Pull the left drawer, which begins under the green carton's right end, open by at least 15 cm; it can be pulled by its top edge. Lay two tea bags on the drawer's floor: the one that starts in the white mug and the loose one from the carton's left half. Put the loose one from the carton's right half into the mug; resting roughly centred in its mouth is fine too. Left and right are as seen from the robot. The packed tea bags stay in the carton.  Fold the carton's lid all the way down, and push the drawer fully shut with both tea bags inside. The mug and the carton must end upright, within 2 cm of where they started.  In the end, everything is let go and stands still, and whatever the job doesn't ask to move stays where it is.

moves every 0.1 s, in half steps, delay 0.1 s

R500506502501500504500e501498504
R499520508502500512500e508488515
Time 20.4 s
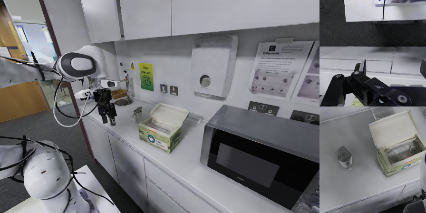C524 R439584379511596476431525567087e357529304

R498544516506502527500e517476531
R498568526513504545500e532462554
R503588535521506560500e549448576
R510602542529512571500e566438595
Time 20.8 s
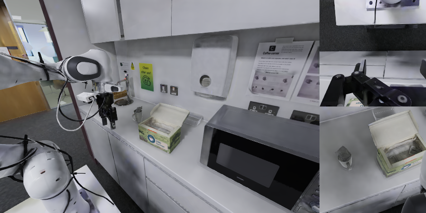C524 R437592382495598480428510569087e360525309

R517610549538518579500e589434607
R528610555550528581500e612434612
R546610558559538578500e633442612
R569606553566552571500e652452606
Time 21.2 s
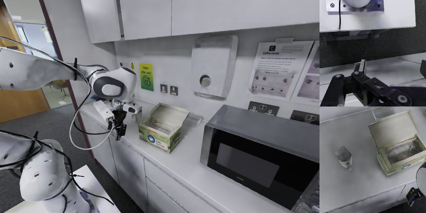C524 R437606388461592501438473574087e369519320

R593606541567564561500e666466594
R616608524567574551500e678480580
R636614499563584538500e683496563
R646622470554590529500e683510545
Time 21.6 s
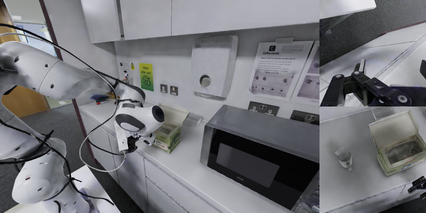C524 R451623394444564552483430569087e393514333

R647630440546594519500e676524527
R639634414535592511500e665534509
R621634397521586505500e648540497
R600626390512578502500e627544487
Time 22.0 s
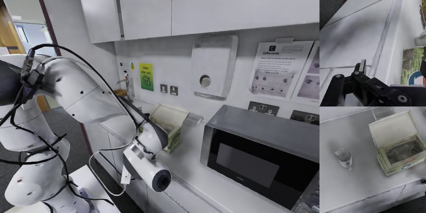C524 R469639385468548582516418554087e414516336

R577610395506566501500e604540484
R554588411502552500500e577534484
R536562437500536500500e550524488
R522534465498520498500e528514492
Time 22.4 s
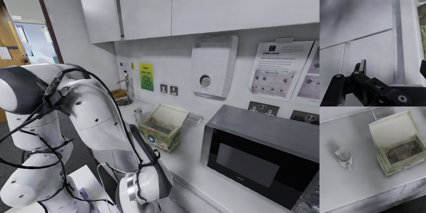C524 R480655370496544590534416543087e429521334

R515514484498510498500
R513502494499504496500
R513498496
R511498496
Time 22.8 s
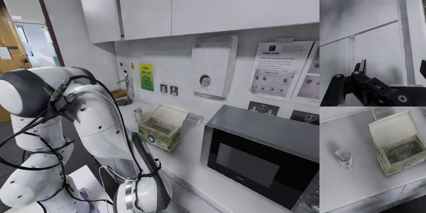C524 R481659367501544590537417541087e432523334

R511498496
R509498497
R507498497
R504498499
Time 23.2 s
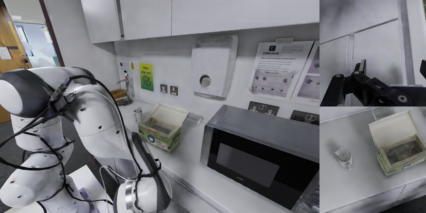C524 R482659367502545590536416541087e432523334

hold
hold
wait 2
R508508511
R519518521
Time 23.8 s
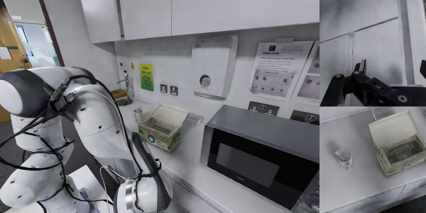C524 R483659367503545589536416541087e433523334

R529532535
R535548546
R539560551
R538568554
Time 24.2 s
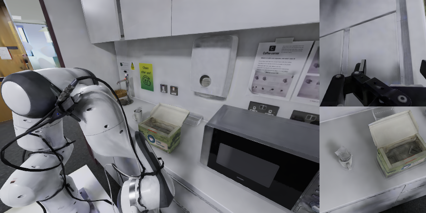C524 R488661372505544590535415540087e436525335

R533564548499496504500
R528558539
R524548530
R521540523
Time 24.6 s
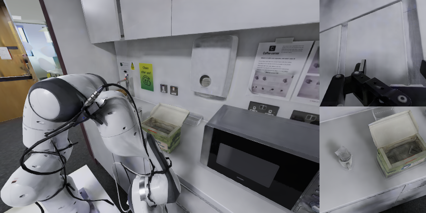C524 R492666377504544590536416540087e442529338

R517534523
R516530525
R513532522495498505500
R507536517491496509500
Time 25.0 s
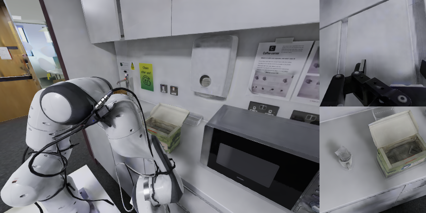C524 R495670379504544589536416540087e445532340

R500538512488496512500
R495538507485498516500
R486532498485498518500
R476528486483498520500
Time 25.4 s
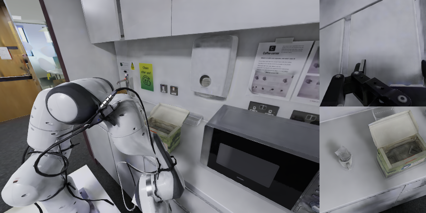C524 R495672380503548588538418543088e446532341

R469528477478498523500
R462530470476498523500
R457530463474498522500
R452532456474498522500
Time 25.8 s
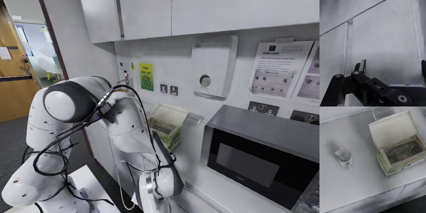C524 R494671379499552585543423547088e444531341

R440530444470498526500
R429528432465498531500
R421526423461498532500
R417526418458500534500
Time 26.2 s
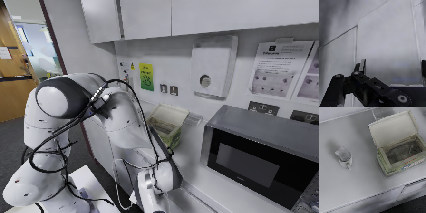C524 R490671374493560580549432555088e439528341

R407526407463500529500
R398526399468500525500
R390528390472500522500
R384528385475500520500
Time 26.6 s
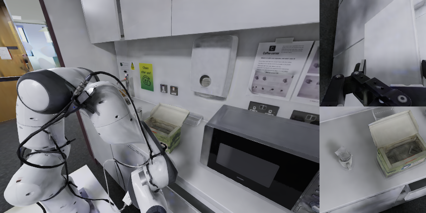C524 R483670365488567573554443561088e434524340

R386528387477500519500
R391528392477500519500
R400526404479500515500
R410526413482500513500
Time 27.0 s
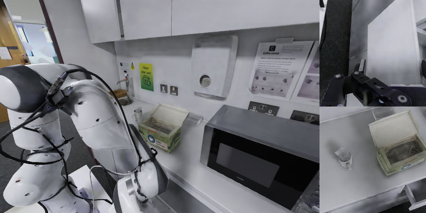C524 R470670351484571569557450565088e428521335

R417524422484500512500
R422522429486500512500
R443518453488500510500
R463514476488498510500
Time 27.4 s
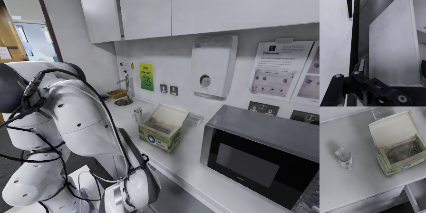C524 R463669343483572568559452565088e424519333

R474512488489498508500
R479512495491498509500
R479510495493498509500
R479510495493498507500
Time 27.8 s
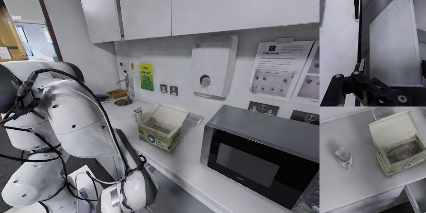C524 R462670342483573566559454566088e423519332

R479510495493498507500
R479510495493498507500
R479512495493498507500
R481512495495498507500
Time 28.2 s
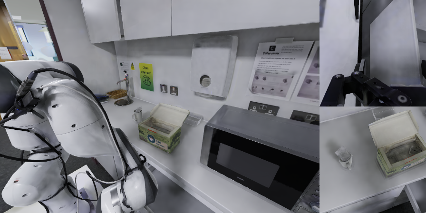C524 R462670342483573566560455566088e423519332

R480512497495498505500
R480512497495498505500
R480512497495498505500
R480512497495496505500
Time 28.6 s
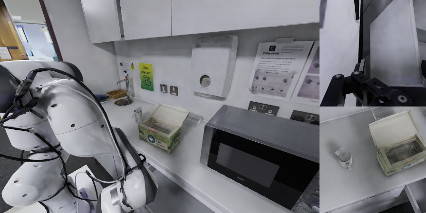C524 R462670341482574565560455566088e422518332

R480512497497496506500
R480512497497496506500
R484490500497498506500
R486468502497498506500
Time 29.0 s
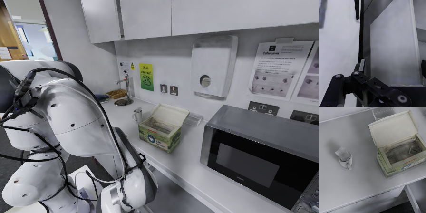C524 R462669341482574565560456567088e420518332

R492416515498496502500
R502368529498494498500
R509332562500486488500
R510310593501478478500
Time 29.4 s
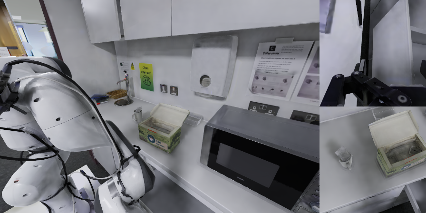C524 R461662341477576560558461571087e411516330

R499314625501464470500
R488328644497454465500
R477342650496446463500
R473354648492442462500
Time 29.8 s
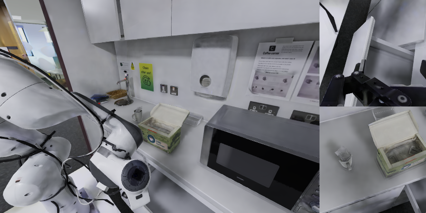C524 R465635360479582553534455583087e380515326

R472360641491442464500
R473362637489440466500
R477364638489440466500
R480366641489438468500
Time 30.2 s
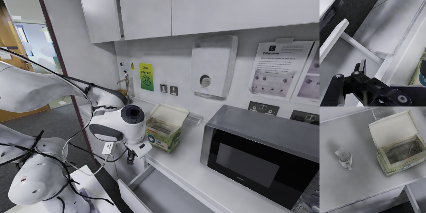C524 R463616381484589542499457590087e365519322

R481380647486438470500
R480392653486438470500
R481412663484440471500
R484428672484442473500
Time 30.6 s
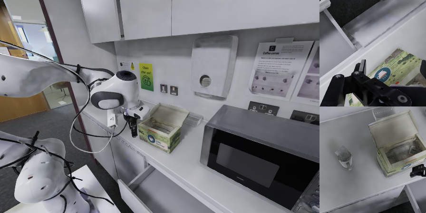C524 R460600403493594533465466587087e364520321

R490454681484444475500
R495474689484446475500
R496496696485448477500
R493510699485450479500
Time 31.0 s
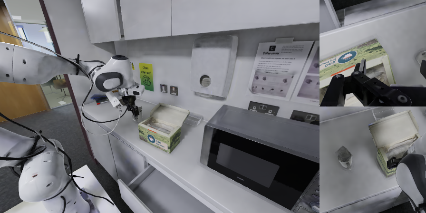C524 R458593428503597526438482577087e371517328

R493524699487454482500
R491532701486456484500
R491536701486458484500
R491538703488460486500
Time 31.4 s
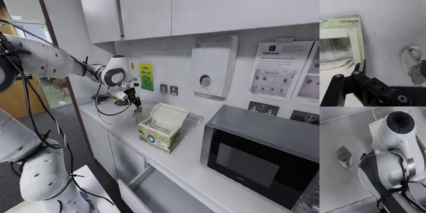C524 R455596455512597521421497562087e384514341

R491538703488462486500
R491538701488462486500
R494536681489466490500
R497534663491472493500
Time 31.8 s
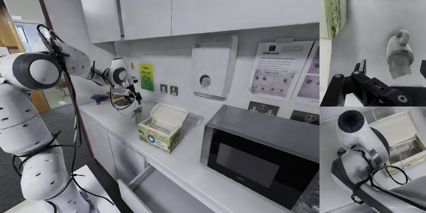C524 R452600481521596520411510545087e399516356

R503528624492480497500
R506522592490486498500
R508516554490492500500
R506508527490496502500
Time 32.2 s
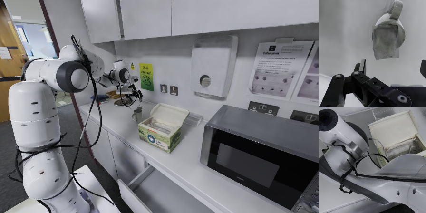C524 R452603497523595522408514536087e409521367

R505506509491500503500
R504504501491500503500
R505506497490500502500
R503508494489502504500
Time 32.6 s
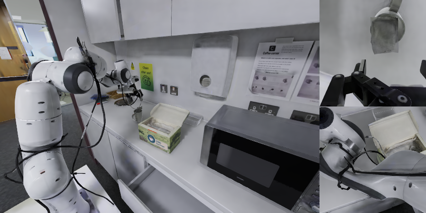C524 R452603499523595521407514535087e411522370

R503508496491500505500
R502508500493500503500
R502508500
R500504500
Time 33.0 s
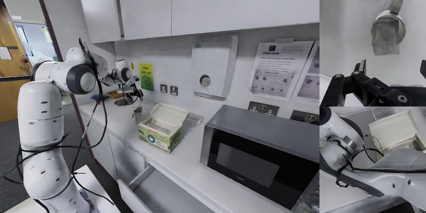C524 R452604499521596518408514536087e412523371

hold
hold
R501496496
R501498496
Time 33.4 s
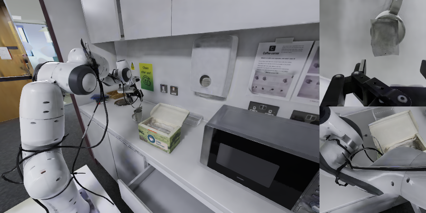C524 R452604499521596517407514535087e413524372

R501498496
R501498496
R501498496
R501498496
R501498496
R504514499500500500490
R508530501500500500490
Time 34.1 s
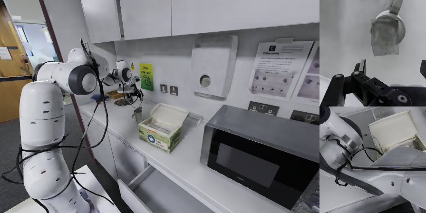C524 R452604499521596517407514535086e413524372

R513556506500500500493
R516578515
R515582521
R512576524
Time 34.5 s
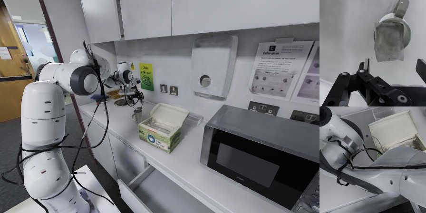C524 R455611498521596515407515534077e414525373

R508562524506502501500
R507548521508502501500
R501532518508502501500
R500520514506504501500
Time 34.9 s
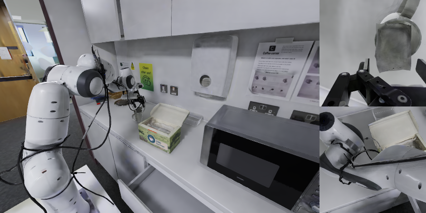C524 R456618500521597515407515533077e417527376

R498512512506504501500
R498508512506504501500
R498508512506504501500
R498508512506504501500
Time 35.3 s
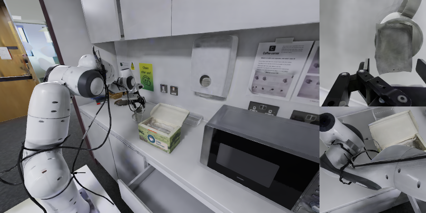C524 R456619500521596516407515533077e417528376

R498510510506502501500
R497510506
R500506502
hold
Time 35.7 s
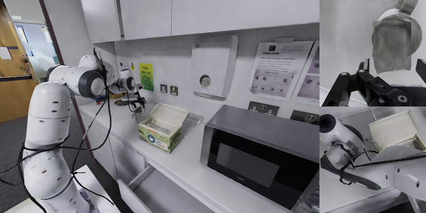C524 R456620502521596518407513534077e417528377

hold
hold
hold
R500498498500500500466
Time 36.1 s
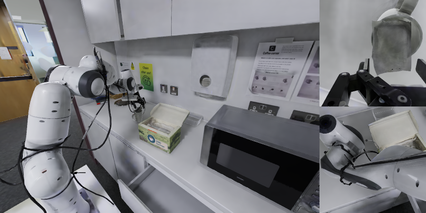C524 R456620502521596518407513534077e418528377

R500498498500500500466
R500498498500500500469
R500498498498500500479
R500498498498500500485
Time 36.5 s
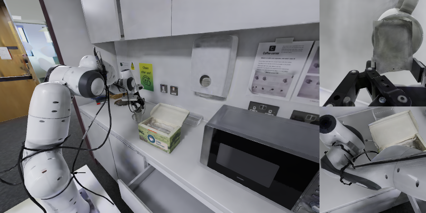C524 R456620502521596518407513534057e418528377

R500498498498500500486
R500498498498500500487
R500498498500500500487
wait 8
R498480498
R498462498
R492422487
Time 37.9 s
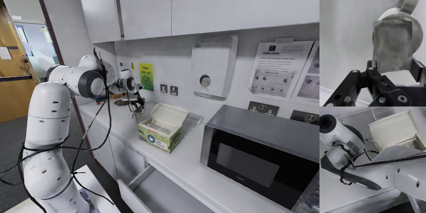C524 R456619502521596519407514534056e417528376

R484390475
R487388427497504508490
R492398381496506512490
R507438339496508514490
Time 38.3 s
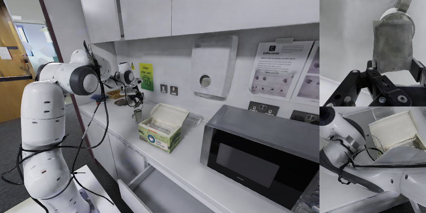C524 R456603496520596518408512537056e411523369

R517476310494510513490
R522502295494512513490
R523512289496512516490
R520512291498512516490
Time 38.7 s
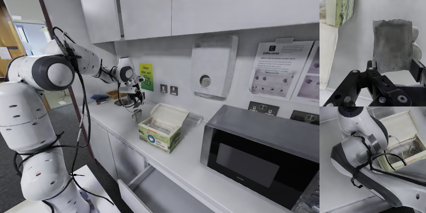C524 R460599474515598515410507542056e402516356

R520508293498512514490
R517506296498512514490
R517504300500512514490
R516504304500512514490
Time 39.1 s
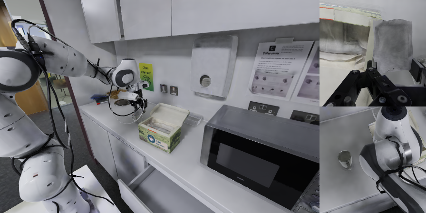C524 R467601440508599511414501550056e388514342

R515504308502512514490
R517504312502512516490
R516504316502512516490
R518506321502512516490
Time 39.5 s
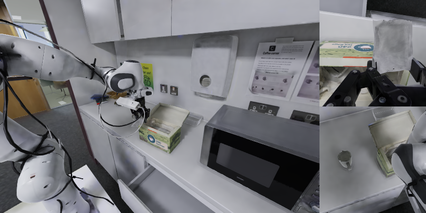C524 R472602410501600508418496557056e378515333

R519510323503510517490
R522530329502510514490
R528550332500508512490
R529588355500506510490
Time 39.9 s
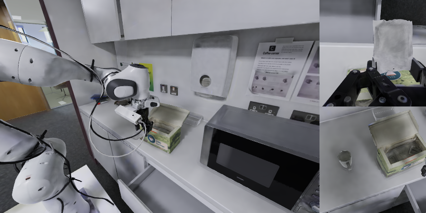C524 R475604387495599509423490563056e373516329

R529618375498504510490
R532650412499502506490
R536674439
R536690463
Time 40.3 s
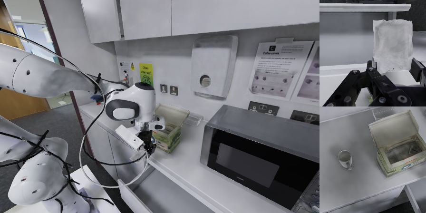C524 R478623367490599510427486566056e378515330

R536698477
R535698485
R534696491
R531692497
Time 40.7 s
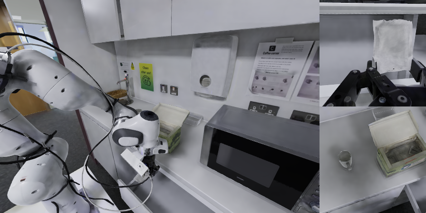C524 R480647363490599509426487566056e393513335

R526690500
R524676504
R524664504
R525634508
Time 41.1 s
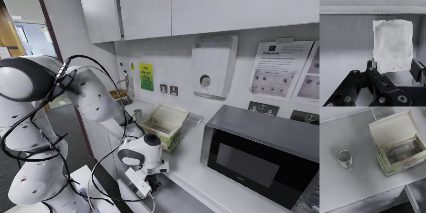C524 R481672362489599510426486566056e417517344

R527610508
R527586508
R525568506
R524546504
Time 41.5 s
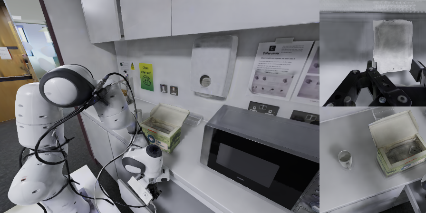C524 R481688363488599508426486566056e432524350

R522530501
R522518501
R520512503
R518510503
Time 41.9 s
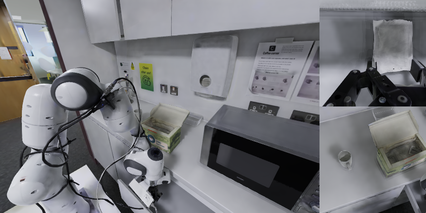C524 R482690363488599508426486566056e436527351

R516512502
R514512502
R510510500
R506508499
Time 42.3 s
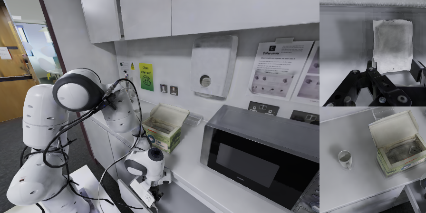C524 R483691363490599509426486565056e437527351

hold
hold
hold
R498496502
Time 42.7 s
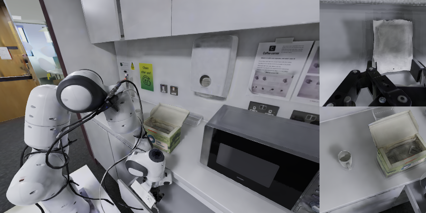C524 R484692363490599509426486565056e438528352

R498496502
R498496500
R498496500
R498496500
R498496500
R498496500
R498496500500502500526
R498496500500502500526
R498496500500500500526
R498496500500500500517
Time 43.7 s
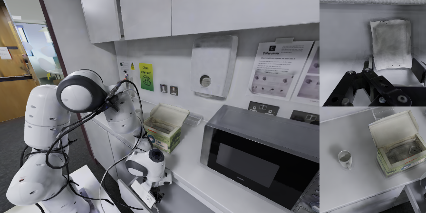C524 R484692363490599509426486566074e438528352

R498496500500500500507
R498496500
R496496499
R496498499
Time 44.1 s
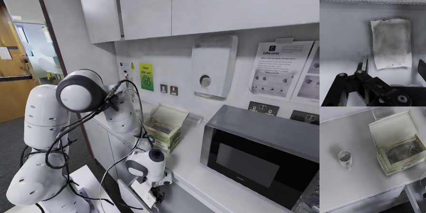C524 R484692363490599509426486566081e438528352

R496498499
hold
hold
hold
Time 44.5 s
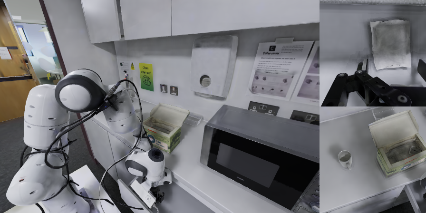C524 R484691363490599509426487566081e436527351

R498476500
R498452500
R496398497
R494350499
R490310500
R484288502
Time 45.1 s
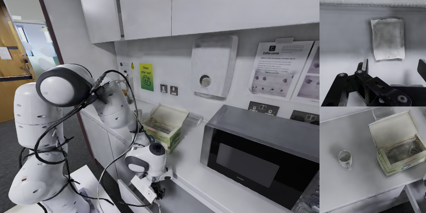C524 R486680363489599508425487565081e427522348

R471282506
R464286511502500500500
R459294516502498502500
R459300518
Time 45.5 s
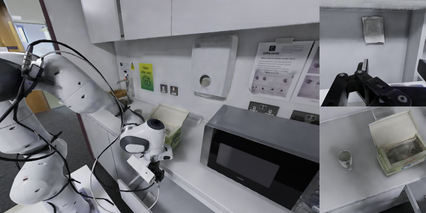C524 R483646365488599510425485564081e397514336

R465304529497496504500
R472306540
R482324574495496503500
R492344602495496505500
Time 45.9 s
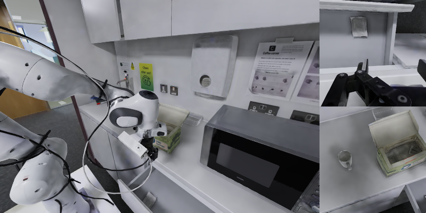C524 R477621370487599511424483563081e379514329

R504392642497494506500
R516434674497494508500
R527482692496496510500
R538518700496496514500
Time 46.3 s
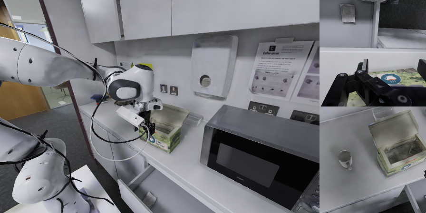C524 R475603389489599511422484560081e377515329

R545538703498496514500
R555548705498498512500
R556546689498498510500
R552542672501500508500
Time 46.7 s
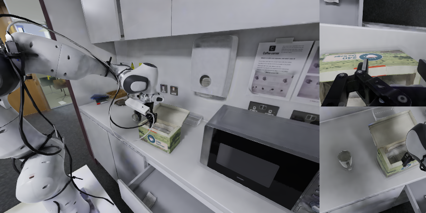C524 R476605415485598509421482558081e391513339

R545532639501500508500
R540524609501502506500
R533516574
R527512549
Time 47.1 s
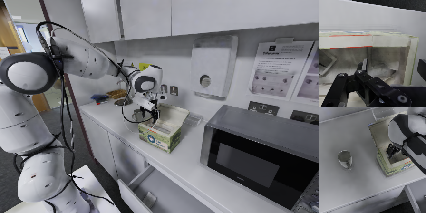C524 R480610433482598509420480557081e404515349

R521508532
R517508523
R515508521
R513508520
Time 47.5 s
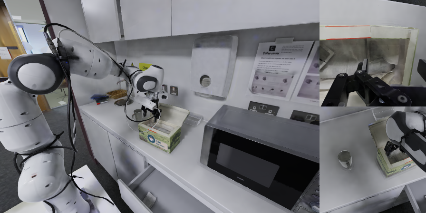C524 R481609435482598509421480558081e407515351

R511510518
R508508513
R505506509
hold
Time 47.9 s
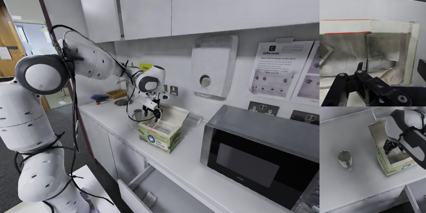C524 R483611437481598509421479558081e409516352

hold
R496496497
R497496495
R495496495
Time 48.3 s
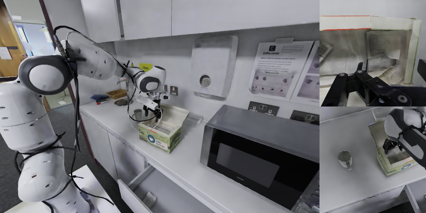C524 R483611438481598509421479558081e410516353

R495496493
R495496493
R495496493
R497496493
R497498493
R497498495
R499500496
R499502496
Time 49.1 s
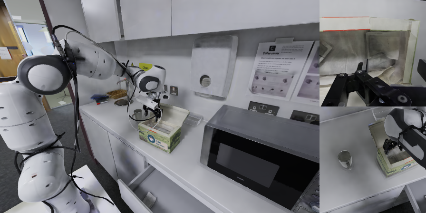C524 R483610438481598509421479558081e410516352

R499504496
R499504496
R500504498
hold
hold
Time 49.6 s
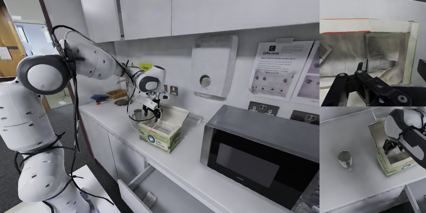C524 R482611437481598509421479558081e409516352

hold
R502516502513500494490
R499534506526500490490
R495552505530498490493
R492562501526498490500
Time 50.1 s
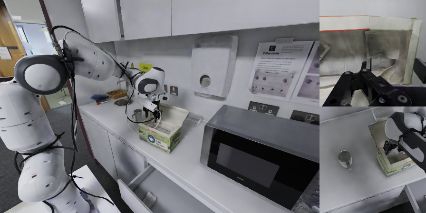C524 R482614439483597516421477557071e408516351

R494562497517498493500
R496558501513498494500
R497550506509496495500
R496546510507496497500
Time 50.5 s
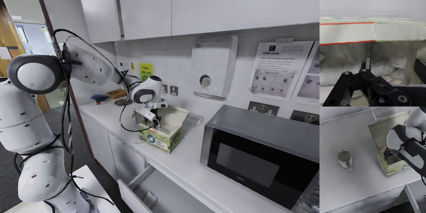C524 R481623437486597522421476556072e406515350

R498540512507496497500
R500538516506496499500
R503536517506496499500
R505536519504496499500
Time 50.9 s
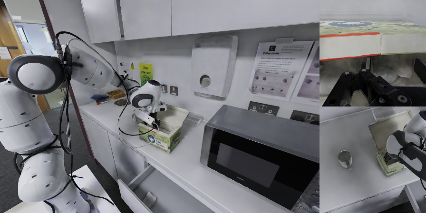C524 R480627436487597522420476556072e407515350

R505528519
R505520519
R505514519
R505514519
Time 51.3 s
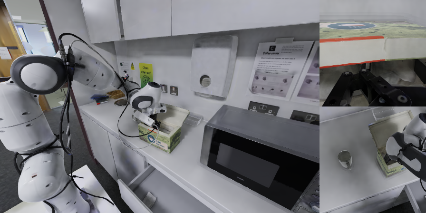C524 R480629436487597522420476556072e407516351

R505514519
R503514519
R502514514
R502514512
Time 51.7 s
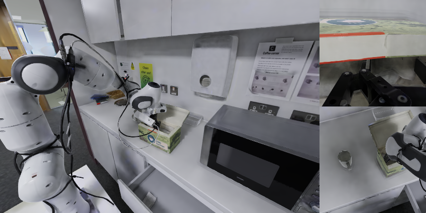C524 R481629438488596524420477555072e408516351

R500512510
R501512508
R501510508
R501510508
R501510508
R501510508
R501510508
R501510508
R501510508
R501510508
R501510508
R501510508502500502481
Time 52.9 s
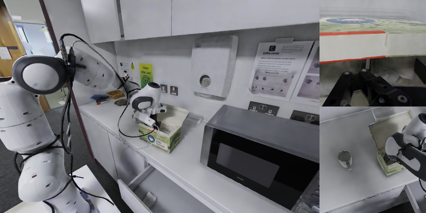C524 R481629438488596524419476554072e408516351

R501510508502500502481
R499512508499500504484
R499512504499500504494
R499514504
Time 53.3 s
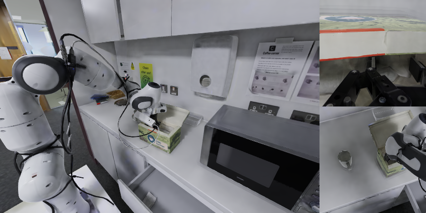C524 R481629438488596525419476554056e408516351

R499514504
R498514502
R498518500
R498518500
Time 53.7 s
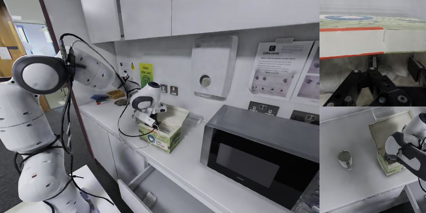C524 R481629439488596525420476554053e408516351

R498518500
R498518500
R498518500
R498518500
R498518500
R498518500
R498518500
R498518500
R498518500
R498518500
R498518500
R498518500
R498518500
R498518500
R498518500
R498518500
R498518500
R498518500
R498508500497498504518
R498498500497498504518
R502496500493500503516
R500500500500500500506
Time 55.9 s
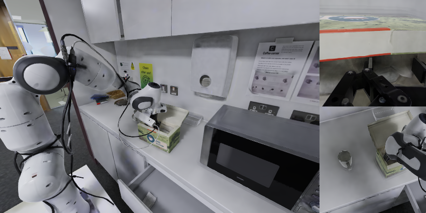C524 R481629439488596525420476554068e408516351

R500500500
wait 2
R499500496498498502500
R497500493496498501500
R499500492494498501500
R502502490492498499500
R502504490490498496500
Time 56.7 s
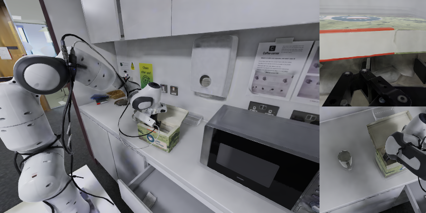C524 R481629439488596525419476554071e408516352

R502506490489500494500
R504508490487502492500
R504510490487502490500
R504510490489504492500
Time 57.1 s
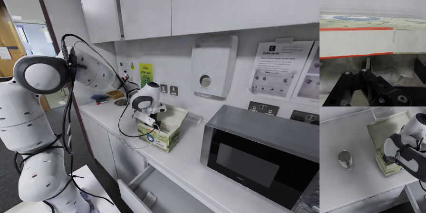C524 R481630439490597522418480554071e408516352

R505508491493504495500
R506506489494504497500
R506504487494504497500
R506504487494504497500
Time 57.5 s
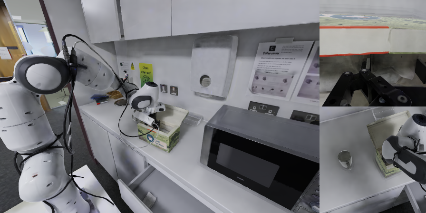C524 R481630439492597521418482554071e408516352

R506504487494504497500
R506504487496504497500
R506504487
R506504487
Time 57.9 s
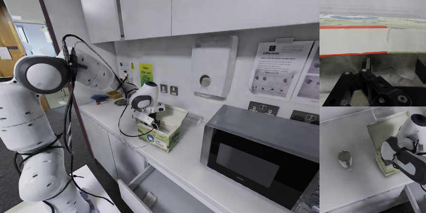C524 R481630439493598519418483555071e408516352

R506504487
R504504486
R504504486
R504504486
R504504486498500500482
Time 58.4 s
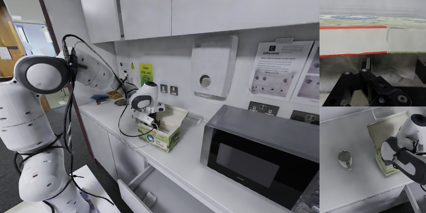C524 R481630439493598519418483555071e408516352

R504504486498500500482
R504504488498500500485
R497506493500500502492
R497506493500500502493
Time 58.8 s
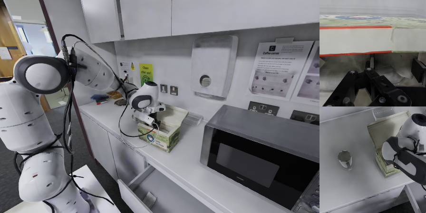C524 R482630438494598519418484556061e408516352

R497506493500500502493
R497506493
R495506493
R495506493
R495506493
R495506493
R495506493
R495506493
R495506493
R495506493
R495506493
R495506493
R495506493
R495506493
R495506493
R495506493
R495506493
R495506493
R499492494500500502460
R501476494
R516448486
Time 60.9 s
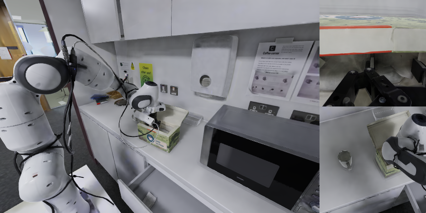C524 R482630438494598519418484556060e408516352

R529420480
R537366471
R533320469
R523324427499498504490
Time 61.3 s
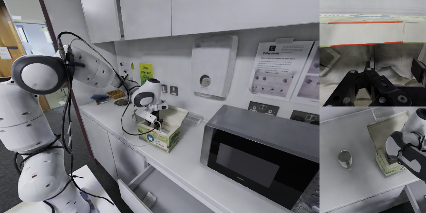C524 R487623435494598518419485557060e407515350

R516348385497500504490
R508400341497500506490
R504440318497500508490
R497468307497500508490
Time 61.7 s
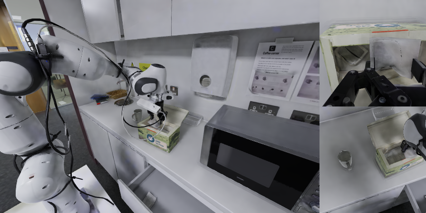C524 R493605419494598516421485560060e400514343

R491480306497500508490
R487482310499500508490
R486480314499500506490
R490492318499500506490
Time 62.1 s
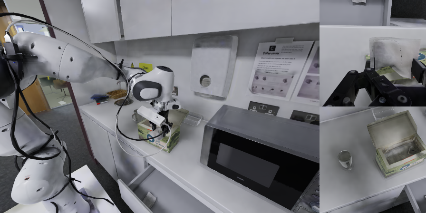C524 R497606385490599512425484564060e394513337

R491506323499500506490
R494544343
R499576360501498504490
R507614400
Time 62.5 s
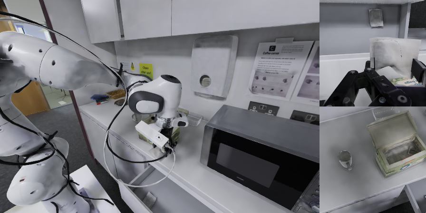C524 R497613357487599510427484566060e393513334

R517644430504498501490
R522666461
R525678480
R527680494504496501490
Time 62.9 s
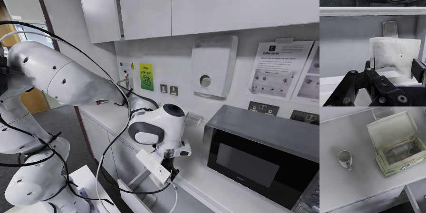C524 R498637347487599509427484567060e404514335

R531678499506496501490
R528674502506496499490
R527670506506498499490
R524656512
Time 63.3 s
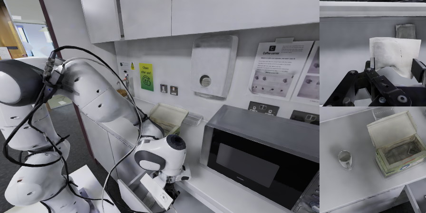C524 R500665344486599510427483566060e423519341

R524642516
R528612516504498499490
R534586515507498497490
R536558516507498497490
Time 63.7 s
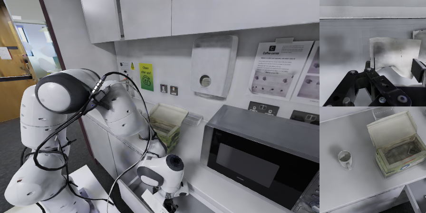C524 R498684345485599509427483566060e438527345

R536542516507498495490
R534520515507498495490
R532504515509500495490
R530494517509500495490
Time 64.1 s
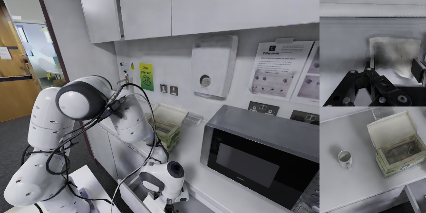C524 R499692345485599508427484566060e445532347

R528492514509500497490
R526492514507500497490
R526492516507500497490
R522492514507500497490
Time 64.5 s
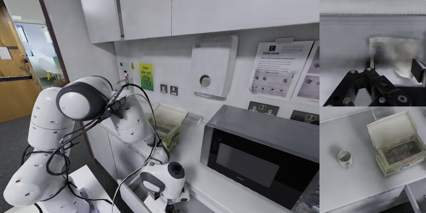C524 R501692345486599509427484566060e445533346

R513494510
R505496505
hold
R496498501
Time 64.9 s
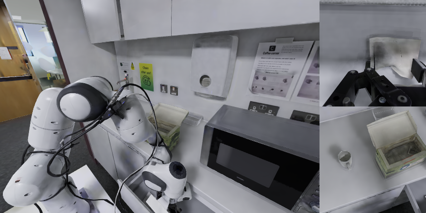C524 R503692346488599511426483566060e446533346

R496498501
R496498501
hold
hold
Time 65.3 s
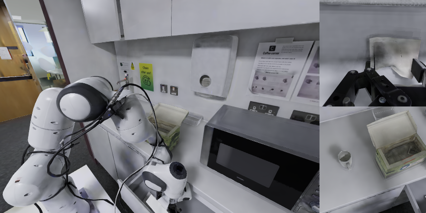C524 R503692347487598512426483565060e446533346

hold
hold
R500498500500500500514
R500498500500500500514
R500498500500500500514
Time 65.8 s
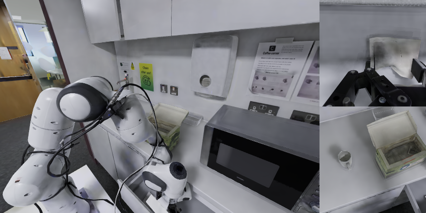C524 R503692347487598512426482565066e446533346

R500498500500500500509
hold
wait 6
R498474500
R498450498
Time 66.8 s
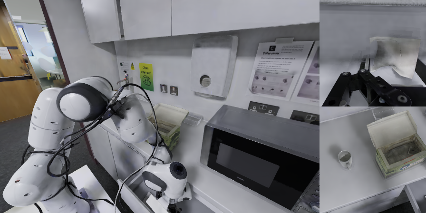C524 R503692347487598512426482565074e445532346

R497396495
R495350493
R487312494
R478294497
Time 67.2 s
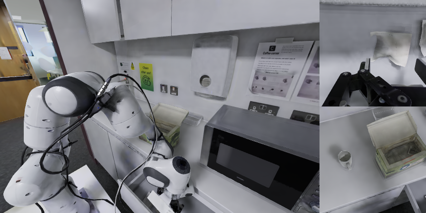C524 R505676346486598513426481564074e435526343

R438322468503502505500
R403358436510502512500
R366418400515502521500
R349460377518502525500
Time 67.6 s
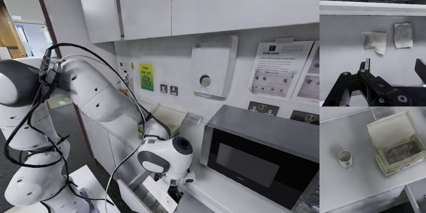C524 R499653341482597516427476564074e418517338

R357510381519500523500
R371542395519498523500
R417582437512498514500
R456610471505496509500
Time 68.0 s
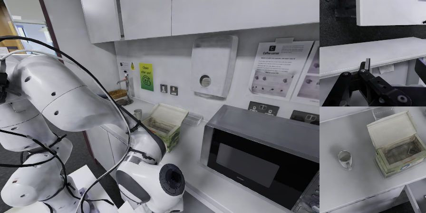C524 R477653323471591529432459561074e411515332

R497606506499496506500
R523598520493496503500
R536570526492498501500
R544544527492498499500
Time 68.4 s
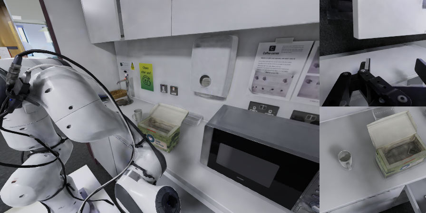C524 R475663324468590531433456559074e419517332

R545526523494498497500
R542516519
R545516525499502496500
R547516534501502494500
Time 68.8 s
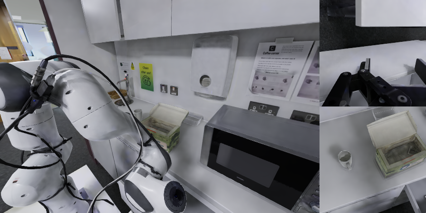C524 R479666329468590530432456558074e424519334

R563516550510502489500
R577516567517498484500
R592518583525496480500
R601518593530496476500
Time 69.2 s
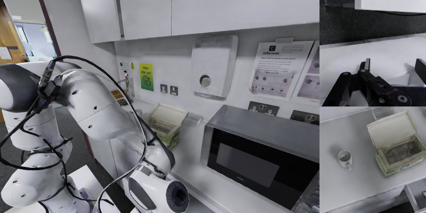C524 R485666335472589537431455557074e426520335

R604518597534496475500
R604518597537496473500
R601518593536496475500
R599518590536496475500
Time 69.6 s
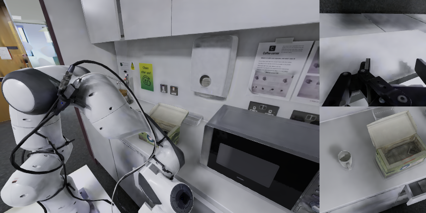C524 R497666349483584552425455548074e432523337

R585518576529496482500
R575518564520496487500
R559516548511498494500
R549516536505500497500
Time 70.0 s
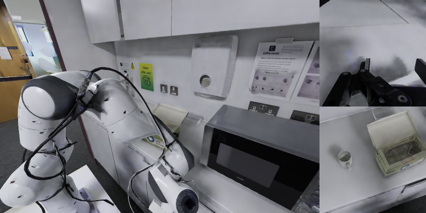C524 R508667360489577563420456540074e439527338

R542516531
R538516528
R526516516
R521516511
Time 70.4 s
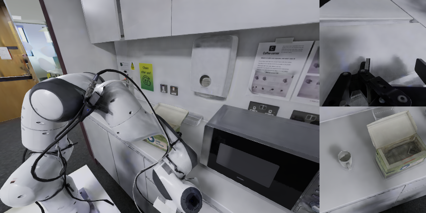C524 R511667363490576565419456539074e441528338

R521514511
R521514511
R521514511
R521514511
R521514511
R521514511
R520512513
R518510513
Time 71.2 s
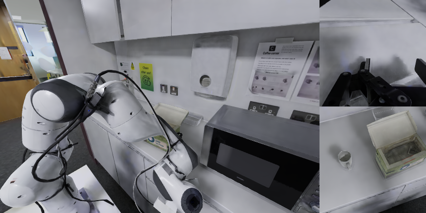C524 R512668363490576565419456539074e441529338

R518508515
R516506515
R516504515
R516504515
R516504515
R516504515
R516504515
R516504515
R516504515
R516504515
R502498498500500498483
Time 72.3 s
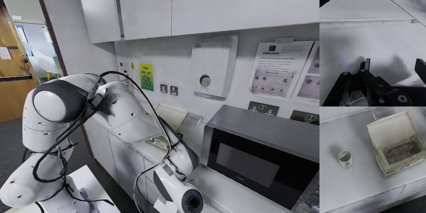C524 R512668363490576565420456539074e442529338

R487492482500500498483
R461466464494496497486
R431442447490492496500
R415392459479480491500
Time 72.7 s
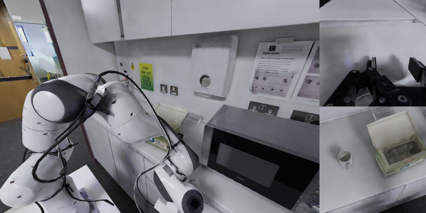C524 R512667361490576564418457539057e438527338

R406348479470474487500
R406316508462470482500
R405302528459468479500
R403306536457466477500
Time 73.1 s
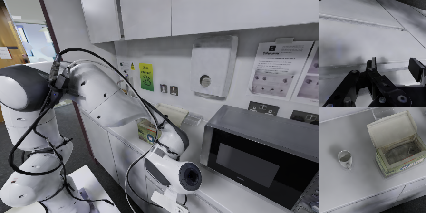C524 R506648359487584552411467532057e423519337

R403316536455466477500
R416334548453466477500
R428348560449464476500
R453382592447462476500
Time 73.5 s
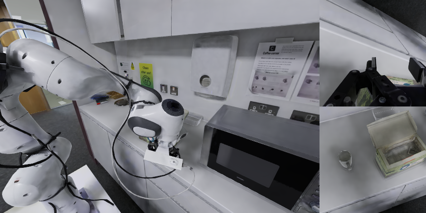C524 R498619368490594531403484518057e395513336

R480410616447462476500
R509454635451466478500
R534488647454468481500
R552516648458472483500
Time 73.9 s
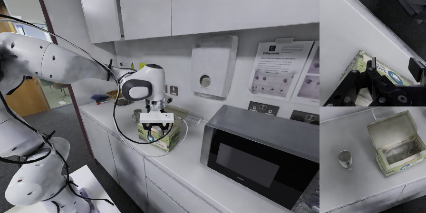C524 R493602392502600504400502497057e388513339

R566534648462474486500
R570538634467478489500
R568536622471482489500
R559528590479488493500
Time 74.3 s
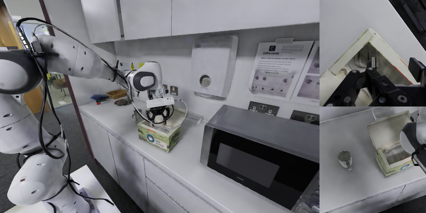C524 R500606414510599489402508482057e401514347

R547520564483492493500
R534512532486498496500
R523506510490500496500
R513502496492502497500
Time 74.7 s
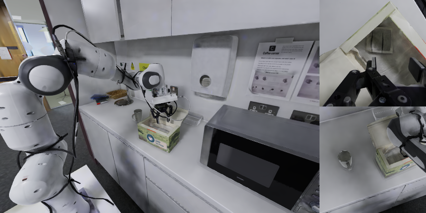C524 R504608423511598485403508478057e411517352

R509500491492502497500
R506502489492502497500
R506502489492502497500
R503506492494502497500
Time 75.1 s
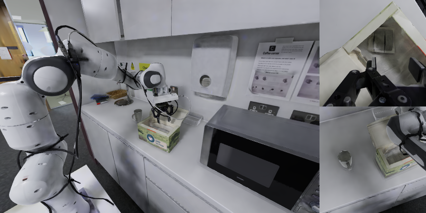C524 R505608422512598483403508478057e413517353

R503506494
R501504496
hold
hold
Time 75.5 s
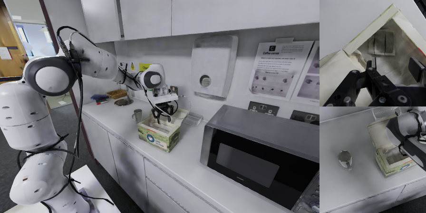C524 R505608422512597481403508478057e413517353

hold
hold
hold
hold
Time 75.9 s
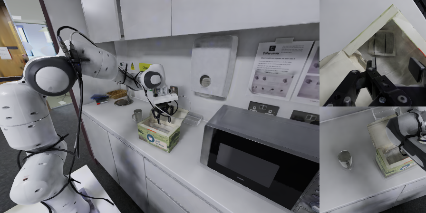C524 R505608422512597481403508479057e413517353

hold
R503520494
R507542491
R513576484
R519604483
R521608485502502498500
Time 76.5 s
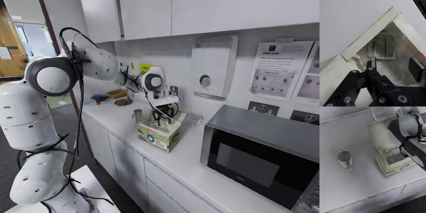C524 R506615420512597480403507479057e415518354

R518598487
R515576492
R511556496505500497500
R508534499505500497500
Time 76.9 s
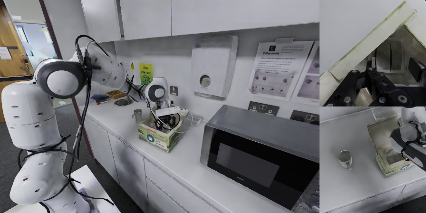C524 R508628417510597479402506480057e419520355

R506520501505500495500
R506512499505500495500
R506508501505498497500
R504508501
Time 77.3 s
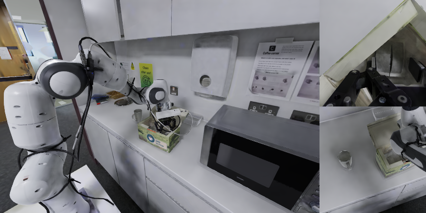C524 R509629417511597480402507480057e420520355

R504508501
R502506498
R501504496
R501502496
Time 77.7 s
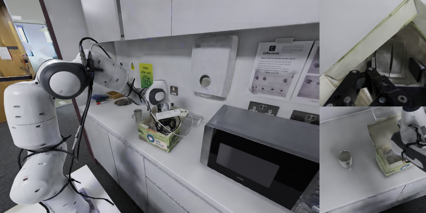C524 R509630418512597481402508480057e420520355

R499502496
R497502495
R497502495
R497502495
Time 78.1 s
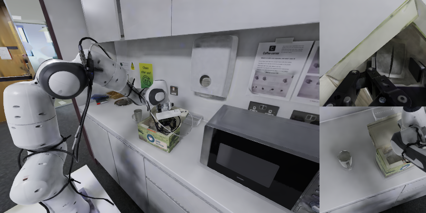C524 R510630418513598482402509480057e420520355

R497502495
R497502495
R497502495
R497502495498500500461
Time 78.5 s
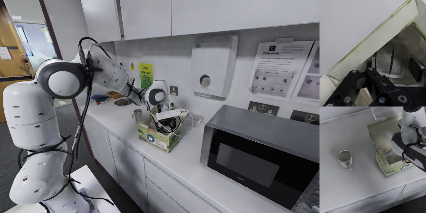C524 R510630418513598482403509479057e420520355

R497502495498500500461
R497502495498502500464
R498502500500502500474
R499502504500502500481
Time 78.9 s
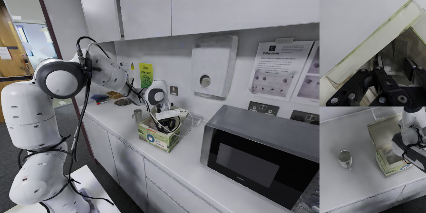C524 R509629417513597482403509479038e419519354

R499502504500502500481
R499502504500502500481
R499502504
R499502504
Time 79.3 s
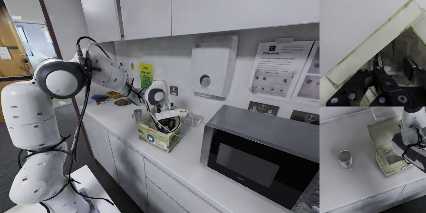C524 R509629417513597482403509479038e419519354

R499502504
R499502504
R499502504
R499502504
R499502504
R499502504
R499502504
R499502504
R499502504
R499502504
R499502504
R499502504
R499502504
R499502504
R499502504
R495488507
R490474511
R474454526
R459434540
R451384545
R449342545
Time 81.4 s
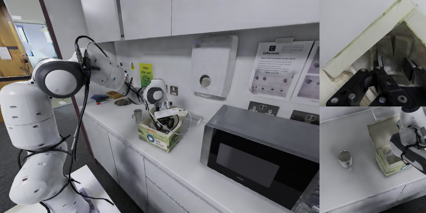C524 R505626420513597481403509478038e416518354

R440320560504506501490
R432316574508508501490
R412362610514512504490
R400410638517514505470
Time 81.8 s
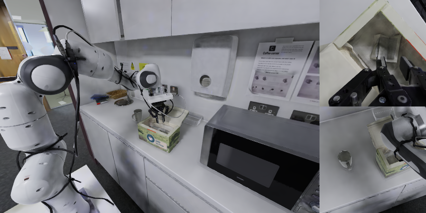C524 R498606426513597481402510480025e409516353

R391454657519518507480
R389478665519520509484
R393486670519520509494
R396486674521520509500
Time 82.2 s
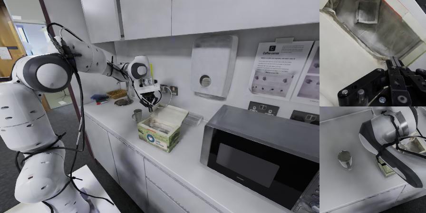C524 R479599449512599490401511490000e407517356

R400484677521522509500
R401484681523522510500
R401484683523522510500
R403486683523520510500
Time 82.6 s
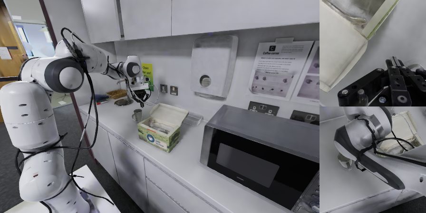C524 R463599471509600497400509501000e410520363

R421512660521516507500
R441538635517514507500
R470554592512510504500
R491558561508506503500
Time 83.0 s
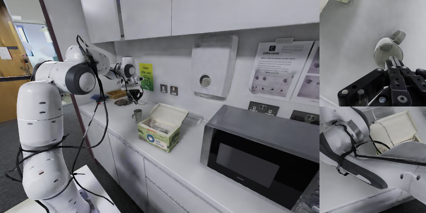C524 R451605489506600504400506508000e414524371

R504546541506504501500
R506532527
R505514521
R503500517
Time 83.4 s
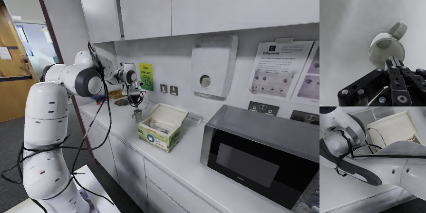C524 R451613492505600505401504509000e417526374

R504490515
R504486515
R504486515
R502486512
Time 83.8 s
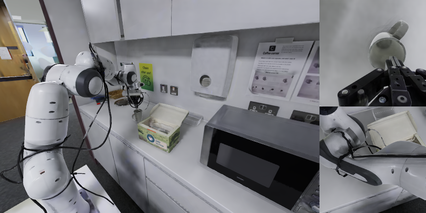C524 R451614493505600506401505509000e417527374

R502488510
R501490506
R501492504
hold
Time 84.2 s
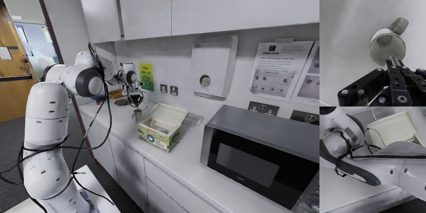C524 R451612494506600507401505510000e417527375

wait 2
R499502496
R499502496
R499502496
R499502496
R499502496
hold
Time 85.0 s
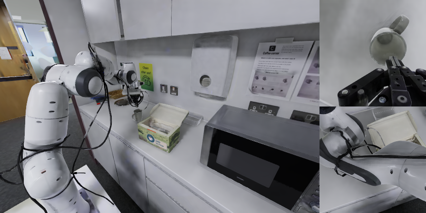C524 R451612494506600507401506510000e417527375

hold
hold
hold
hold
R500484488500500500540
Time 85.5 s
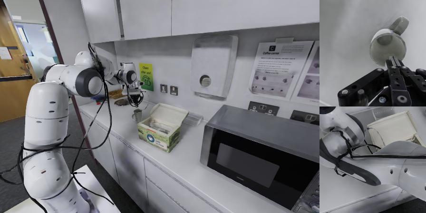C524 R451612494506600507401506510000e416527375

R498466475500500500540
R507434438498500502540
R517406403496498501540
R543410367491498503540
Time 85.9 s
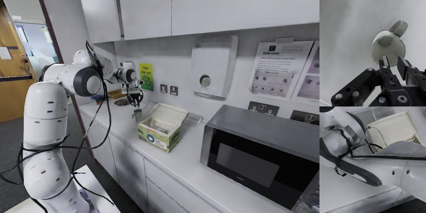C524 R453606490506600505401506510031e414524371

R563426342488496502539
R579454330486496502529
R587476331483496503520
R592496336483496503511
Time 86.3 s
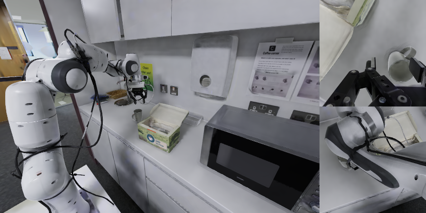C524 R465596468506600497401507510068e410519362

R595506345485494506500
R600520353485494506500
R603528360485494504500
R607540373487494504500
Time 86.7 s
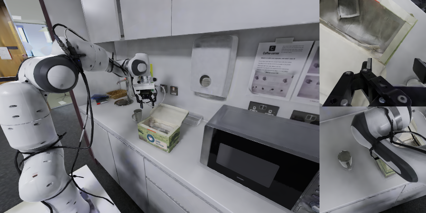C524 R482597445504599488401506509070e410517357

R609548381488494502500
R598548402490494502500
R591550421490494500500
R571542448494494501500
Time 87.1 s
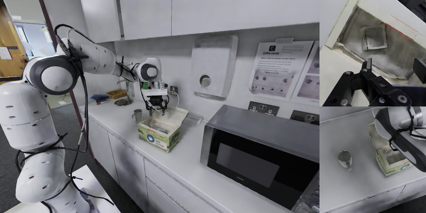C524 R496602429503598481400505508070e413518355

R556534468496494499500
R536522491500494498500
R524510504504494499500
R517504511504494499500
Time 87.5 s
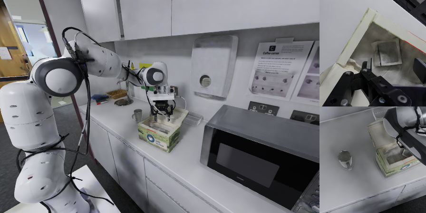C524 R502607422502597477400504507070e416519356

R517502511505494497500
R515502510505494497500
R515504510504494499500
R511504508
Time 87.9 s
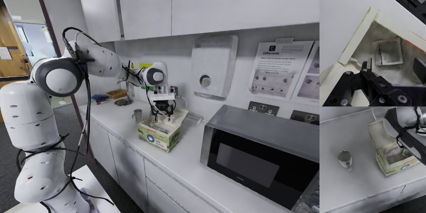C524 R503607423503597477400505506070e416519356

R509504505
R505504505
R503502505
R499500504
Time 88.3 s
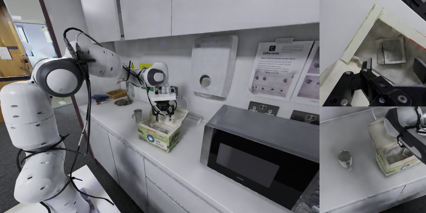C524 R504607423504598478400505505070e417519356

hold
hold
hold
hold
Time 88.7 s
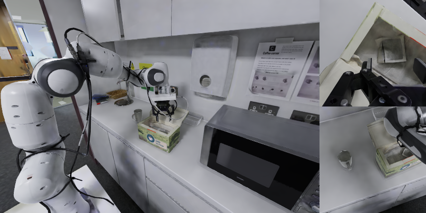C524 R504607424504598479400505504070e417519356

hold
R496518497515502508510
R495534495528500516510
R491558493541500525508
R490572486544500527500
R486578486532500517500
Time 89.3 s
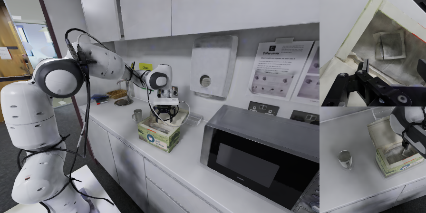C524 R504612425495600492400496504080e418519355

R483578489519500509500
R478568497510500504500
R477558503
R482548501
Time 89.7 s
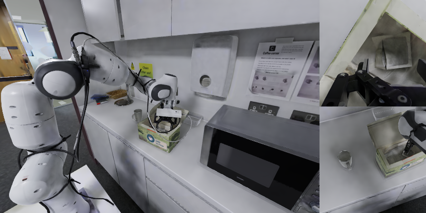C524 R504623423489599502401489503080e420520354

R484542502
R483538503
R483536503
R485526504
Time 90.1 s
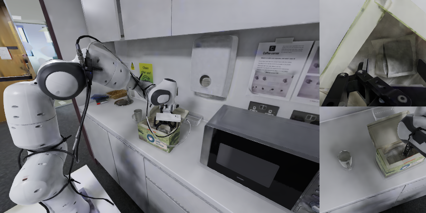C524 R503629423489599502401489503080e421520354

R486518502
R488510500
R488506500
R490506500
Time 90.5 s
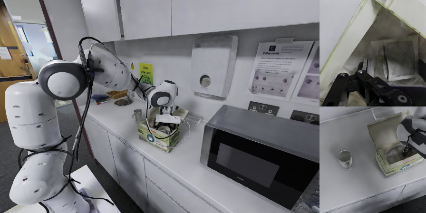C524 R503630423489599502401489503080e422520354

R490506500
R490504500
R492502497
R495498495
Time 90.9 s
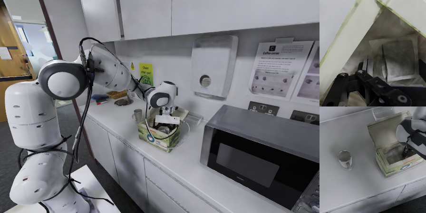C524 R502631424489599503401489503080e421520354

R495498495
R495498495
R495498495
R496498497
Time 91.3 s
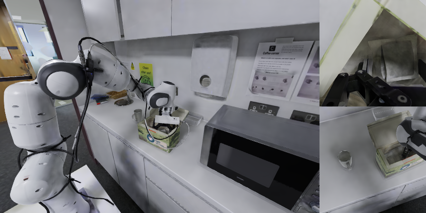C524 R502631424489599503401489503080e421520354

hold
hold
hold
hold
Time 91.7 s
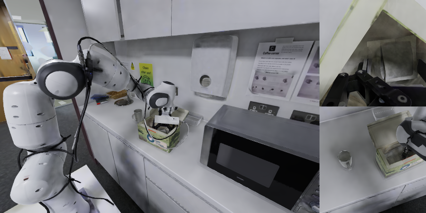C524 R501631424489599503401489503080e421520354

hold
R500498500500500500460
R500496500500500500460
R500496500498500500460
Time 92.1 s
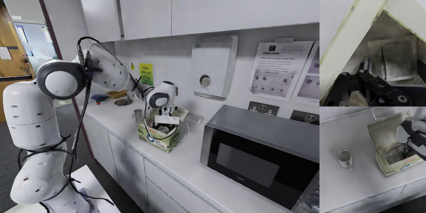C524 R502630423490599504401490504066e420520354

R496500499498500502460
R496504499498500502460
R494506499497500504465
R494508499497500504474
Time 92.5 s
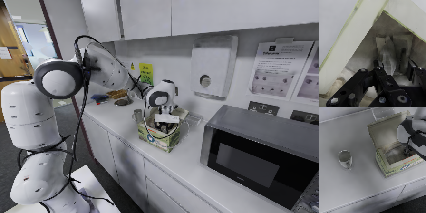C524 R502629424491600504400491504037e419519354

R494508499497500504475
R494508499497500504475
R494508499
R494508499
R494508499
R494508499
R496508499
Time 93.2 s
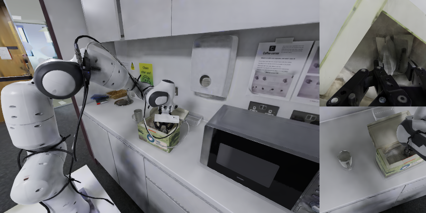C524 R502629423491599504401490503037e419519354

R498508500
R498508500
R498508500
R498508500
R498508500
R498508500
R498508500
R497496504
R497484506
R498468514
R499454522
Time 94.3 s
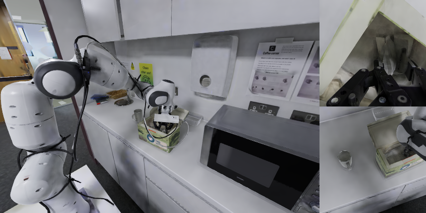C524 R500629423489599502401489503037e419519354

R499432534
R498414542
R489392543
R481376542
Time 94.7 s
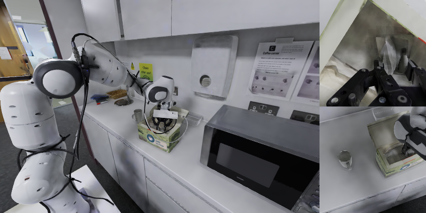C524 R498621427488599502401488502037e417519354

R478372537503504496490
R477374533503504496490
R484396526503504496490
R491418521503506496490
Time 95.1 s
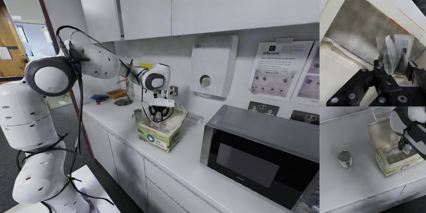C524 R494607431488599502401488501037e413517353

R500446514503506496490
R506468511
R509478509
R511482510
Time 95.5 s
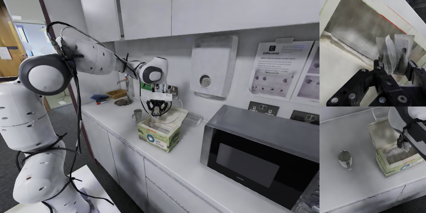C524 R492601432489599502401489502037e411517352

R511482510
R511482510
R509484507
R507490505
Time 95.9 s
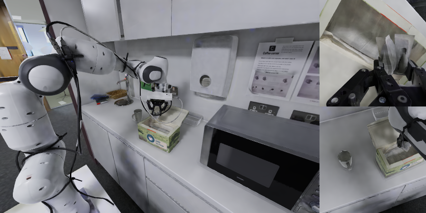C524 R493600433490599503401490503037e411517352

R504494503
hold
hold
R502504498
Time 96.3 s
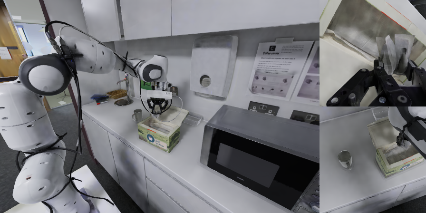C524 R493598434490599503401490504037e411517352

R502504500
hold
hold
hold
hold
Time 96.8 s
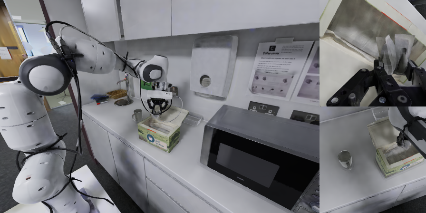C524 R493599433490599503401490504037e411517352

hold
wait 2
R487494516
R475490533498500500490
R443482570494502497490
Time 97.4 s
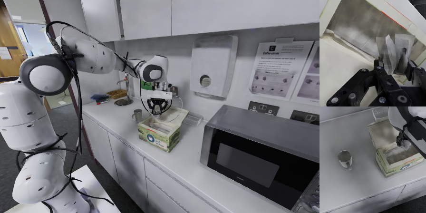C524 R493598434490599503401490504036e411517353

R418474601490502496490
R400472624489504494490
R394472633485504492490
R402486639485504490490
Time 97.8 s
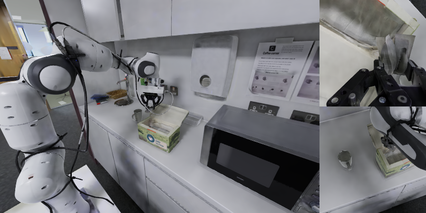C524 R480595449490600501401490505036e411518356

R409498642485504492490
R421520648487504492490
R428536653487506494490
R436554654487506494490
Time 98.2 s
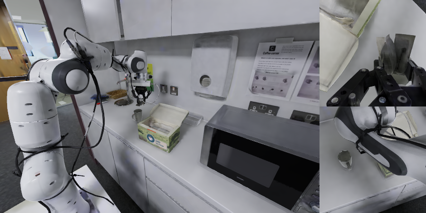C524 R463593470494600496400494507036e414522365

R440564655487504494490
R456582625491504495490
R473596597493504495490
R493590558495502495490
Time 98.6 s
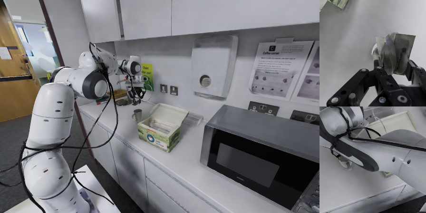C524 R451605491495599491400496509036e420532381

R505578533497502493490
R511558520501500492490
R510542514501500492490
R507526509502500490490
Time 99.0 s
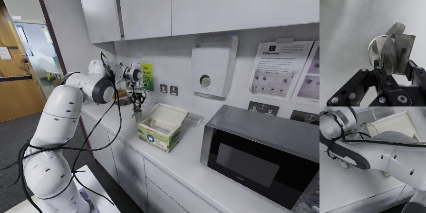C524 R452616494493599489401494510036e423538387

R503516505502498490490
R503510505502498490490
R502506502502498490490
R502506502500498490490
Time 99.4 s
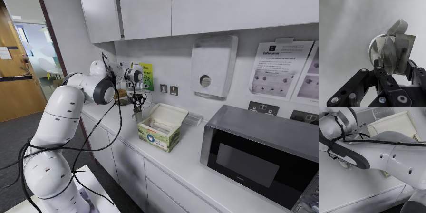C524 R452617495493599489401494510036e423539387

R502506502500498490490
R500506500500498490490
R500504498501500494490
R501500496
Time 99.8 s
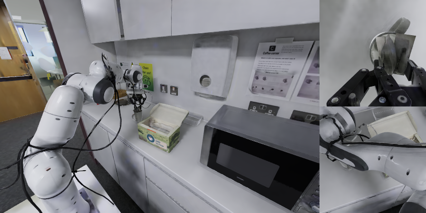C524 R452618496496599490400497509036e422539388

R503496492
R503492492
R501494494
R498496498
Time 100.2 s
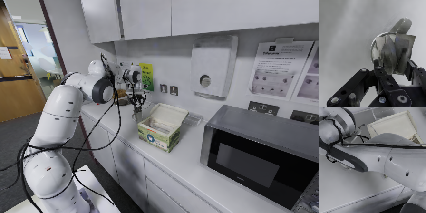C524 R453618495498599490400499510036e422538387

hold
hold
hold
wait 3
R491488503500500502540
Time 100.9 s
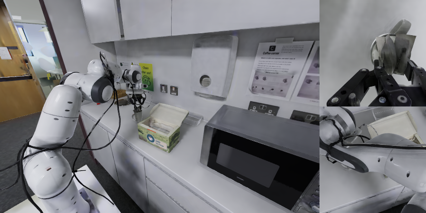C524 R452617495498599490400499510036e421537387

R481474503500500502540
R486438500501502496540
R492404497500506490540
R523402479499518467533
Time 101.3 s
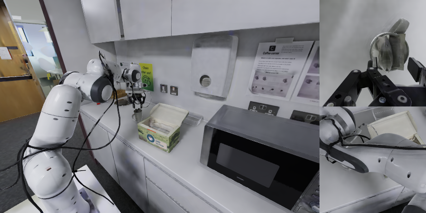C524 R452613495499600491401500511064e420536386

R552416464498530447524
R576444451497538431514
R584468442497540425505
R586480442500540421500
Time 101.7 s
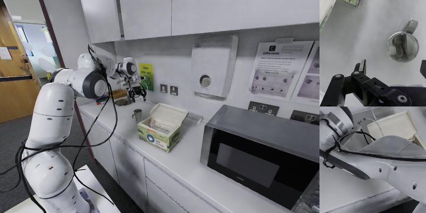C524 R462602491526596489408528527087e415531383

R588484443502540421500
R588482443502540421500
R587480445502540421500
R591480445504540422500
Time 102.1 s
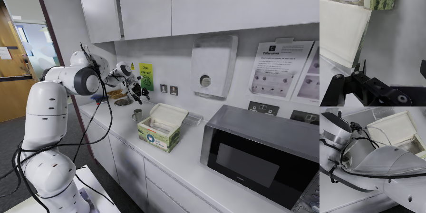C524 R474600484554582482429556543087e410528381

R594482444502540421500
R589498449501532441500
R583516458500522460500
R580532466497512477500
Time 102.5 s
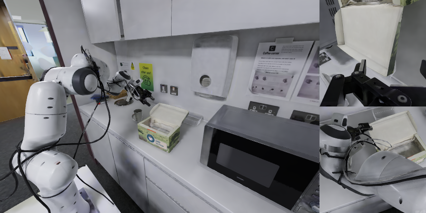C524 R489600475576559471463575555087e409529382

R577538471498506488500
R562514481499502494500
R547486487
R526448492499496496500
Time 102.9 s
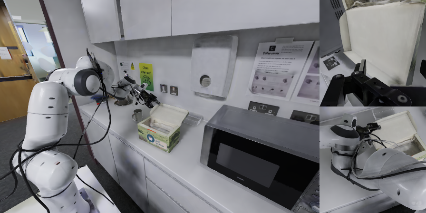C524 R499604469576556467468577556087e411530382

R509422493496494497500
R493396483481474505500
R483382467466458513500
R467388440455444517500
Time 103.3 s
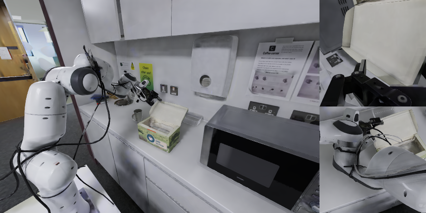C524 R500596468578555469465578552087e410527378

R452402418450438521500
R438440389460448522500
R432472366472464524500
R433516358489484535500
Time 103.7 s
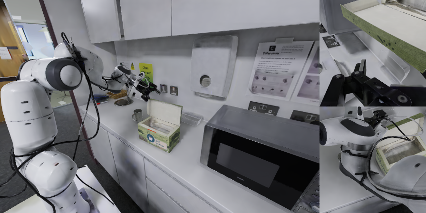C524 R496582458579557478447582524087e404519363

R437544359500498542500
R447572374508508550500
R454588392514512553500
R462596417516514551500
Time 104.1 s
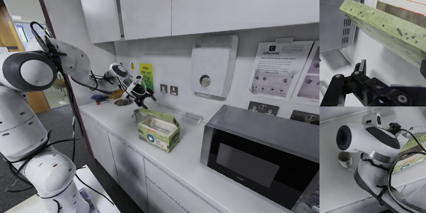C524 R486591436561576477429565527087e397514346

R469596439517514547500
R478580462513508534500
R485564477510504526500
R491542491506500515500
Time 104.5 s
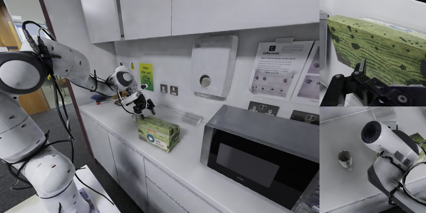C524 R482606428543588480420547538087e396513342

R494528499505498509500
R495520503503498507500
R497518504501498504500
R501512504
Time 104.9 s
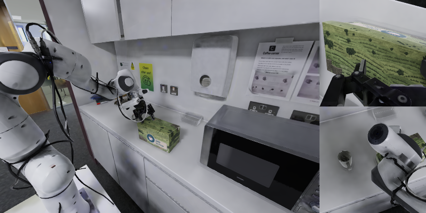C524 R481610426539590481419543540087e396513341

R503506507
R503500509
R503500509
R503500509
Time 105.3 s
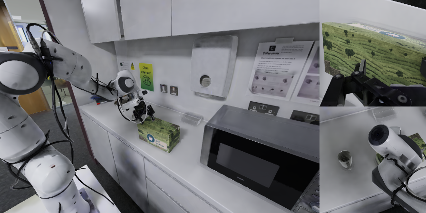C524 R481611426539590481419543539087e396513341

R503500507
R503500507
R505500505
R503500505
R503500505
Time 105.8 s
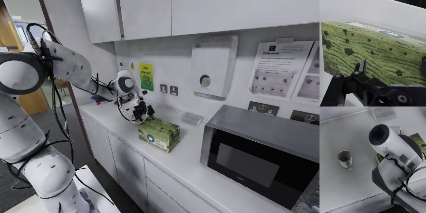C524 R481611427539590482418543539087e396513341

R503500505
R503500505
R504500503
hold
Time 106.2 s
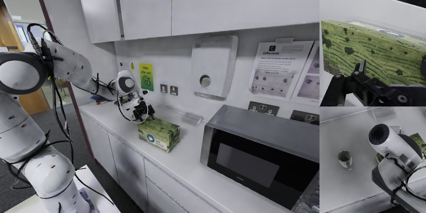C524 R481611427539590482418543539087e397513342

hold
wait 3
R496482499
R496464499
R483430493
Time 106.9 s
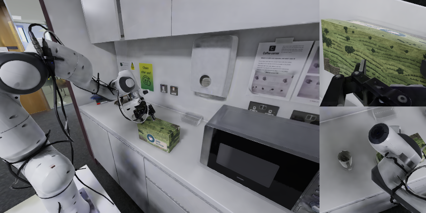C524 R481611428539590482418543539087e397513342

R470400483
R457390475
R448388470
R450410468
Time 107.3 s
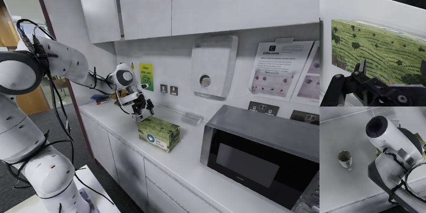C524 R479600428538591481418543539087e394513339

R458432471
R471458475
R481476481
R486486484
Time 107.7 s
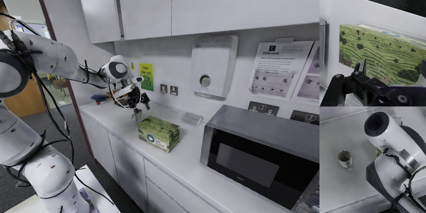C524 R474591426539590482418543539087e390513334

R488490484
R490490486
R490490488
R491492491
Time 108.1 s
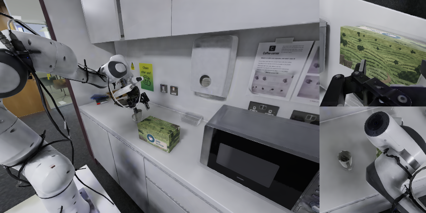C524 R474591425539590481418543539087e390513334

R495496493
R497500495
R501504496
R500506498
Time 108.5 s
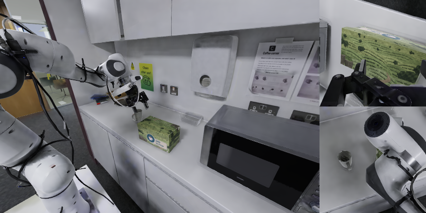C524 R473589424539590481418543539087e389513332

R502504498
hold
hold
hold
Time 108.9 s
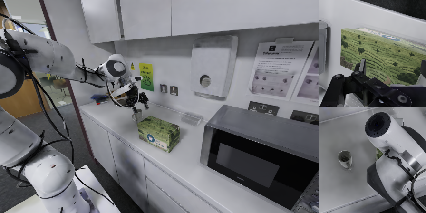C524 R473590424538590481418543539087e389513332

hold
hold
hold
hold
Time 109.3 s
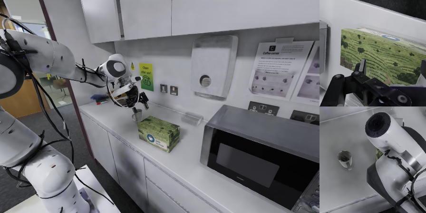C524 R473590424538590481418543539087e389513332

hold
hold
hold
hold
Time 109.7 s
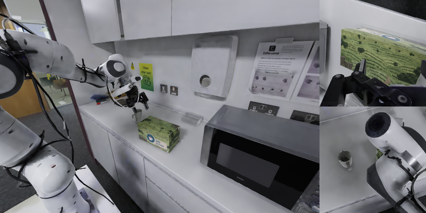C524 R473590424538590481418543539087e389513332

hold
hold
hold
hold
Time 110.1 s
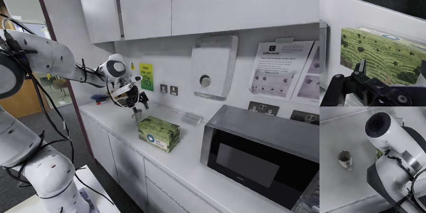C524 R473590424539590481418543539087e389513332

done
